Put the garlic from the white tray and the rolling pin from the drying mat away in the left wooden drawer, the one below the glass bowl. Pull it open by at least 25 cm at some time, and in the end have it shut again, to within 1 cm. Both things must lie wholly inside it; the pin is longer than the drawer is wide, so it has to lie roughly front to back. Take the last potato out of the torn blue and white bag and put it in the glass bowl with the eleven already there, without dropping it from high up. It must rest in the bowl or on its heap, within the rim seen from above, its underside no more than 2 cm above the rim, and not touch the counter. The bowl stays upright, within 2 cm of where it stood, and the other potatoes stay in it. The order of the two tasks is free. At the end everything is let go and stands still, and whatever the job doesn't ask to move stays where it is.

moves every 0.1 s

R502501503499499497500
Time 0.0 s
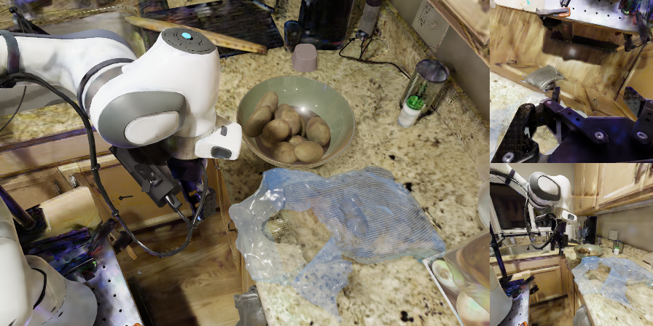C557 R470670333487597482435505576088e382563287

R505501505498497495500
R512503513496494487500
R519504518493490480500
R526507526490487472493
R529508532488484466493
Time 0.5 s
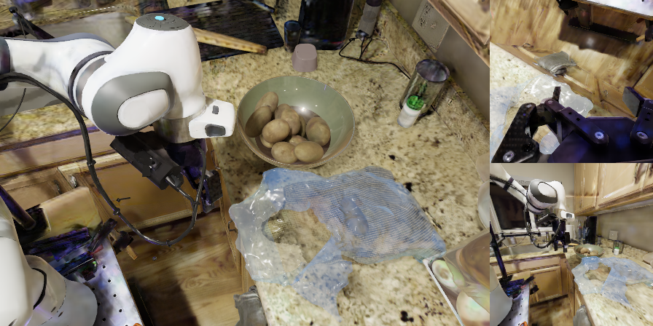C557 R476671339508596475430523567083e381563290

R532509536487482463491
R533510538487482462500
R534510537488481462493
R535511537488481463500
R527517536488478467492
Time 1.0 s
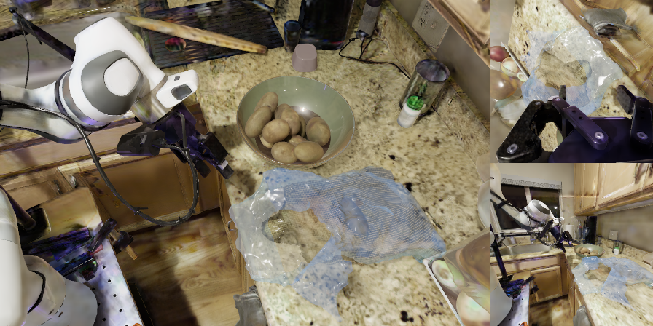C557 R488673353560573467439568541073e381563300

R518522538487476471500
R502532539486472478491
R490539540485469483495
R479544538483467487492
R473547537481466488500
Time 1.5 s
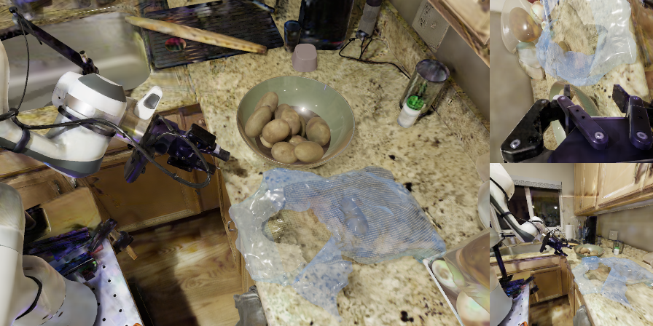C557 R486684367587547485453588500061e392562313

R470549538480465490492
R468552539480465491495
R466556540481465493491
R464560541481466494495
R463564542484471497492
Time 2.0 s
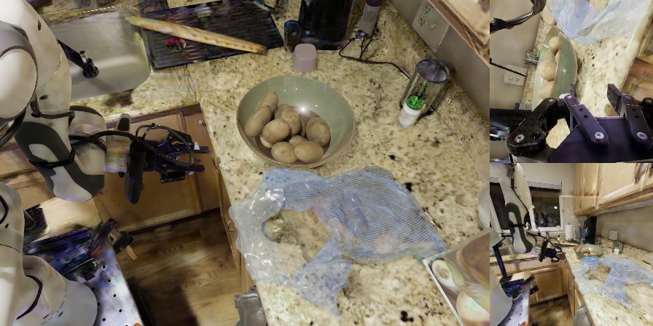C557 R475700381593533517476588459049e423567324

R464565541486476499500
R470565544494488505494e567562550
R477563547501498509500
R485561552510511515495
R491561554517519519500
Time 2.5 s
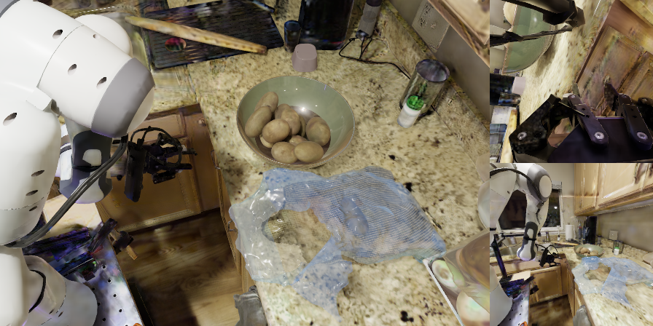C557 R464721397587542527473585455040e446586338

R495558548519523520495
R496556540518524520500
R496546528513520517500
R496535520510515513500e511530513
R497522511506510508500e503516510
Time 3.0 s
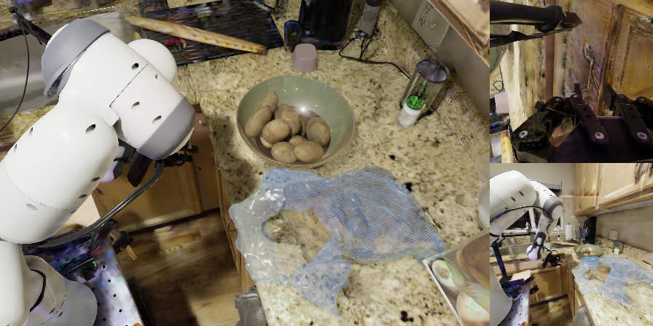C557 R463736409582555517448583479036e457603345

R498512506503506505500
R498505503502504502500
R499502502501503501500
hold
hold
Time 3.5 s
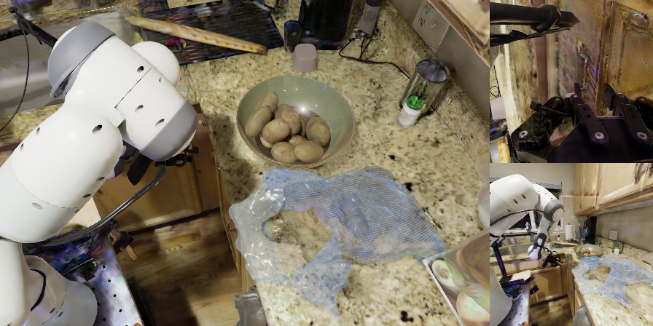C557 R462738410581557515446582482036e458605346

hold
hold
hold
R501498499
R501497499
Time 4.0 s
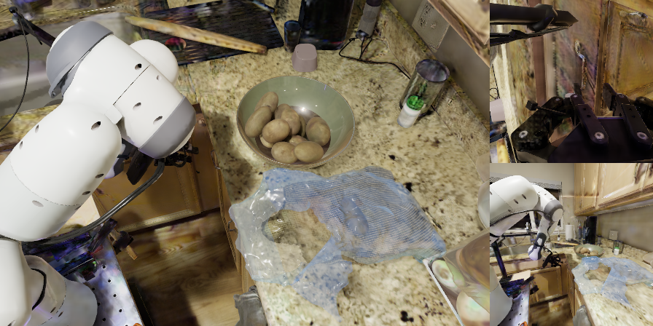C557 R462739411581557514445582484036e457605347

R501497499
R501497499
R500497499
R500498499
R499499498
R499500498
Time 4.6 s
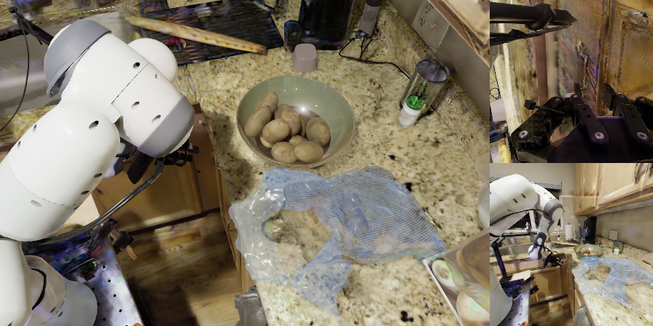C557 R463738411581557514445582484036e456605347

R499500498
hold
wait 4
R503502501
R506505501
R515511503501500500494
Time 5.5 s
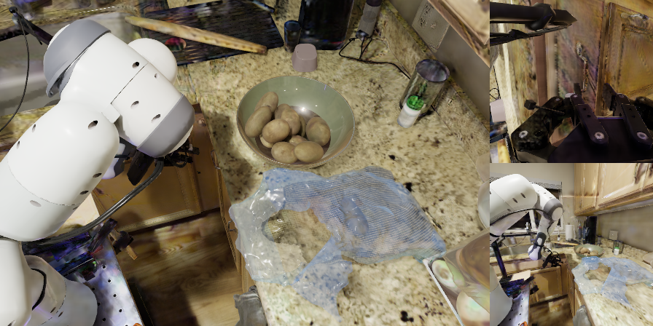C557 R463739410581557514445582483036e457605346

R522516506501499501494
R530522511501499501492
R534526513
R530527513
R524527512
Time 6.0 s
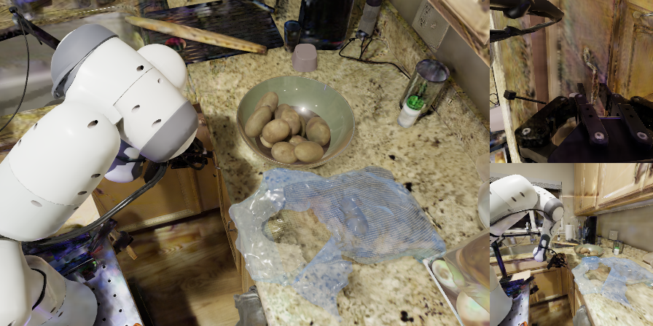C557 R474743411582556514446583485027e458606346

R516525511
R510522509
R505518508
R504514508
R503513507499498501473
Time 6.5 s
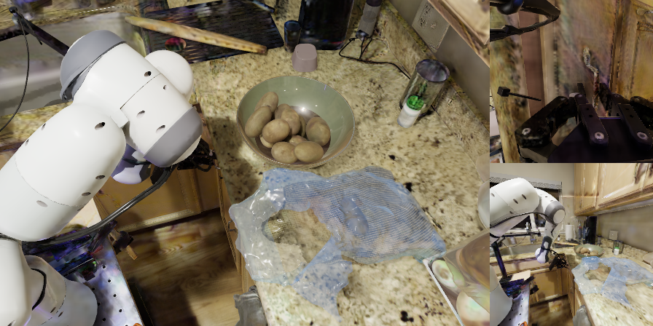C557 R477746412581556514445582485027e459609346

R502512507499498501473
R503511506499498500476
R505507507499498499486
R506505508500499499490
R506505508500499499490
R506505508500499499490
R506506507
R506505508
R506505508
R506505508
R502505506
R498505505500499500490
R486505502499500501490
R474505498498500502490
R457504493497501504490e494504510
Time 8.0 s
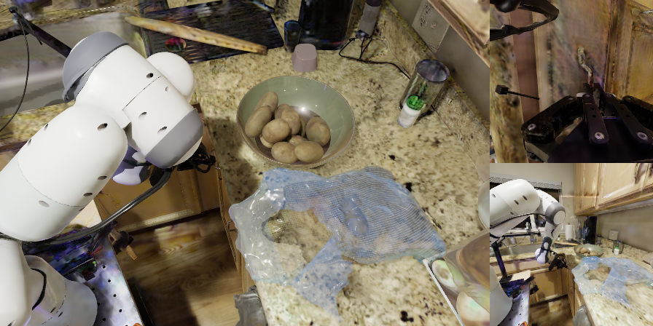C557 R475748411580558514444581484010e459610347

R439504488496502505490e490503514
R425504484495502507490
R418504481495502508490
R415504481496502509490
R416504481496501510490
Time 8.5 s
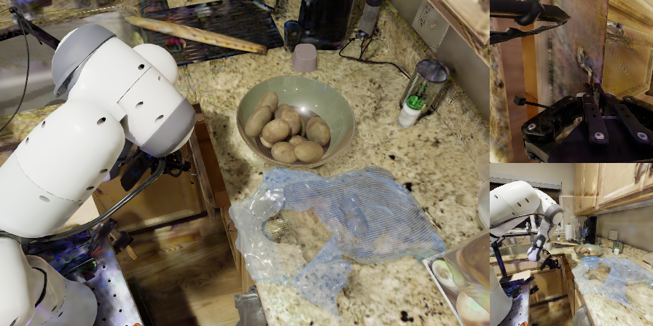C557 R454748405576564507438576481010e456609350

R417504481496501511490e485503516
R417505481495502512490e486505516
R418505481495502512490
R417505481495502512491
R417505481495502513491
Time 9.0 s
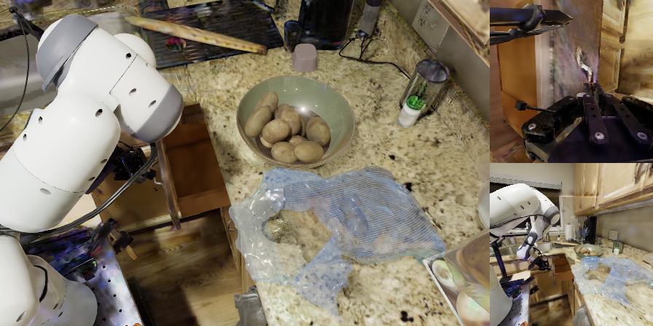C557 R430747398569573501429567478009e450608355

R417506481495502513491
R424506482496502513491
R430506484496502512491e490514515
R445506488497502510491e492513513
R456507492497502508492
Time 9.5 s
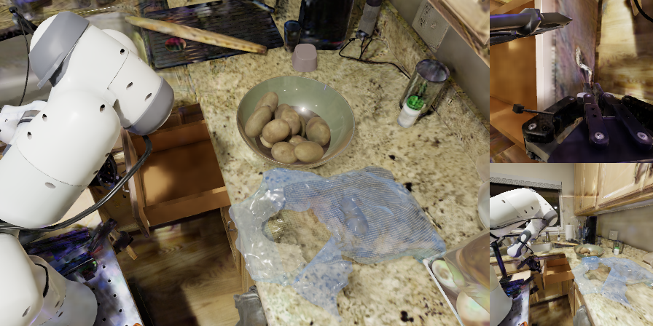C557 R409747392561579497423559476008e446610359

R469507495498502507492
R478507498499502506492
R483507499499502505492
R484507500499502505492
R484507500499502505492
R484507500499502505492
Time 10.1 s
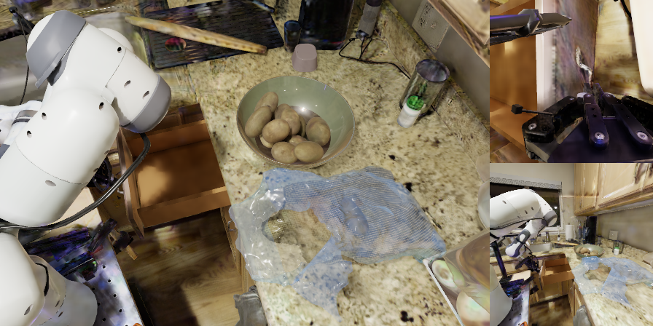C557 R406747391560580497422558475008e445610360

R484507500499502505492
R486507500499501505492
R488507501499501504492
R490507502500501504492
R491507502500501503492
R491507502500501503492
R491507502500501503492
R491507502500501503492
R491507502500501503492
R491507502500501503492
R491507502500501503492
R491507502500501503492
R491507502500501503492
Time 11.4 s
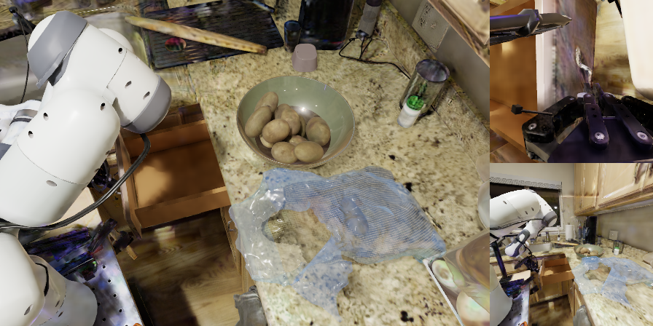C557 R405747390559580496421557475008e445610360

R493504502500501503514
R495501503500501503509
R493493502500501504509
R496483501
R494474500500499505500
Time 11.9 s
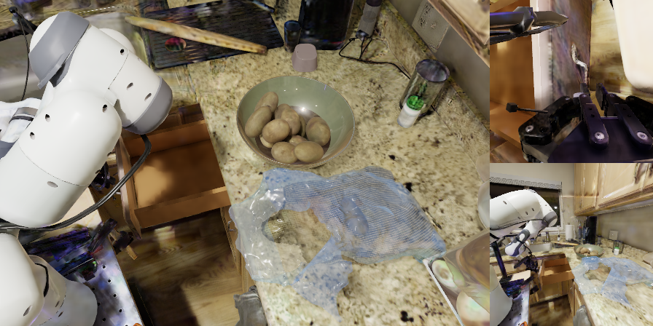C557 R402746391556583496419554477017e447610358

R494468497501497507500
R497467495502493514500
R503469493503490519500
R507473491505487525500e543463425
R509477491507484528500e547470414
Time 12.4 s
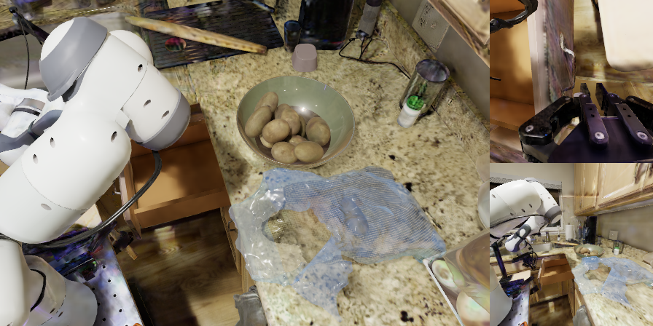C557 R394738393532595502409531473017e457604345

R507480489509483530500
R504482488510482531500
R501483489510482532500
R498483492510482532500
R505483501509484528500
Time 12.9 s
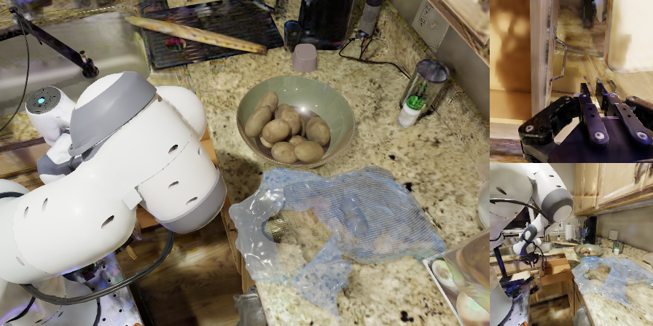C557 R394731391488598515410495457017e472603316

R512483508509486525500
R530481521507489517508
R546479532505492511508e506507464
R563477543505494504512e501500476
R572474549504494499507
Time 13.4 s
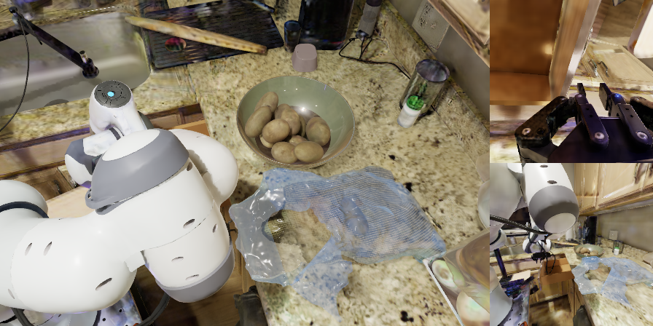C557 R407724402466592520417480448029e477609300

R577473551504495496512
R580474549502495494506
R580476547501495494511e502504504
R580477546500495495506e503506509
R580478546500495496513
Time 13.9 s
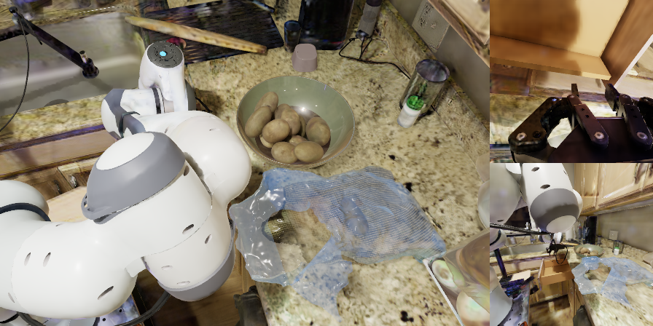C557 R436714422470592525416488446044e477609300

R579478548499495496508
R576477551500494496514
R574477553500493495507
R569476557502490494511e499511542
R566475560504489493505e497511547
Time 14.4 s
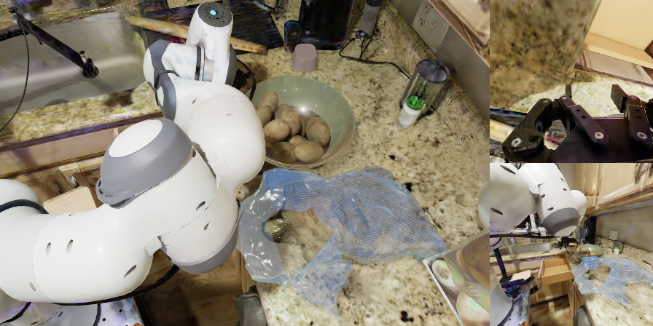C557 R464703443475592529418496442061e478613309

R562473565507486491510
R561473567508484489506
R559474569509482488510
R558476569509482488506
R553480562508483489509e483523559
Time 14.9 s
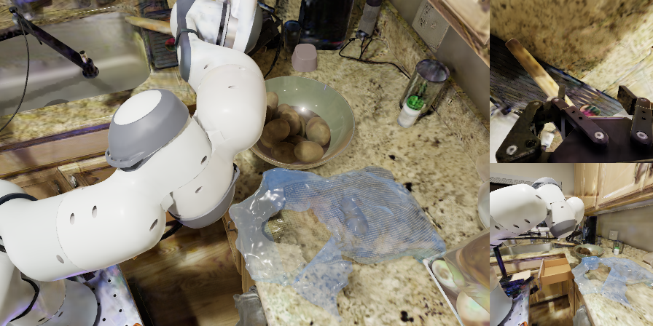C557 R484690470482590541430518430076e475618326

R549484555507485490505e480523557
R538491539504488492500
R530495526501491494500
R520501512499494497500
R514505502497496499500
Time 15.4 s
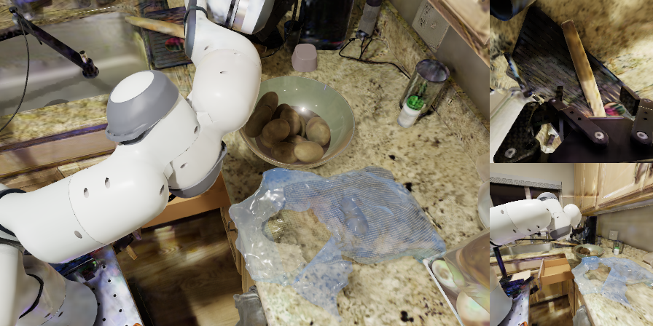C557 R494684485485587547440530426080e470623340

R510507495497497500500
R508507492496497500500
R506507491496497500500
R505506491496497499500
R504505493497498499500
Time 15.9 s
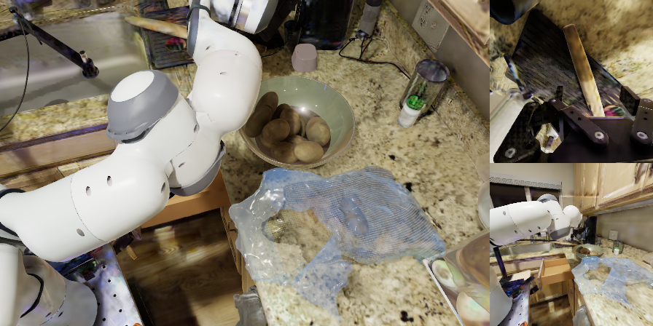C557 R496685485484588545441528424080e469624341

R502504495
R501502497
hold
hold
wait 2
R495502503501498500500
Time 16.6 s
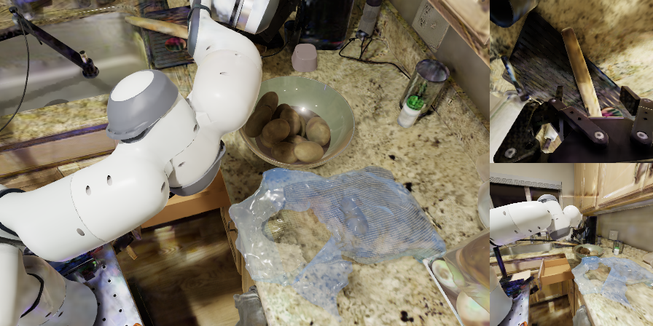C557 R496686484484588544442528423080e469625342

R490505506502496501500
R476514515505491502493
R464522524508486503493
R448532536512480505486
R438538546516477506492
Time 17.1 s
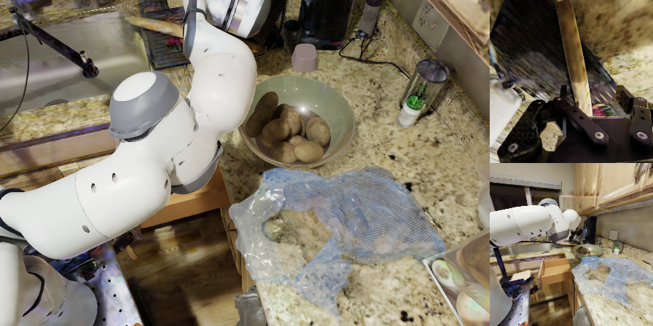C557 R484692489475586544455530416067e467629345

R439538549517478507487
R445537548516481507494
R461531541513487506494e472536533
R474526535511492504500e472527530
R488519527508497502500
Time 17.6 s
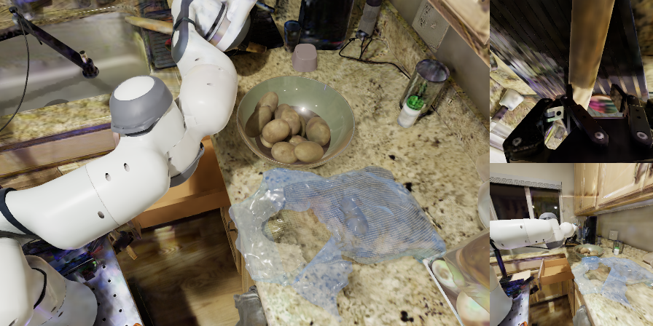C557 R464706502459578547473539412057e459642356

R497514521505500500500
R501509516504502500500
R503507512503502500500
R503506508503502501500
R504505506503502501500
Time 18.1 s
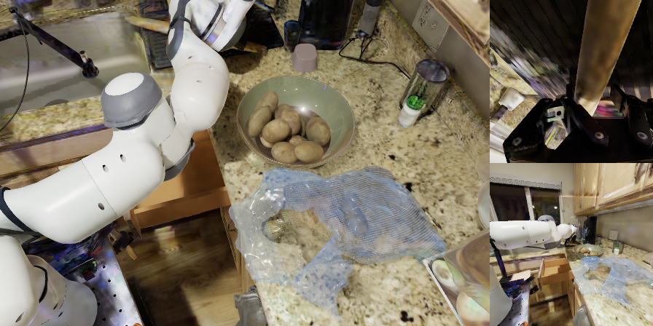C557 R463708506459577548474541412057e454645361

R503505504502502501460
R503504504502502501460
R502504504502502501460
R501503504502501501460
R501504503502501501460
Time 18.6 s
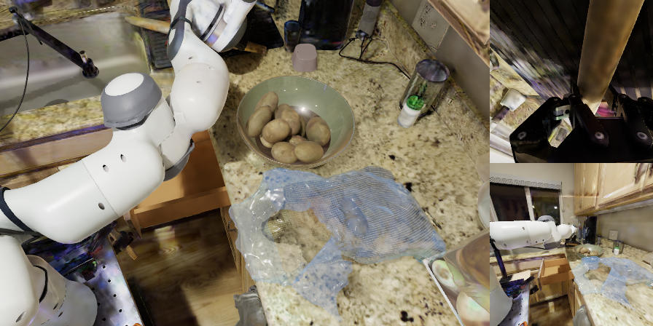C557 R463709506459577549473541413040e454645361

R501504503502501501460
R501504503502501500460
R501504503
R500504503
R500504502
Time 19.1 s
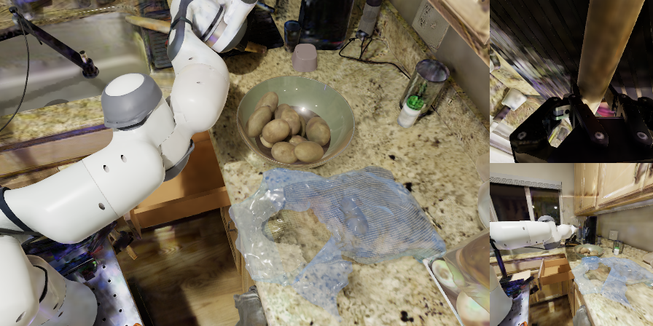C557 R463709506459576550473541413040e454645361

R500504502
R500504502
R500504501
R500504501
R500504501e499499501
R500504501e499499501
R500504501
R500504500
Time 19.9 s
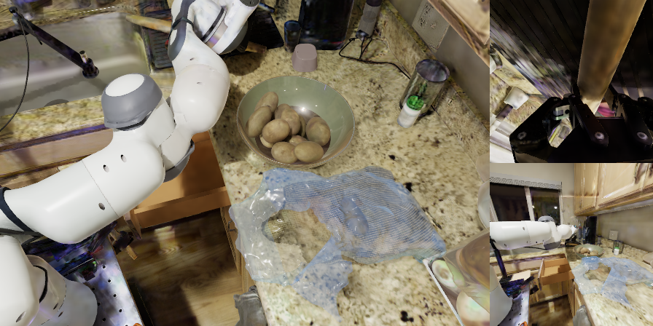C557 R463709507458575551472542414041e454645361

R500504500
R500504500
R500504500
R500504500
R500504500
R500504500
R498499498
R496494496
R492479487497502499490
R488465478495504501490
R487451466492507503490
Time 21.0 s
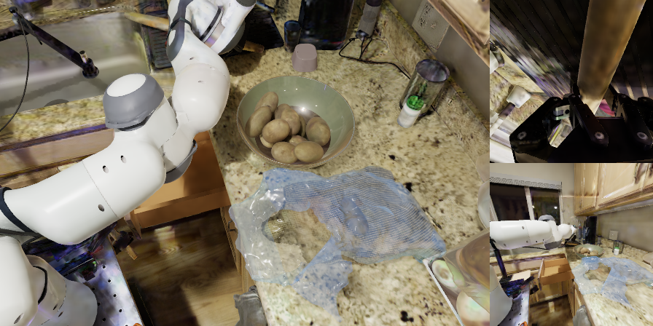C557 R462707507458574552470543415040e456644360

R489440456490508504490
R492447454489508503490e532435456
R492457455489508503490e525441460
R492473464491505501490
R493486472493504500490
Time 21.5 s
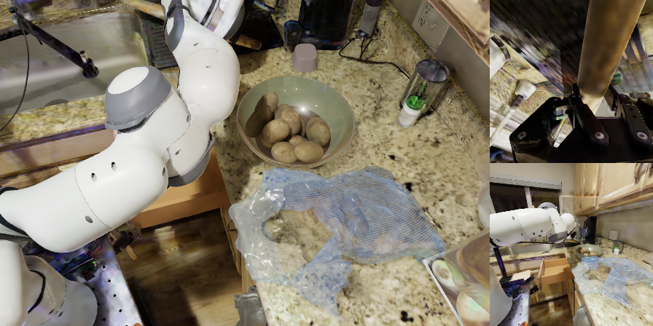C557 R461692498459576550460535415040e464630349

R494492479495502500490
R495493484496502500490
R496491487497502499490
R497488488497502499490
R497488489497501499490
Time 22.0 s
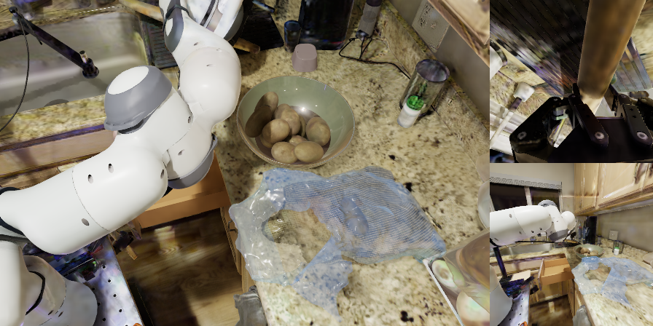C557 R460692496460577550458533415040e466628347

R496490491
R495495494
R495499497
R496502499
R499502501
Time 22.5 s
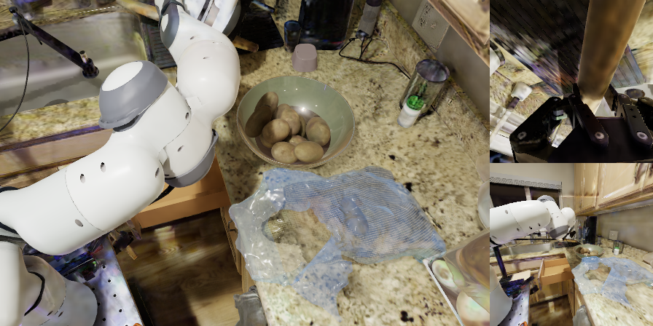C557 R459690493461579548458531415040e466624345

R500501502
R501500502
R501499503
R501499503
R501499503
R501499503
R500499503
R500500502
R499500502
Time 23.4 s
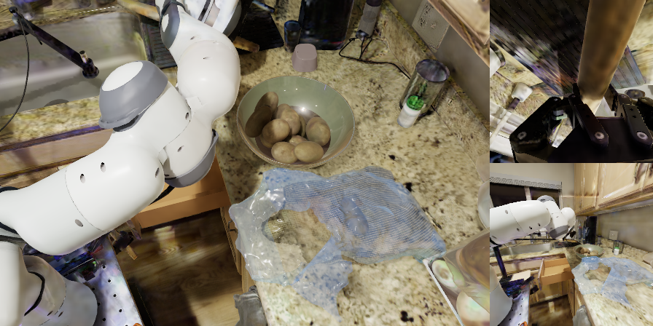C557 R460690493461579548458531415040e466624345

R498500502
R498500502
R498501502
R499501501
hold
hold
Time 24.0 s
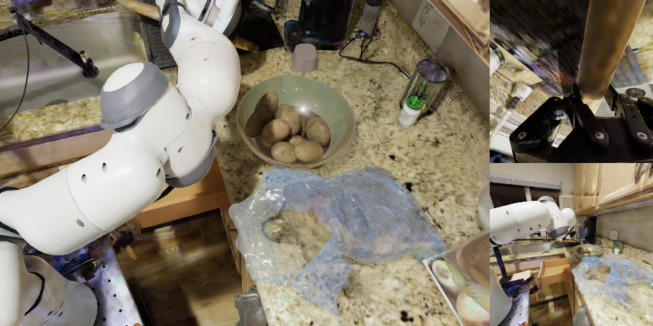C557 R459690494460578548458531415040e466624346

hold
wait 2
R500496495499502500490
R499492490498503501490
R498479474495509504490
R496468459491514506490
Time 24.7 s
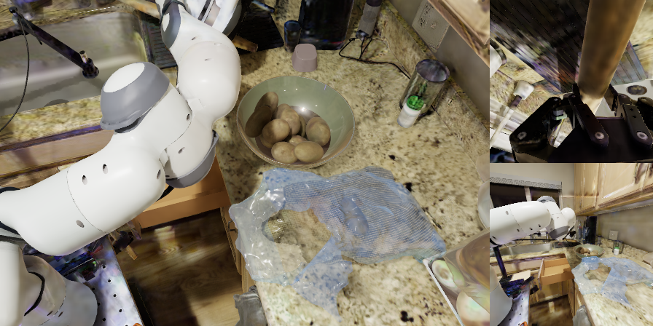C557 R459687493459577549455529416040e467622343

R495453436487521508490
R493444419483525509490
R492443406480527507490
R491448398477528505490
R492460392473525498490
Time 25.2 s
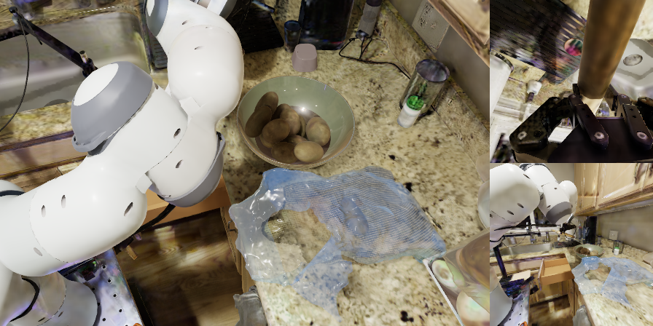C557 R457661472460578547431508428040e468602323

R494469388470522493490
R498478386467518485490e426407444
R503484386465515478490e414413456
R507488386462512473490
R511490387461511470490
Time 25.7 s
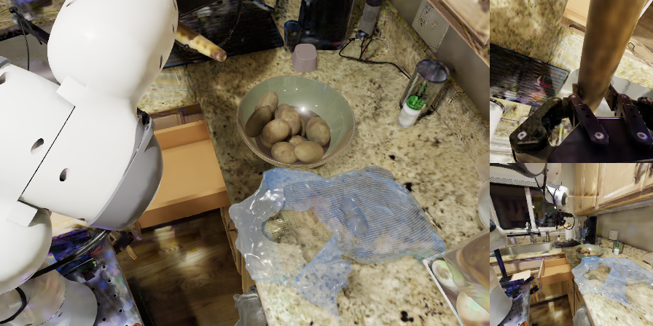C557 R454646438475594524424496436040e453578304

R513490390461511470490
R516488393463510470490
R520493400467509472490
R521496405471509474490
R522515418481509481490
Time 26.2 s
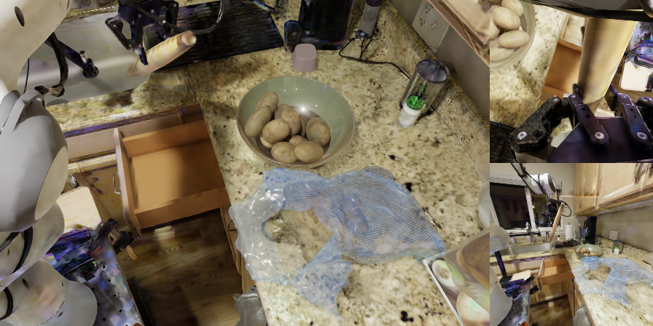C557 R454639398509597478418494443040e434566294

R522532428489510486490
R522557441500510493490
R520575449507510498490
R518587458514509502490
R514594463518509504490e531538429
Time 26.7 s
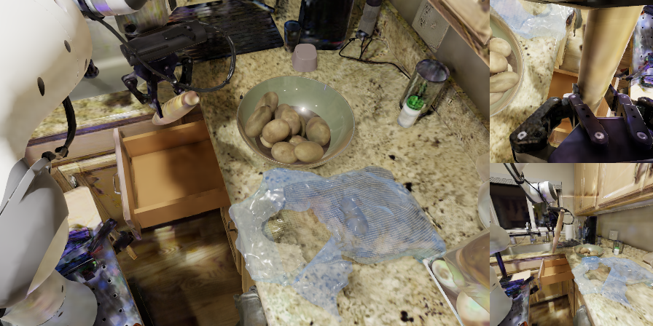C557 R461655380513595472413497450040e437569283

R510596465520508505490e528540430
R505595468521508506490
R502593470521508507490
R500591472521508507490
R499581476519508506490
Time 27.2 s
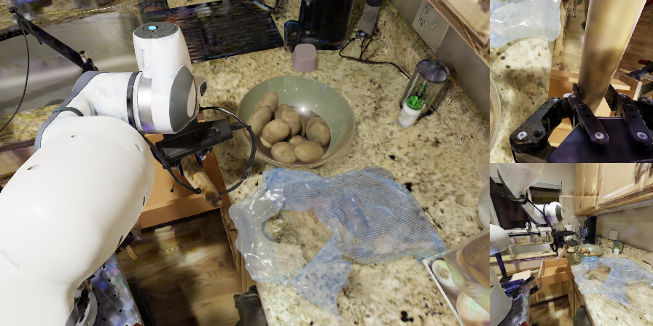C557 R469693366503600492409500458040e444581263

R497571480517507505490
R494551487514506503490
R493536493511505502490
R492519499508503500490
R493509503506503500490
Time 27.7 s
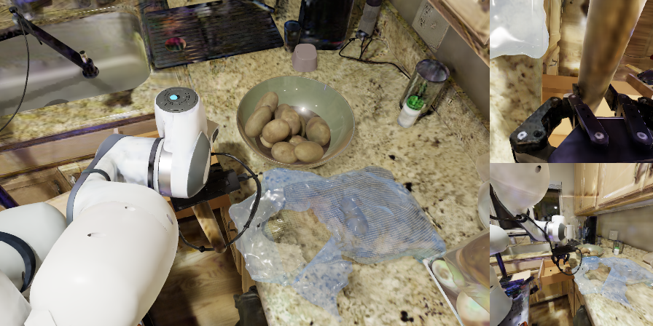C557 R470709360498600503407499462040e447586258

R492504504505502499490
R492503504504502499490
R492503503504502499490
R492503503504502499490
R493503502503502499490
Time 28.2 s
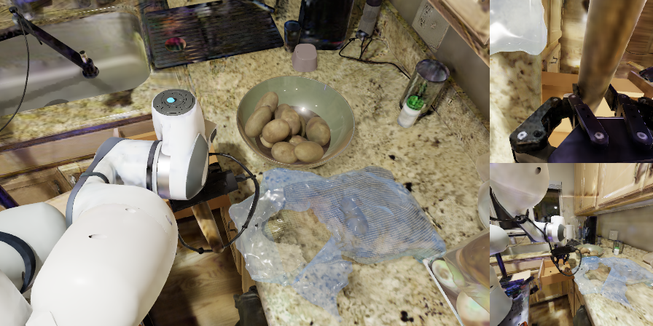C557 R469710361499600505407501463040e447586257

R495502500
R498501498
hold
R502500499
R502500500
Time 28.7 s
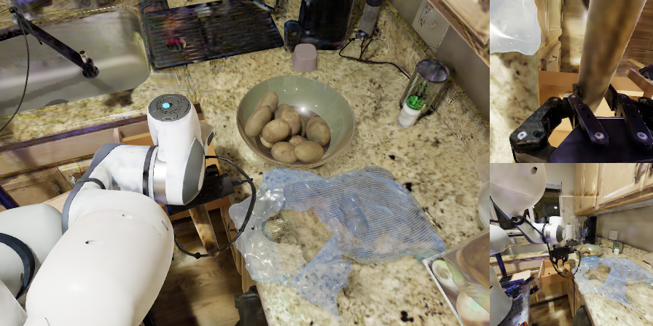C557 R468710361499600507406502465040e446586256

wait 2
R500500502500501500490
R499501504500503500490
R494504510501509501490
R490507515501514501490
R485511522502520501490
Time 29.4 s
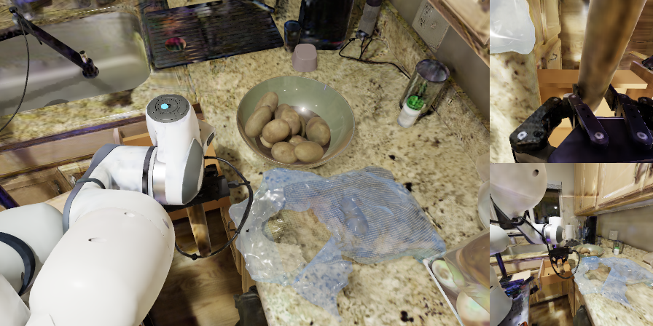C557 R467710363499600509404501472040e446586257

R482513526502524501490
R480514528501527502490
R480515528501529502490
R482515528501530501490
R484515528501530500490
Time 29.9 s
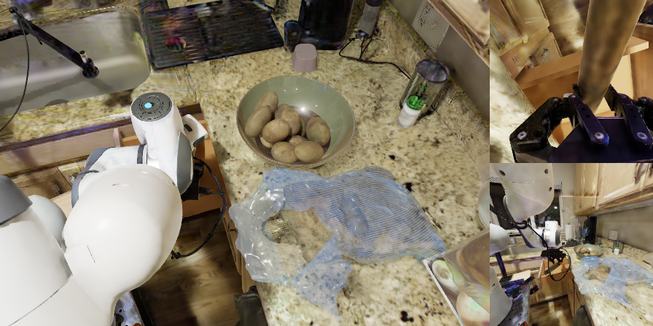C557 R458715373498599515400497506040e451583268

R486515528501530500490
R488514529501530500490
R490514530501530499490
R491513531502530499490
R491513532502531499490
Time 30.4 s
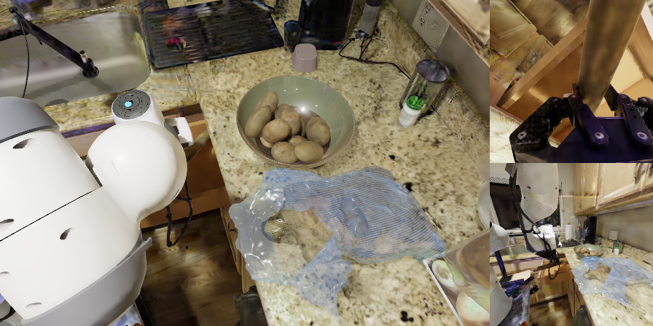C557 R448720384501598520411491546040e455580287

R491512532502531499490e499494556
R491512532502531499490e500498552
R491512533503531499490
R497512532502527497490
R503513530502524496490
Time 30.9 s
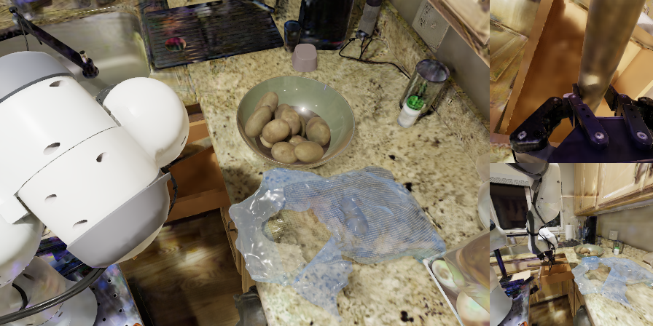C557 R441725395506597522434487574040e458582303

R517516527499517493490
R528519524498512490490
R539522522496506488490
R545523521495502487490
R549525520494500486490
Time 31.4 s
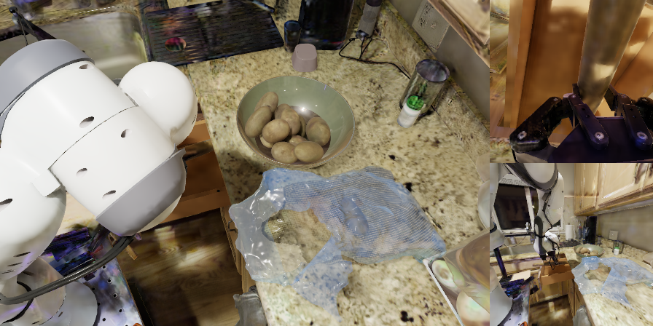C557 R451730402519596520441495581040e460586311

R550525519494498486490
R547526518494497485490
R544527516495497485490e511524529
R536530513497497485490
R529532511499498485490
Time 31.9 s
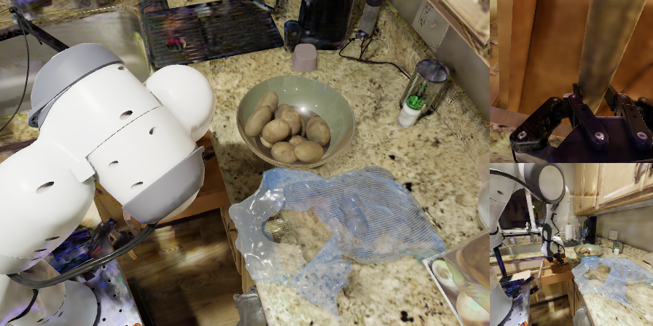C557 R465738407533593519438506579040e465593318

R520535508502500485490
R514536506504501485490
R510534504504502486490
R509531503504502488490
R509523504503502490490
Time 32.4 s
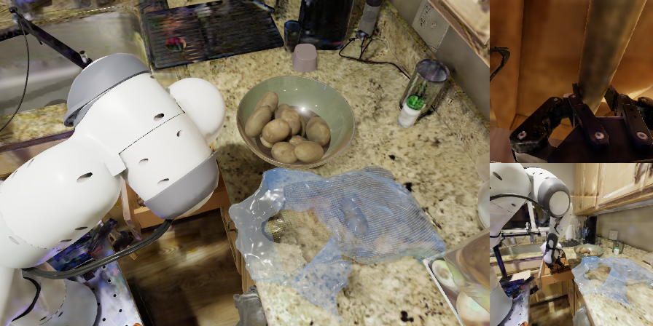C557 R468749408544586525439509579040e469602324

R510516504502502491490
R510509504501502492520
R509505503500502493520
R509502502499501494520
R508502501499501495513
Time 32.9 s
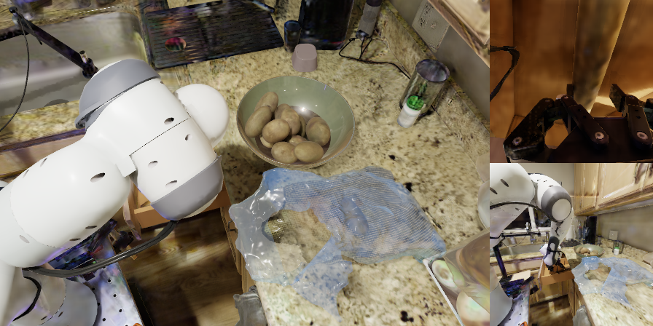C557 R468752409547584527439508579058e470605326

R507503499498501495500
R506503498498501495500
R504503498498501496500
R502503499499501497500
R502503499
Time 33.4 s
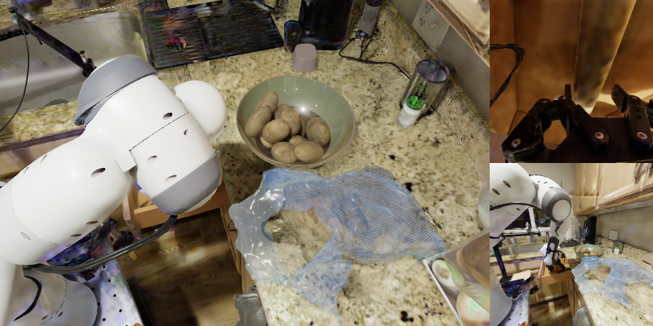C557 R470752409550582526440512579060e469605327

R502502499
R501502498
hold
hold
hold
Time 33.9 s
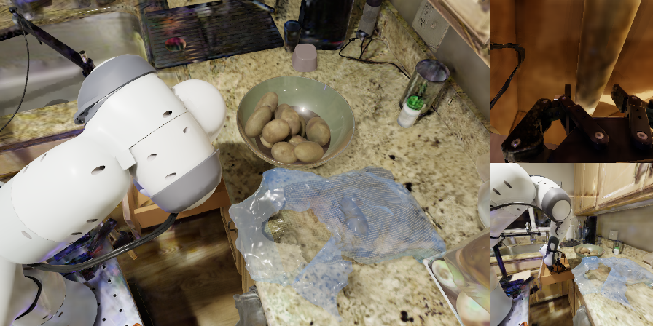C557 R470752409551582525441513580060e469605328

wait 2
R497496499
R496492498
R490481496
R485471493500501501500
R481460489500505504500
R481452485501510505500
R483453485502518510500
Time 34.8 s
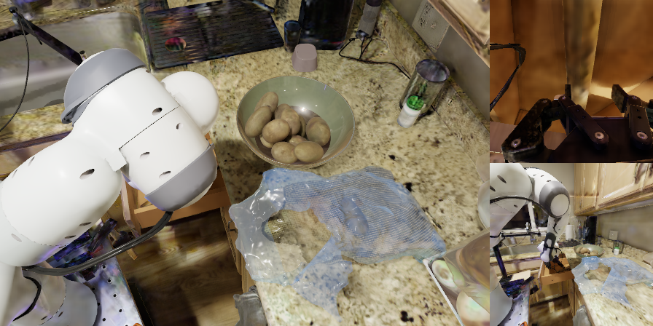C557 R465746410549584524444509582060e468601326

R484457487504524514500
R486465491505530518500
R488471495507533521500
R488475497507536523506
R489477501508537524506
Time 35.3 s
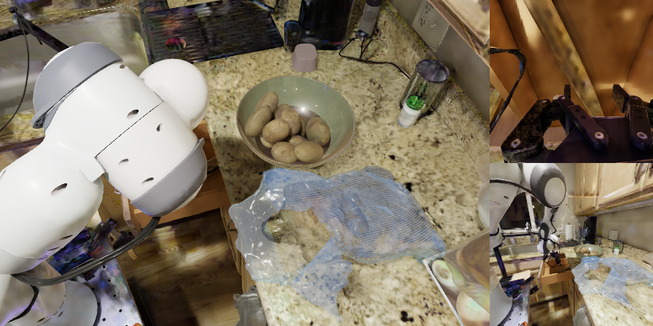C557 R460734408535593512482494598064e465593319

R490477505509538524506e499490478
R490477508510538524500e500492478
R493470509509535522500
R497463510508531520500
R506449510507524515506
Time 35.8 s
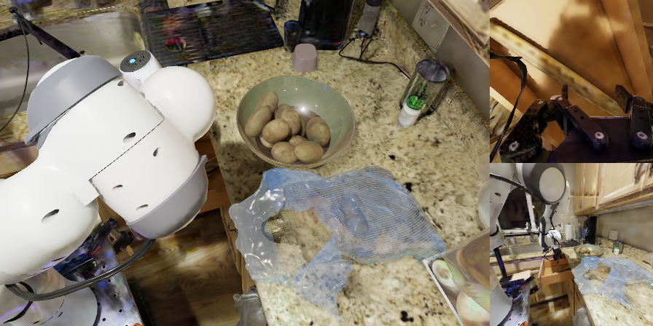C557 R457726410514599509529488595069e465591311

R513437510505518511506
R522425509503511506508e472464469
R529417506501505502500e465460472
R533413504499502499508
R534412503498500497500
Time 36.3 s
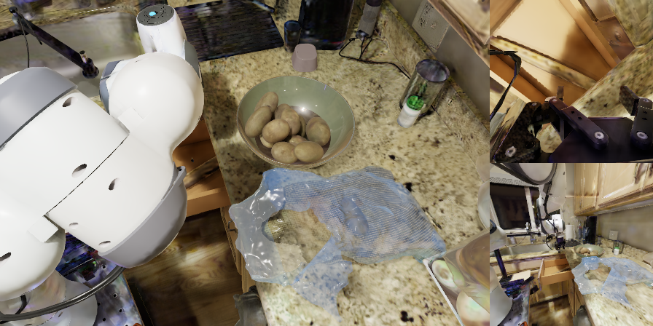C557 R465699415506599512544486589080e460584300

R535415501497500497507
R536418500497500498500
R541433492497502499505e476481486
R546446484498504500500e480485486
R554469469498507501500
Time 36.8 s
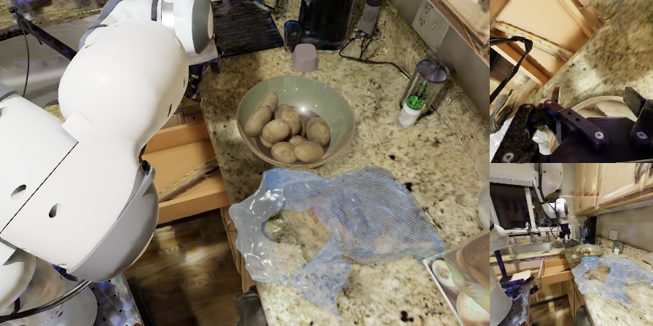C557 R479674414508599510548487587088e454578293

R560486457498510502500
R564500448498512503500
R566507445498513503500e491496482
R566511444498513504500e493497486
R566511446499513504500
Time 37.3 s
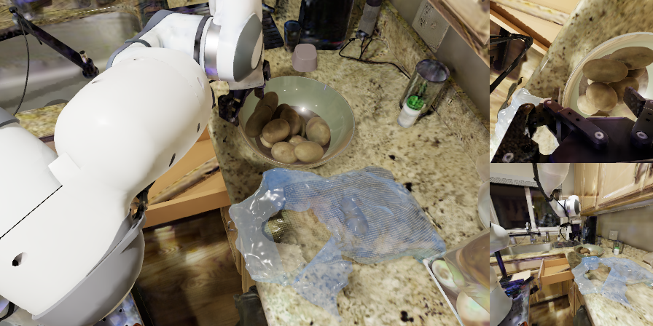C557 R503676394507600505563492577088e453579285

R567510447499513503500
R567509448500513503500
R567509448500513503500
R567509449501513503500e505505500
R566510449501513504500e509508501
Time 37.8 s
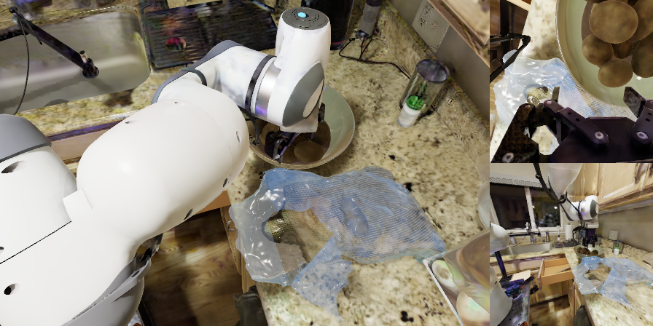C557 R529683372505600501577496563088e455581281

R567511451501513504500
R568510453501513503500
R568510456501513503500
R560510461501511504500
R555510465501510504500e523524507
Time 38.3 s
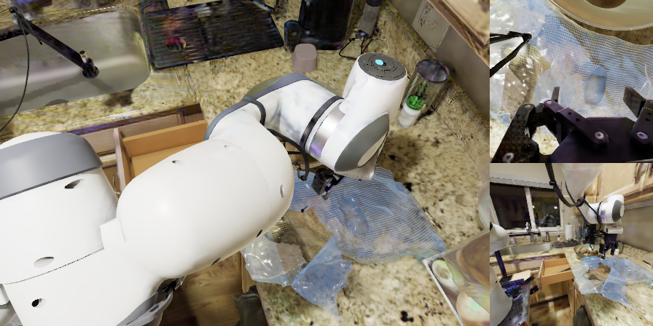C557 R553689352503600499588498548088e461587281

R541507477502506504500e519519508
R530504486502504503500
R517498496502501503500
R509496501
R504495502
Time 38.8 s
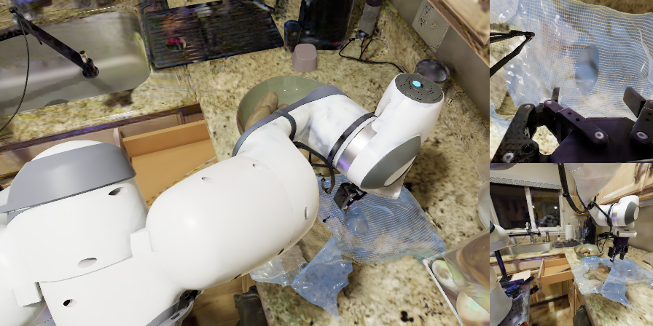C557 R562691346502600499591499542088e465592282

R502495502
R501496501
R501496501
R501497500
R501498500
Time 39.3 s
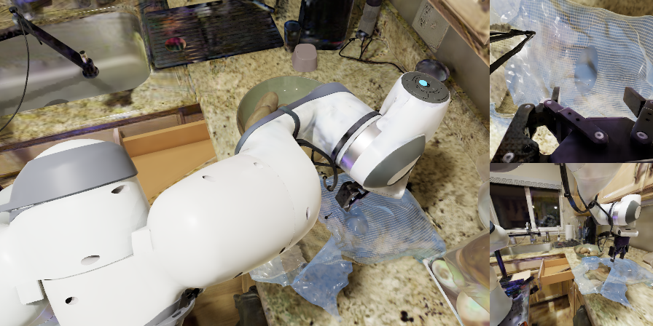C557 R562691347500600500590500543088e465592282

hold
hold
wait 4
R500505501500502500500
R500510501500503500500
R500523503500506500500
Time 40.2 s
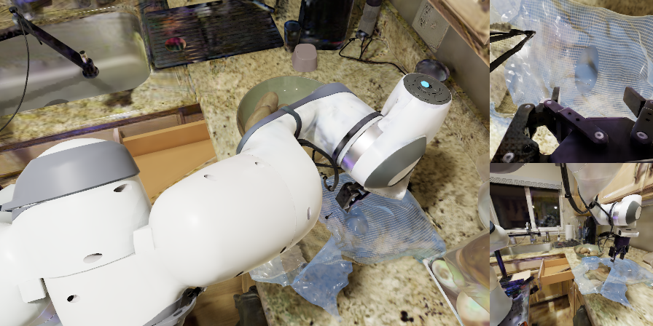C557 R562692346499600500590501543088e466593283

R501534506500509499500
R502546508500510499500
R504553509501510497500
R506550507500507497500
R506544505501505496500e511516505
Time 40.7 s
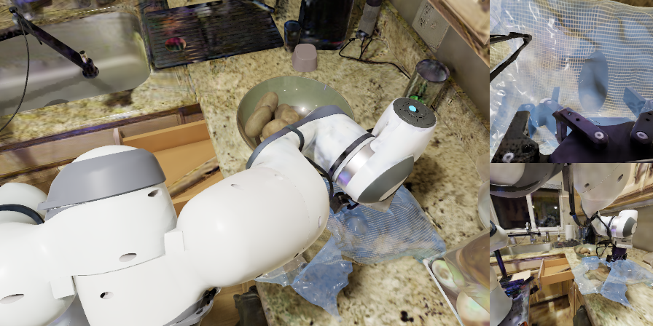C557 R561708348496600500594504535088e470598285

R506530504501503496500e507510504
R507519503500502496500
R506509503500502496500
R506503504500502496500
R506501504500502496460
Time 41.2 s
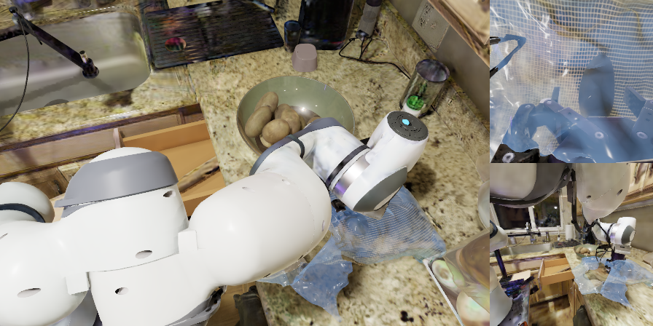C557 R561714348496600500594504534086e472601286

R506501503501502496460
R505502503500502496460
R505502503500502496460
R504502502500501497460
R501502501500501498460
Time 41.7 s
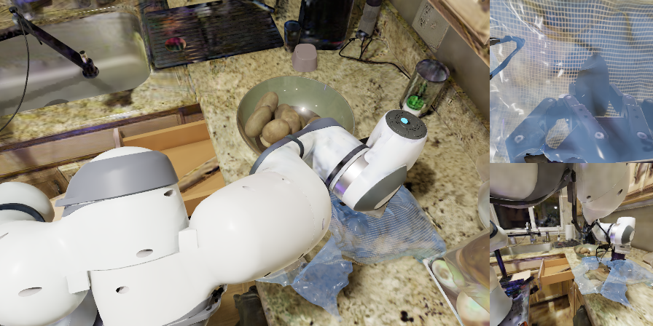C557 R563714348499600500594501533050e472601286

R499502500500500499460
R498502500500500499460
R498502500500500500460
R497502499
R497502499
R497502499
R497502499
R497497499
R497491499
R497476499
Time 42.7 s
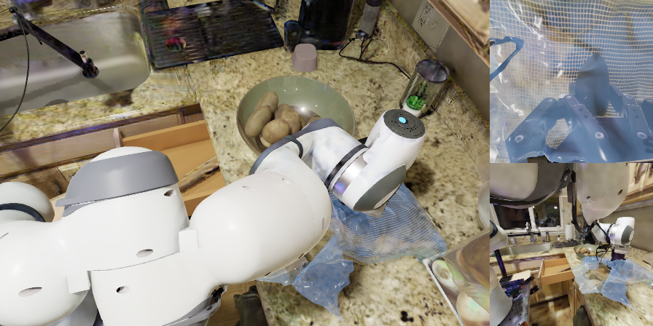C557 R563714349500600500595500532050e472600286

R497460500
R494437502500499500490
R491417504499498500490
R483405509498496501490
R476400514497493501490e460446519
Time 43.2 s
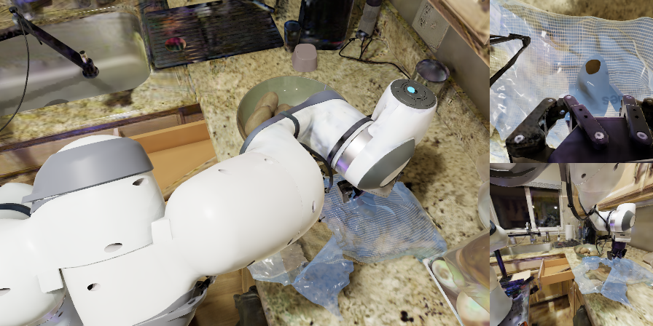C557 R563695353502600502594497533050e467593286

R467409525497490501490e459449524
R461419534497488501490
R455438547497486501490
R451453557497484502490
R448469567498483502490
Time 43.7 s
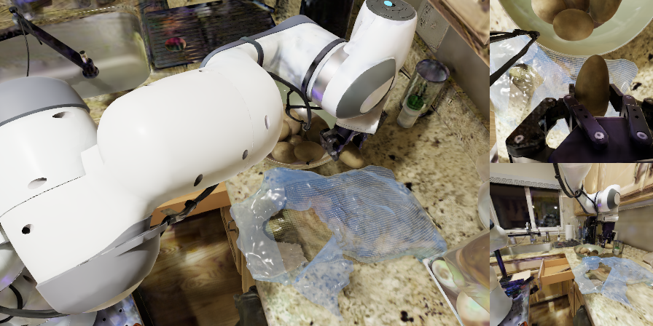C557 R550673370504600501589497546050e458582294

R446478572498482503490e486487534
R446483574499481503490e489492536
R447483574499481503490
R454482565499483503490
R461482557499484503490
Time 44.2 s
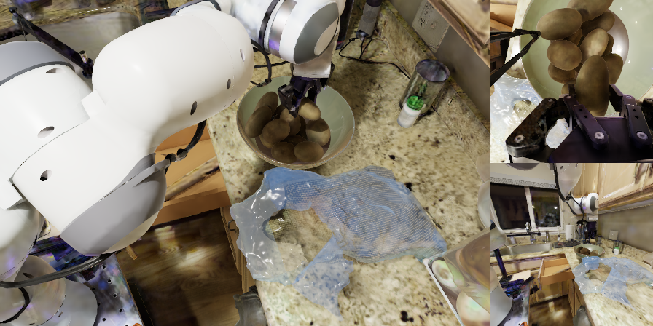C557 R530672399502600501577498563050e456580305

R474481540499488503490
R485481528499491502490e497501520
R496483515499494502490e498501514
R501484507500496502490
R502483503500497503490
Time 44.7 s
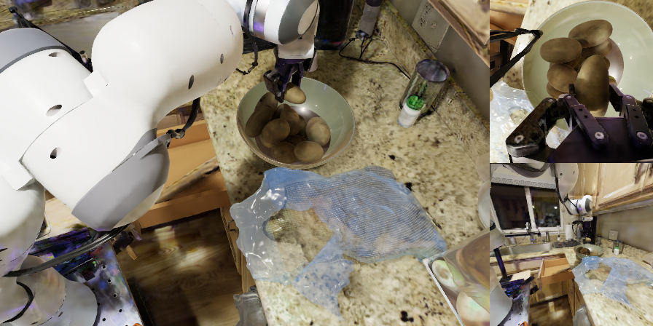C557 R524672407502600500573498569050e455581310

R502482502500497503490
R501482503500497503490
R499482504500497503490
R499485504500498503490
R499489502
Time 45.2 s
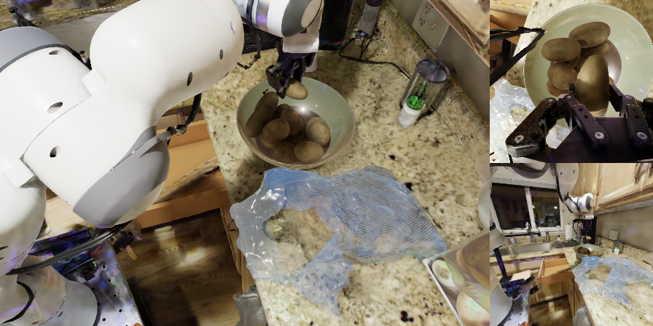C557 R525668408501600500571499570050e455581311

R500495500
hold
R500501498
R500502499
hold
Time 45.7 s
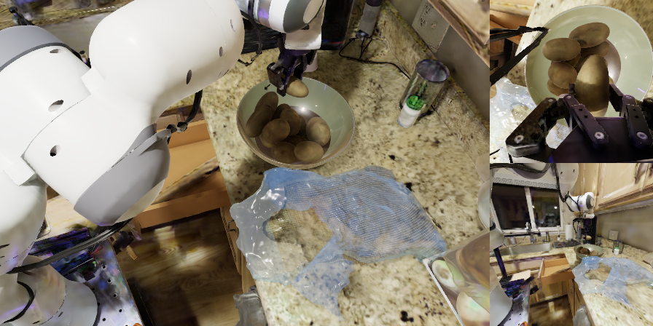C557 R525667408499600500571500571050e455581312

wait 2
R502504503501499499490
R504507505503497498490
R512516513506492495490
R520524520510487493490
R529536528513482490490
R534544533515479488490
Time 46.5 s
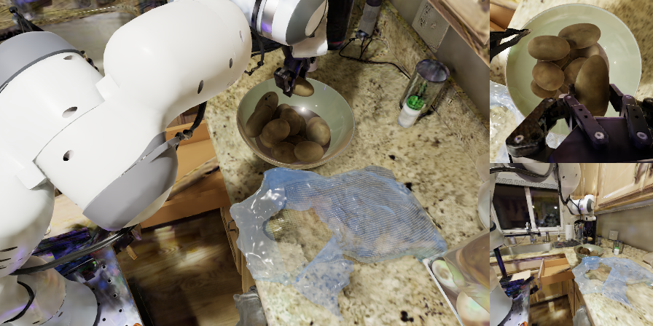C557 R530672413504600508561491579050e458584311

R532548533514481489490
R528550533513483490490
R520547529510488493490
R515544525507492495490e518527511
R511538522505495496490e514523514
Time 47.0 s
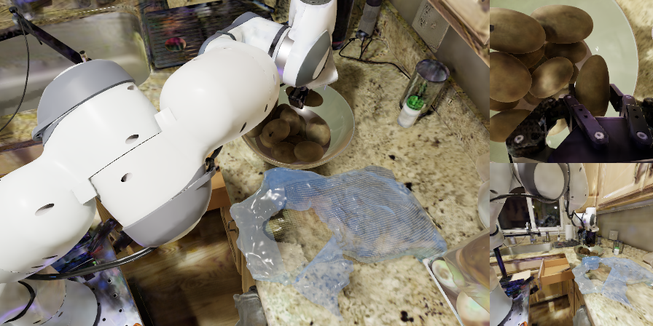C557 R537691421509598520547478586050e467594312

R511532520503497496490
R510524518503498496490
R509519515503499496490
R508515512503499497490
R506512510502500497490
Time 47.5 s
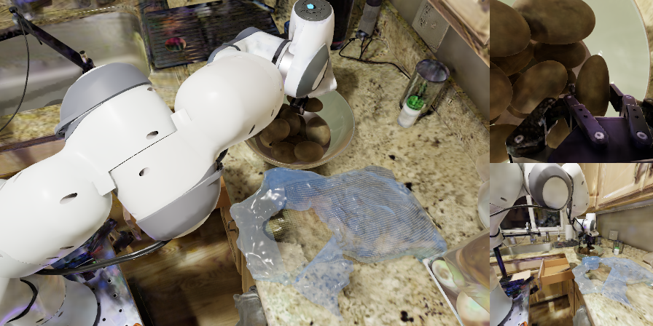C557 R539699424510597521545477586050e469598316

R505508508502500498514
R504504508502500497511
R504502508502500497511
R503502507502500498505
R502504506
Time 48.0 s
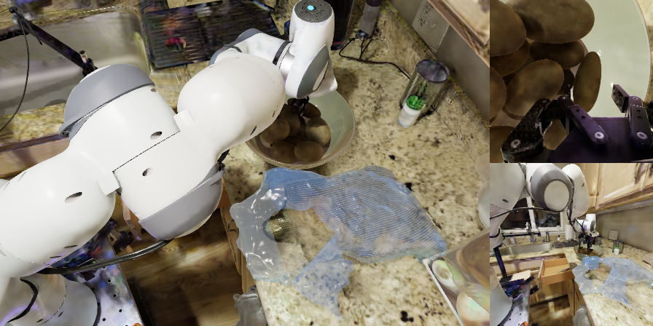C557 R539700425510597521544476587062e470599317

R502503505
R502503504
R501501503
R501499502
R500498501
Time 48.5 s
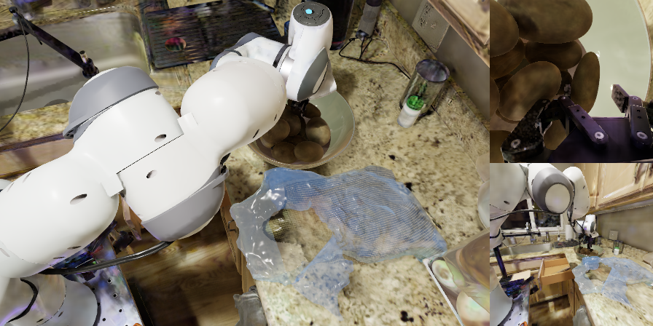C557 R540701426511597523544475586062e470601317

R500498501
hold
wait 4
R499496498
R498492497
R497479493
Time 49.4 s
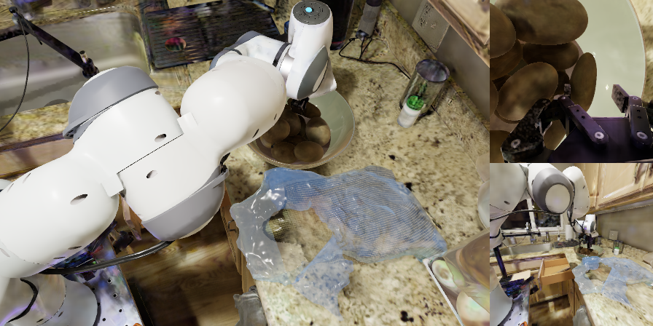C557 R540700427512596524544474586062e470600316

R496468489
R499453478498503499500
R501442467496505498500
R508437452494511497505
R512437440492516496505
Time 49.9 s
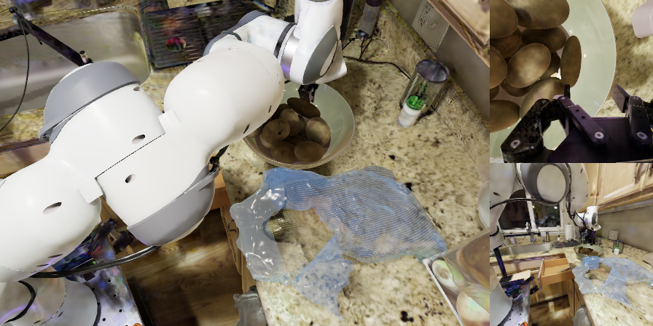C557 R546682422517596524548471582065e467593312

R519448428491521495508e457449488
R524459421490523495500e459455492
R528478414490523496500
R529492411490522496500
R530507410491520498500
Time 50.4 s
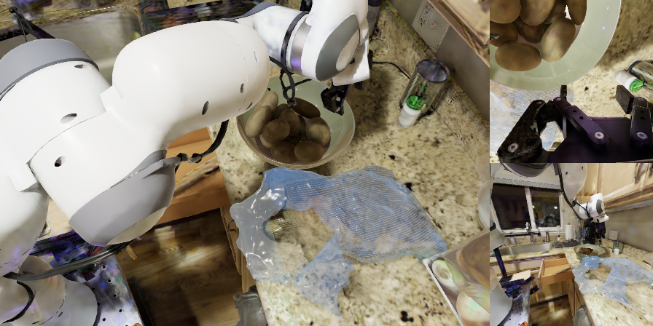C557 R560670397529595510567472569071e458583308

R530517410492518499500
R531522411492517498500
R533523413492516498500e498497493
R534523417493516497500e501501495
R535522420494515496500
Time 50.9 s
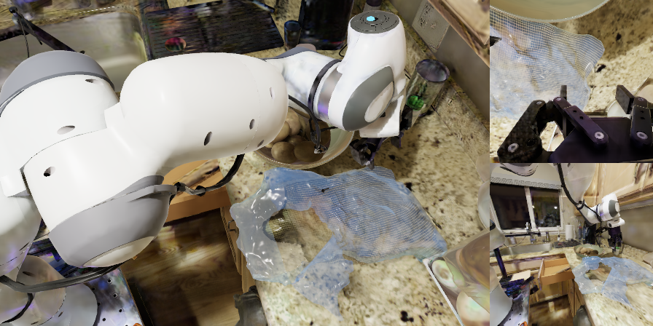C557 R575679364531595494580477555071e460584304

R537521424494515496500
R539521426494515496500
R542522428495515496500
R545523429495515496500
R542522436496513497500
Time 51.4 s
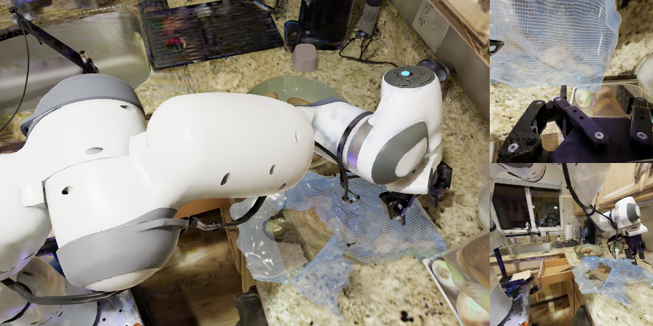C557 R589687334533592481589477540071e464589301

R539520444496512497500
R530514460497508498500e516522504
R522509473498506498500e512517506
R514504488498503499500
R507500498
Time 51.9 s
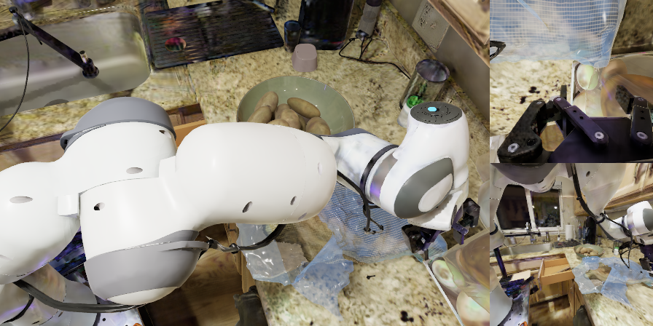C557 R599692320533591474591476533071e469595300

R504499501
hold
hold
hold
hold
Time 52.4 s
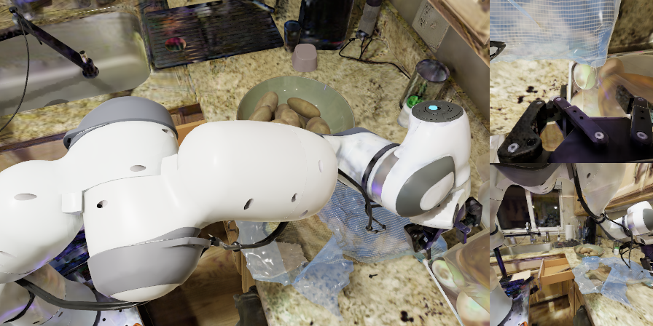C557 R600691320534590474591475532071e470596300

hold
hold
hold
hold
hold
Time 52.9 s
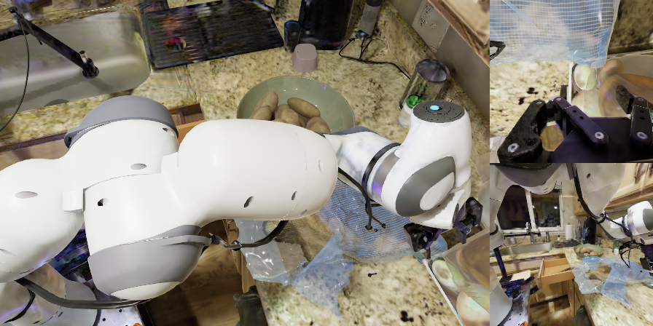C557 R599692320533591474592475532071e470596301

hold
R502503499
R506506498
R515515495
R522522492
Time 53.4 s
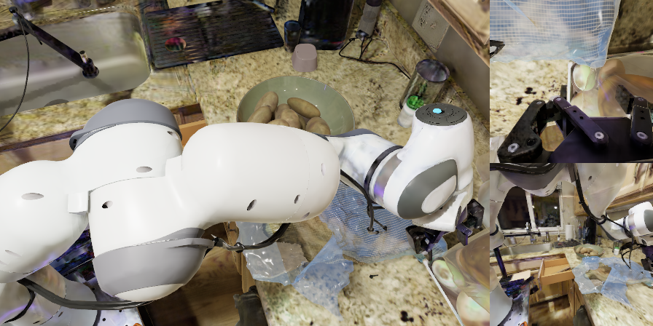C557 R601693320533591474591476532071e471598301

R525528492500501500495
R526530492500501500495
R522527494500500500494
R518523496
R514519498500500500493
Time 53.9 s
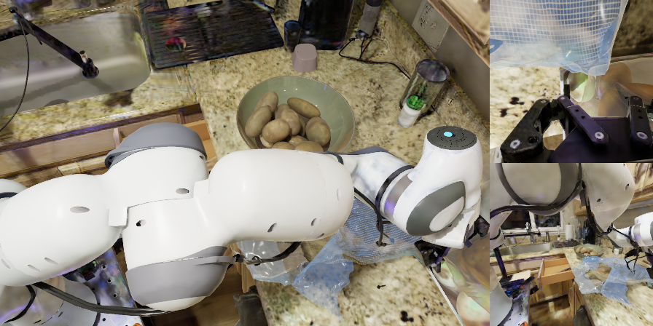C557 R608704317533591475592476532062e477609301

R511515499500500499495
R509513500500501499492
R508513500499500499495
R508513500499500499494
R508513500
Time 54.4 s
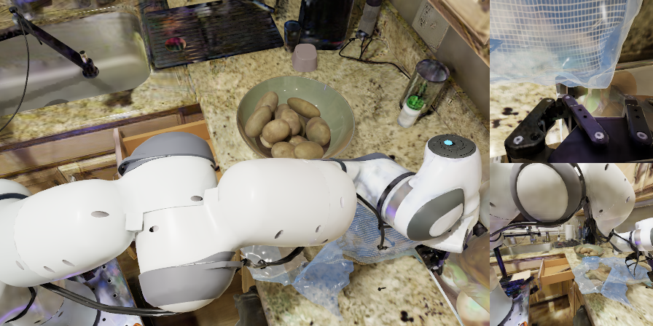C557 R610709317532591475592476532053e479614302

R507513499
R506512498
R505509498
R503507498
R502503498
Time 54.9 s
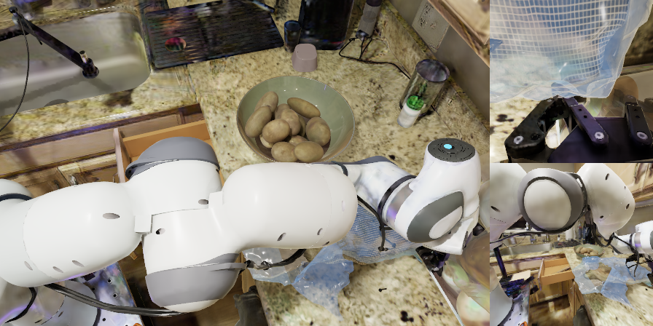C557 R611712318533591475592476532052e480617303

R501500498
R501499498499500500460
R501499498499500500460
R501499498499500500460
R500500498499500500460
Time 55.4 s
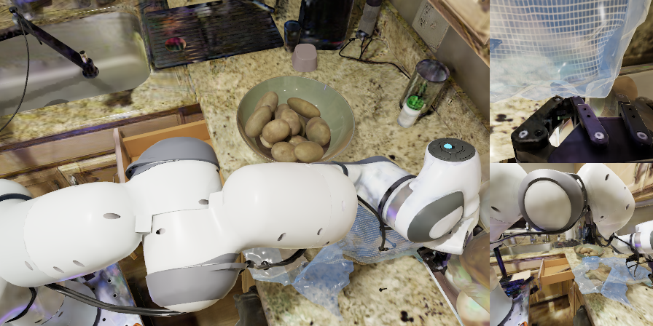C557 R611712318533591475592476532036e480617303

R500500498499500500464
R500500498499500500464
R500500498499500500464
R500500498
hold
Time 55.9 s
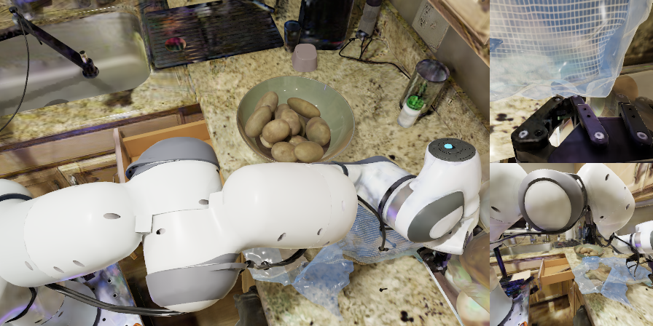C557 R611712317533591474592476532036e480618303

hold
hold
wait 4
R499495501
R497491502
R492477506
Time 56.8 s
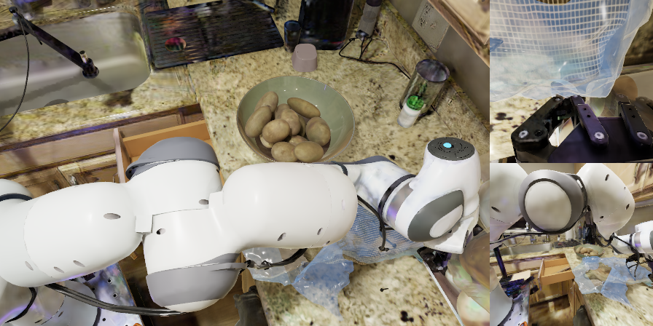C557 R611711318533591474591476533036e480617303

R487464509
R482453511
R476447511
R474457508
R474468505
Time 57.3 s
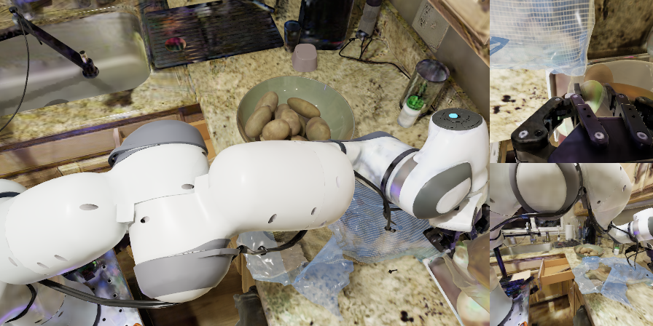C557 R611698322535590474591475533036e477610304

R477483502
R480494500
R483499499502502502490
R484500499502502501490
R486498499
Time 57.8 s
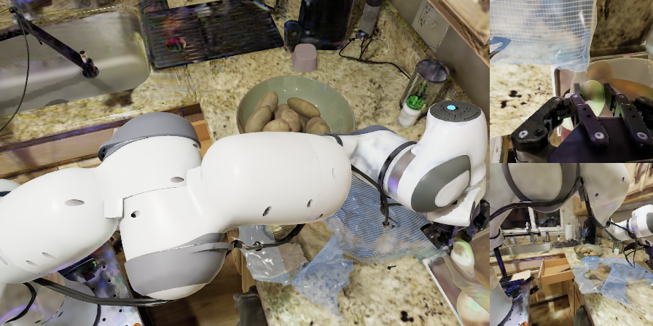C557 R608694322534590473591476533036e475606303

R487497500
R488497501
R489502503
R492506503
R495509503
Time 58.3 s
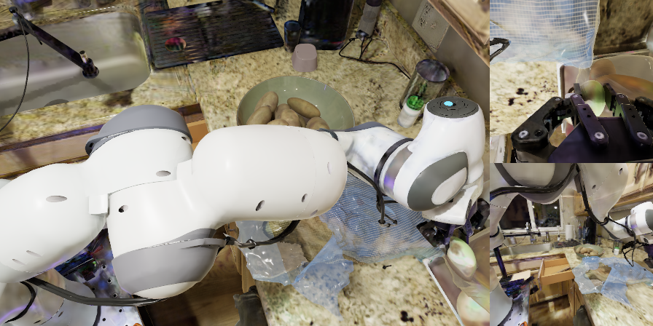C557 R605692322533591473592476531036e473602303

R499507502
R501504501
R503501500
R504499500
R503499500
R503499500
R503499500
R503499500
R503499500
R503500500
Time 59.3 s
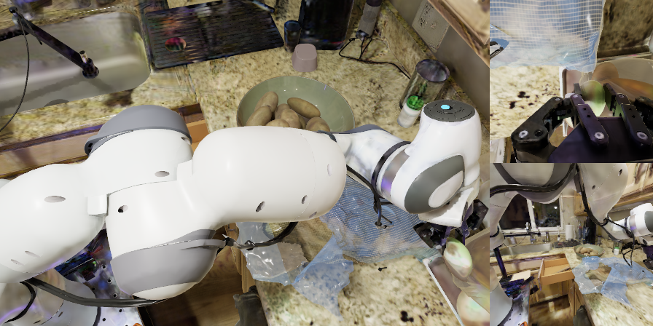C557 R604693322533591474592475532036e473602302

R502500500
R502501500
R501502501
R501502501
R501502501
R495501503
R489500505499498500490
R472496511498497499490
R454492515496495498490
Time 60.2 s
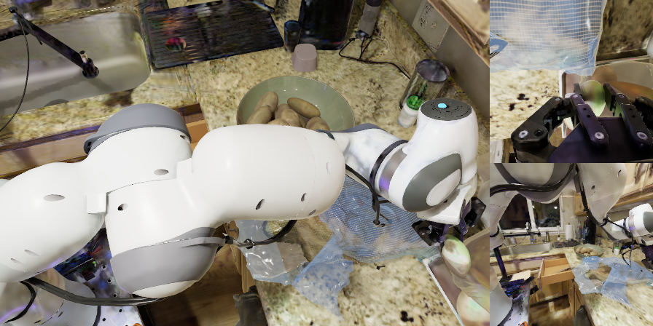C557 R603694325534591475591475533036e472600303

R430486520494494496490
R411479521492493495490
R396476521491492495490
R387474519490491495490
R384475517490491494490
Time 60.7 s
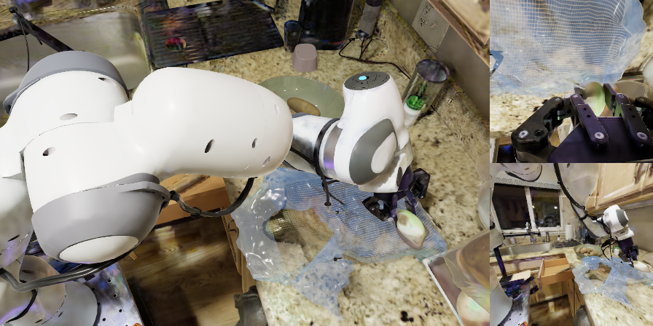C557 R579689337541587473586473544036e457582306

R383476516490491494490
R385477516491491493490
R387477517491491493490
R389478516491490493490
R391479515491490493490
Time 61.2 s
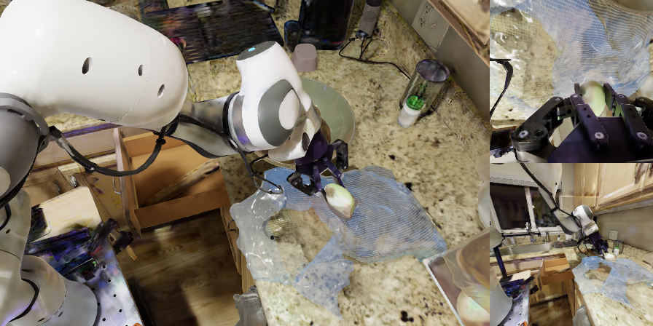C557 R542683349548583471579473555036e430566309

R393483513493490495490
R395488510493490497490
R395495506495491500490
R395501504497491503490
R396505502497490505490e419499476
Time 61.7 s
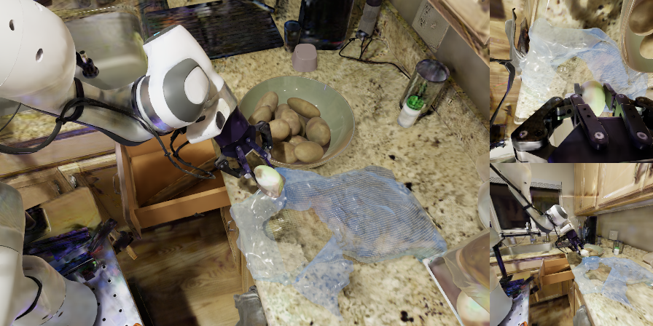C557 R506681359550582473573477565036e404561309

R398507501497490506490e425502469
R405511503497487506490
R412514504497485506490
R427522510497480506490
R439530517497476506490
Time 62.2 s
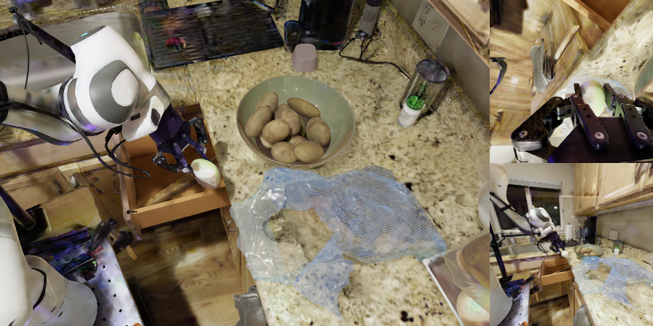C557 R473687367546587482562484577036e389561302

R454541527498470506490
R463551535499465507490
R470558541499462507490
R472564544498461508490
R472567547499462510490
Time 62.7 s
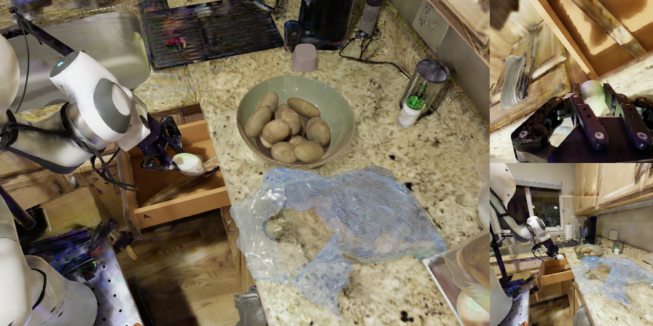C557 R461701379546589499528486595036e396560308

R472567553500462511490
R471567558501462512490
R470567561501462512490
R469567561501463513490
R470567561501463512490
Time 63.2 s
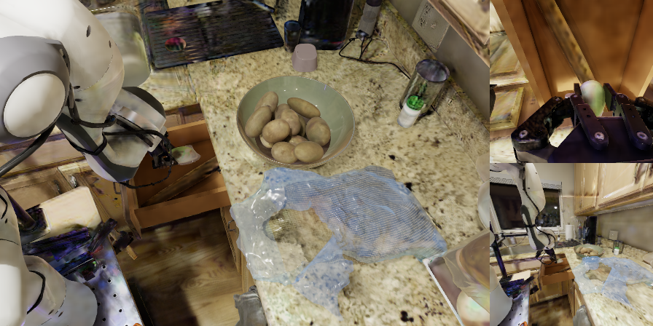C557 R451724399531593519477488597036e431571325

R472564554501466511490
R474562548501469509490
R479556536502476507490
R484550527502482505490
R489541517502488504490
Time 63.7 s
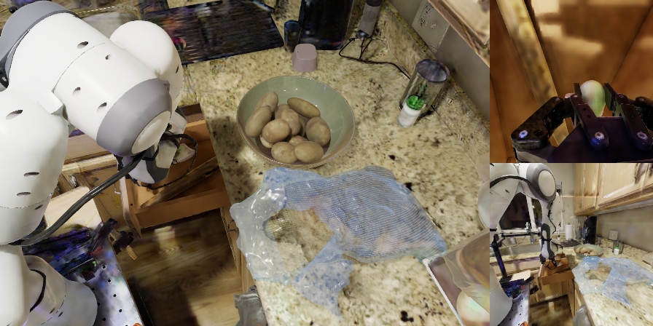C557 R444744412516595525452485586036e452590337

R493533512502492502490
R495522508502495501490
R496514507502496500490
R497506506501497499526
R498501505501498498526
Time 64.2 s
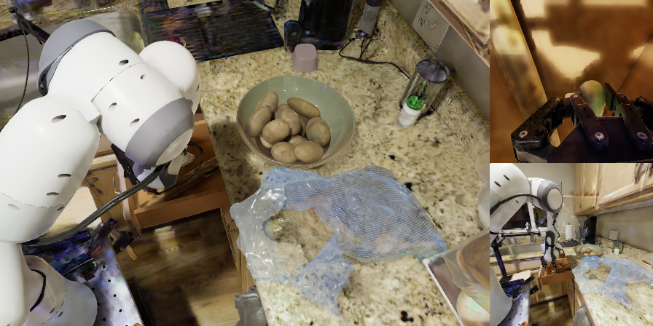C557 R443752414512596526449483585040e458599340

R499498504501498498526
R499497503501498498518
R499497502501498498510
R499498501501498498500
R499498501501498498500
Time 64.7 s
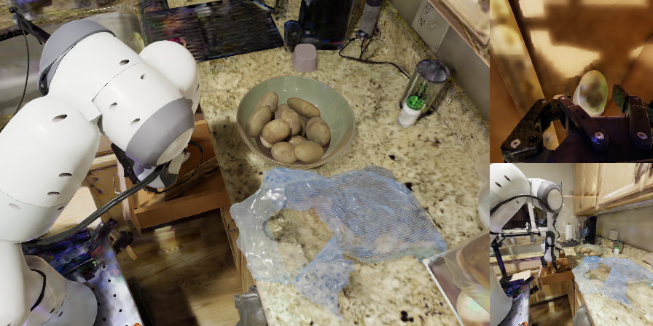C557 R443752414512596527448483584062e458599340

R499498501
R500498501
R500497500
R500497500
R500497500
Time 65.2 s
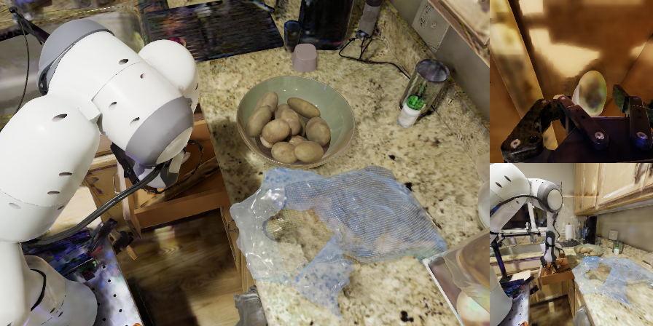C557 R443752414513595527447483583062e458599340

R500498500
R500498499
R501498499
R501498499
R501498498
R500499498
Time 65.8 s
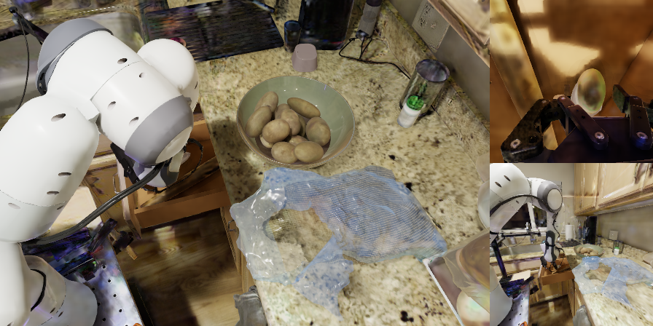C557 R443752415514595528447483583062e457599340

R499500498
R499500497
R499500497
R499500498
hold
hold
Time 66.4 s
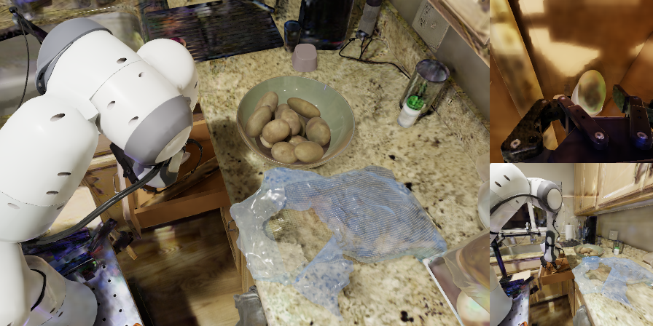C557 R442752414514595528447483583062e457598340

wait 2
R501495500
R501489500
R500477498502500500500
R498467497503499500500
R487458494505499500467
R477453491507498500467
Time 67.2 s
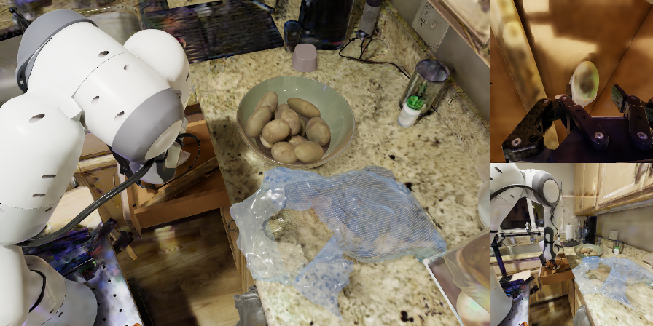C557 R442744415515594531447481583054e454592337

R456454487508497500461
R441457485507497500471
R425459484504498501472
R418460485501499501482e453462490
R418462486499500501483e449464491
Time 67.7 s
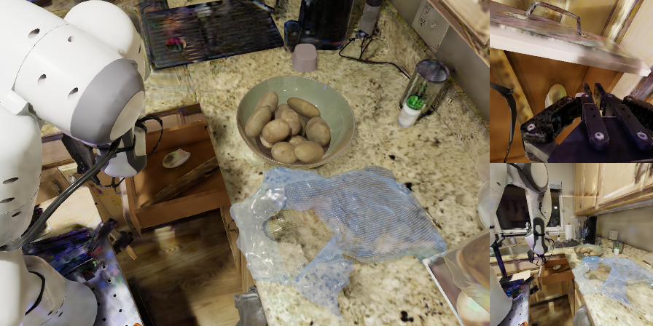C557 R415729410510592537444474579012e443580333

R420464487498500501492
R437479484495501502488
R451493484493502503500
R473516482490502506500
R488534481487502509500
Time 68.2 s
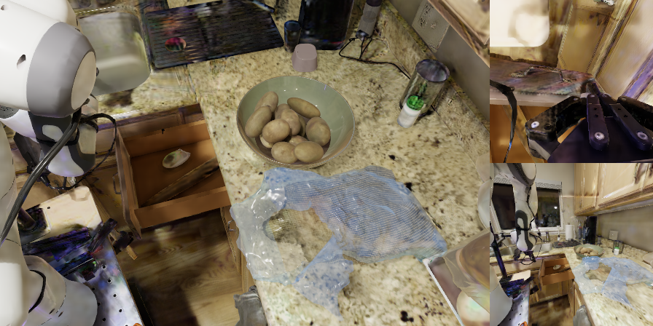C557 R395725402508595530447479582000e432574333

R499551479484502512500
R502563477481502516500
R499564481482501517500
R496561487484501516500
R492549496488500513500
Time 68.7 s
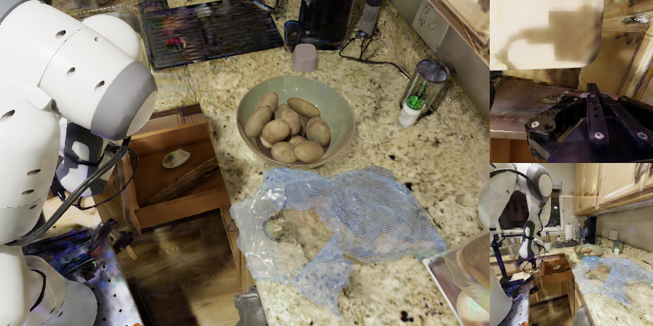C557 R399743390497599510452490587000e447586338

R491537501492500511500
R493524508495499507500
R498515512498499505500
R507509515499499503500
R515506516
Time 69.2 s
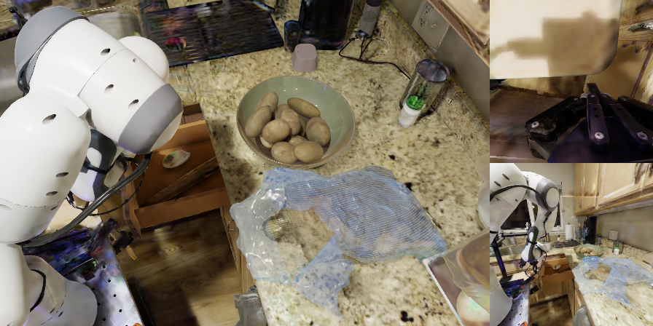C557 R400749389492600505453492588000e454594340

R525505518
R533505520500499501500
R548504524502499498500
R561504528504500494500
R574503531506500488500
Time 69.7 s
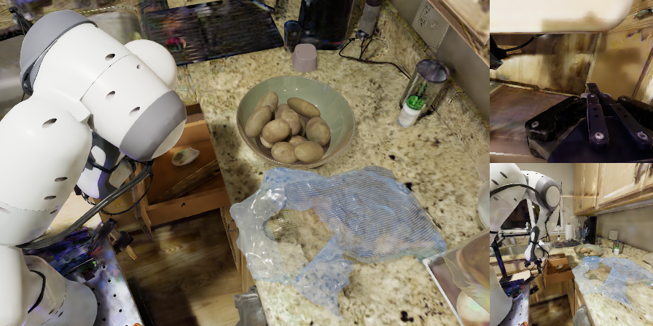C557 R410750392494600504453493588000e455594338

R583502534508500483500
R589501535509499479500
R592499536510500477500
R591498535510501477500
R589498535509501477500
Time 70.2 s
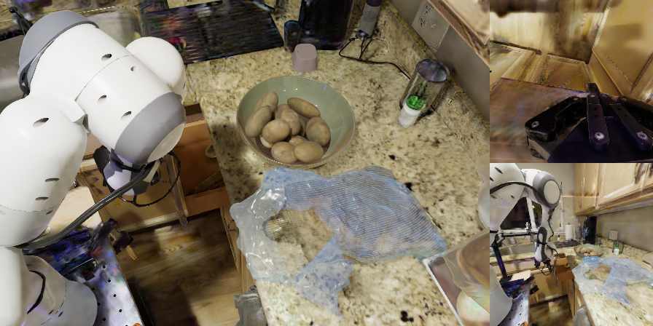C557 R437751400517598514452496587000e456593337

R582497533508501479500
R575497531507501482500
R564498529506500486500
R556499527505500489500
R549501525504499492500
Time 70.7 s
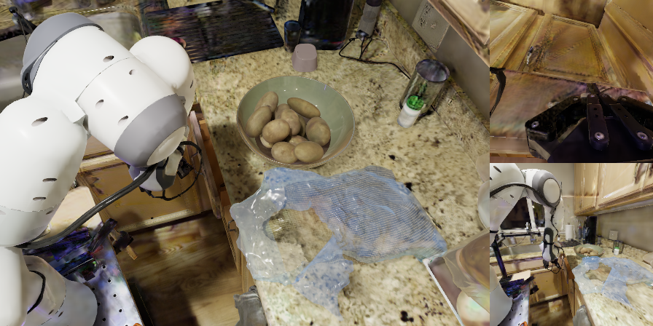C557 R458750406534592520452499588000e456594336

R544503523504499494500
R539505521503499495500
R535506519503500496500
R527508516502500498500
R521509514
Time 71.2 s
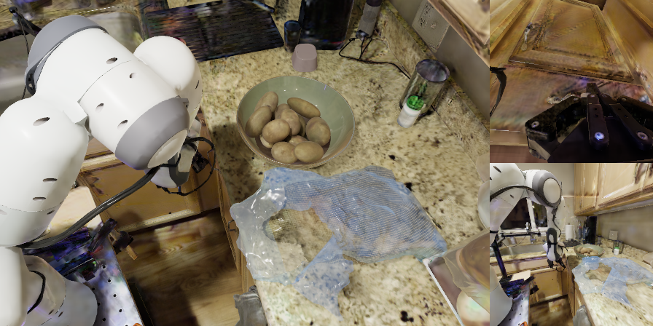C557 R470748410540589523452499588000e457594336

R515510512
R511510510
R508510509
R507510508
R507510508
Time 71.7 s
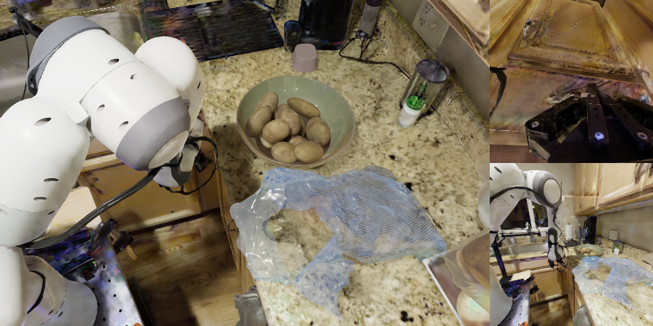C557 R472748411541588523453499588000e458595336

R507510508
R507510508
R505508506
R506505504
R506501503
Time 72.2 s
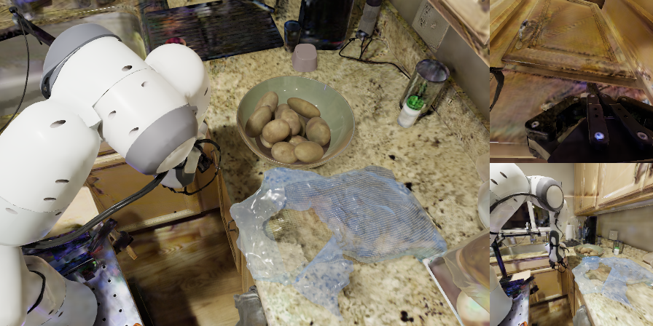C557 R473752412539589523452498588000e460598337

R504497502
R502494501
R502493501
R502493501
R502493501
R502493501
R502493501
R502493501
R502493501
R498492500
R494492499
R483487495
R472483492
R457473486501500499540
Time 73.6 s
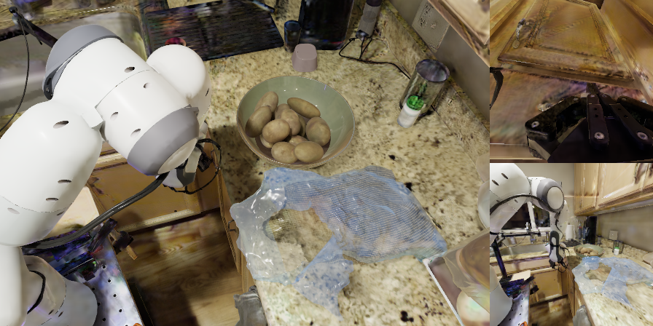C557 R472752413539589524451498587000e460599337

R444466477500501499540
R441461470499501498540
R445459466499502498540
R457465467498503497540
R467472468498504497540
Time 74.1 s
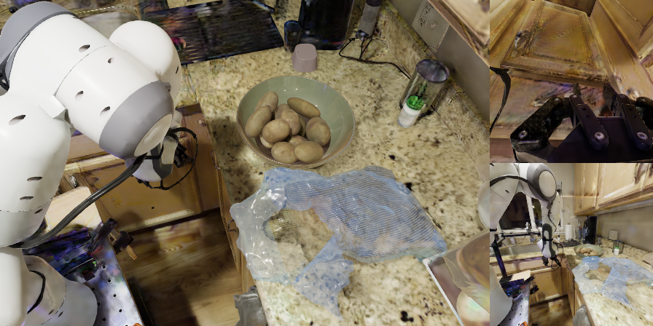C557 R456740412538588527448496585043e452588335

R477481472497504498540
R483489475497504498540
R486494478498504499532
R486497480498504499523
R486498481498504500515
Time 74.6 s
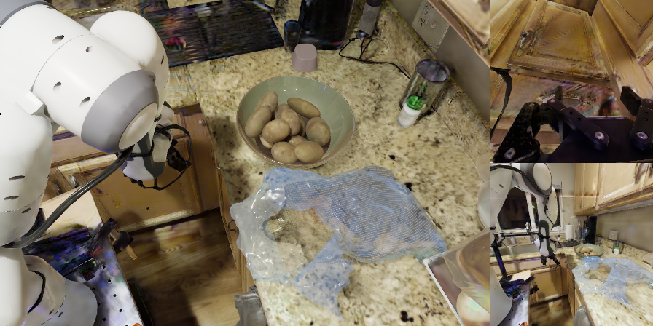C557 R455737409539588527449497586085e448584334

R486497482498504500506
R488497484498503499500
R491496489
R495497494
R498498498
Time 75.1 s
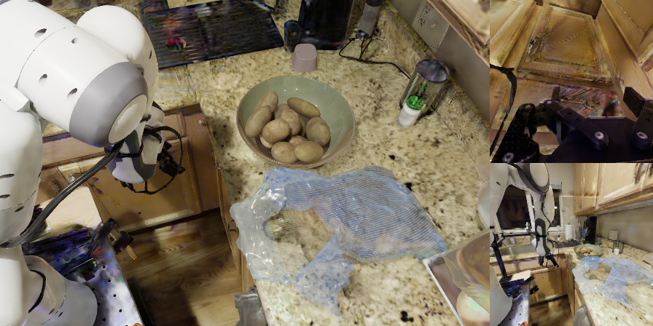C557 R451736405541588524451499587088e445582334

hold
R501502501
R500503502
R500503501
R500503501
R500503501
R500503501
R500503501
R500503501
R500503502
R500503502
R501502502
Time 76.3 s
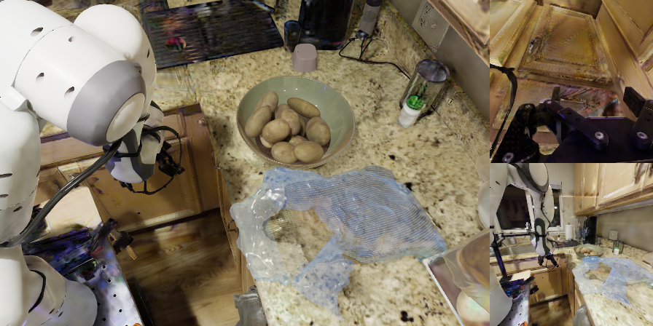C557 R451736405541588524451499587088e445581334

R501501502
R502501501
hold
hold
hold
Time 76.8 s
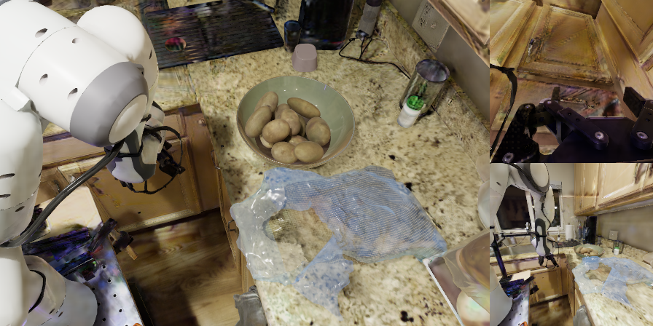C557 R451737405540588524452498588088e445582334

hold
hold
hold
hold
hold
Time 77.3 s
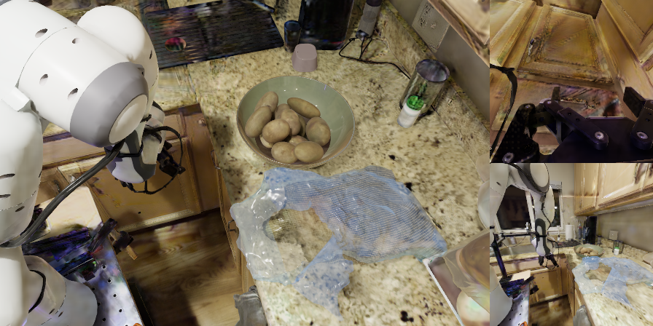C557 R451737405541588524452498588088e445582334

done
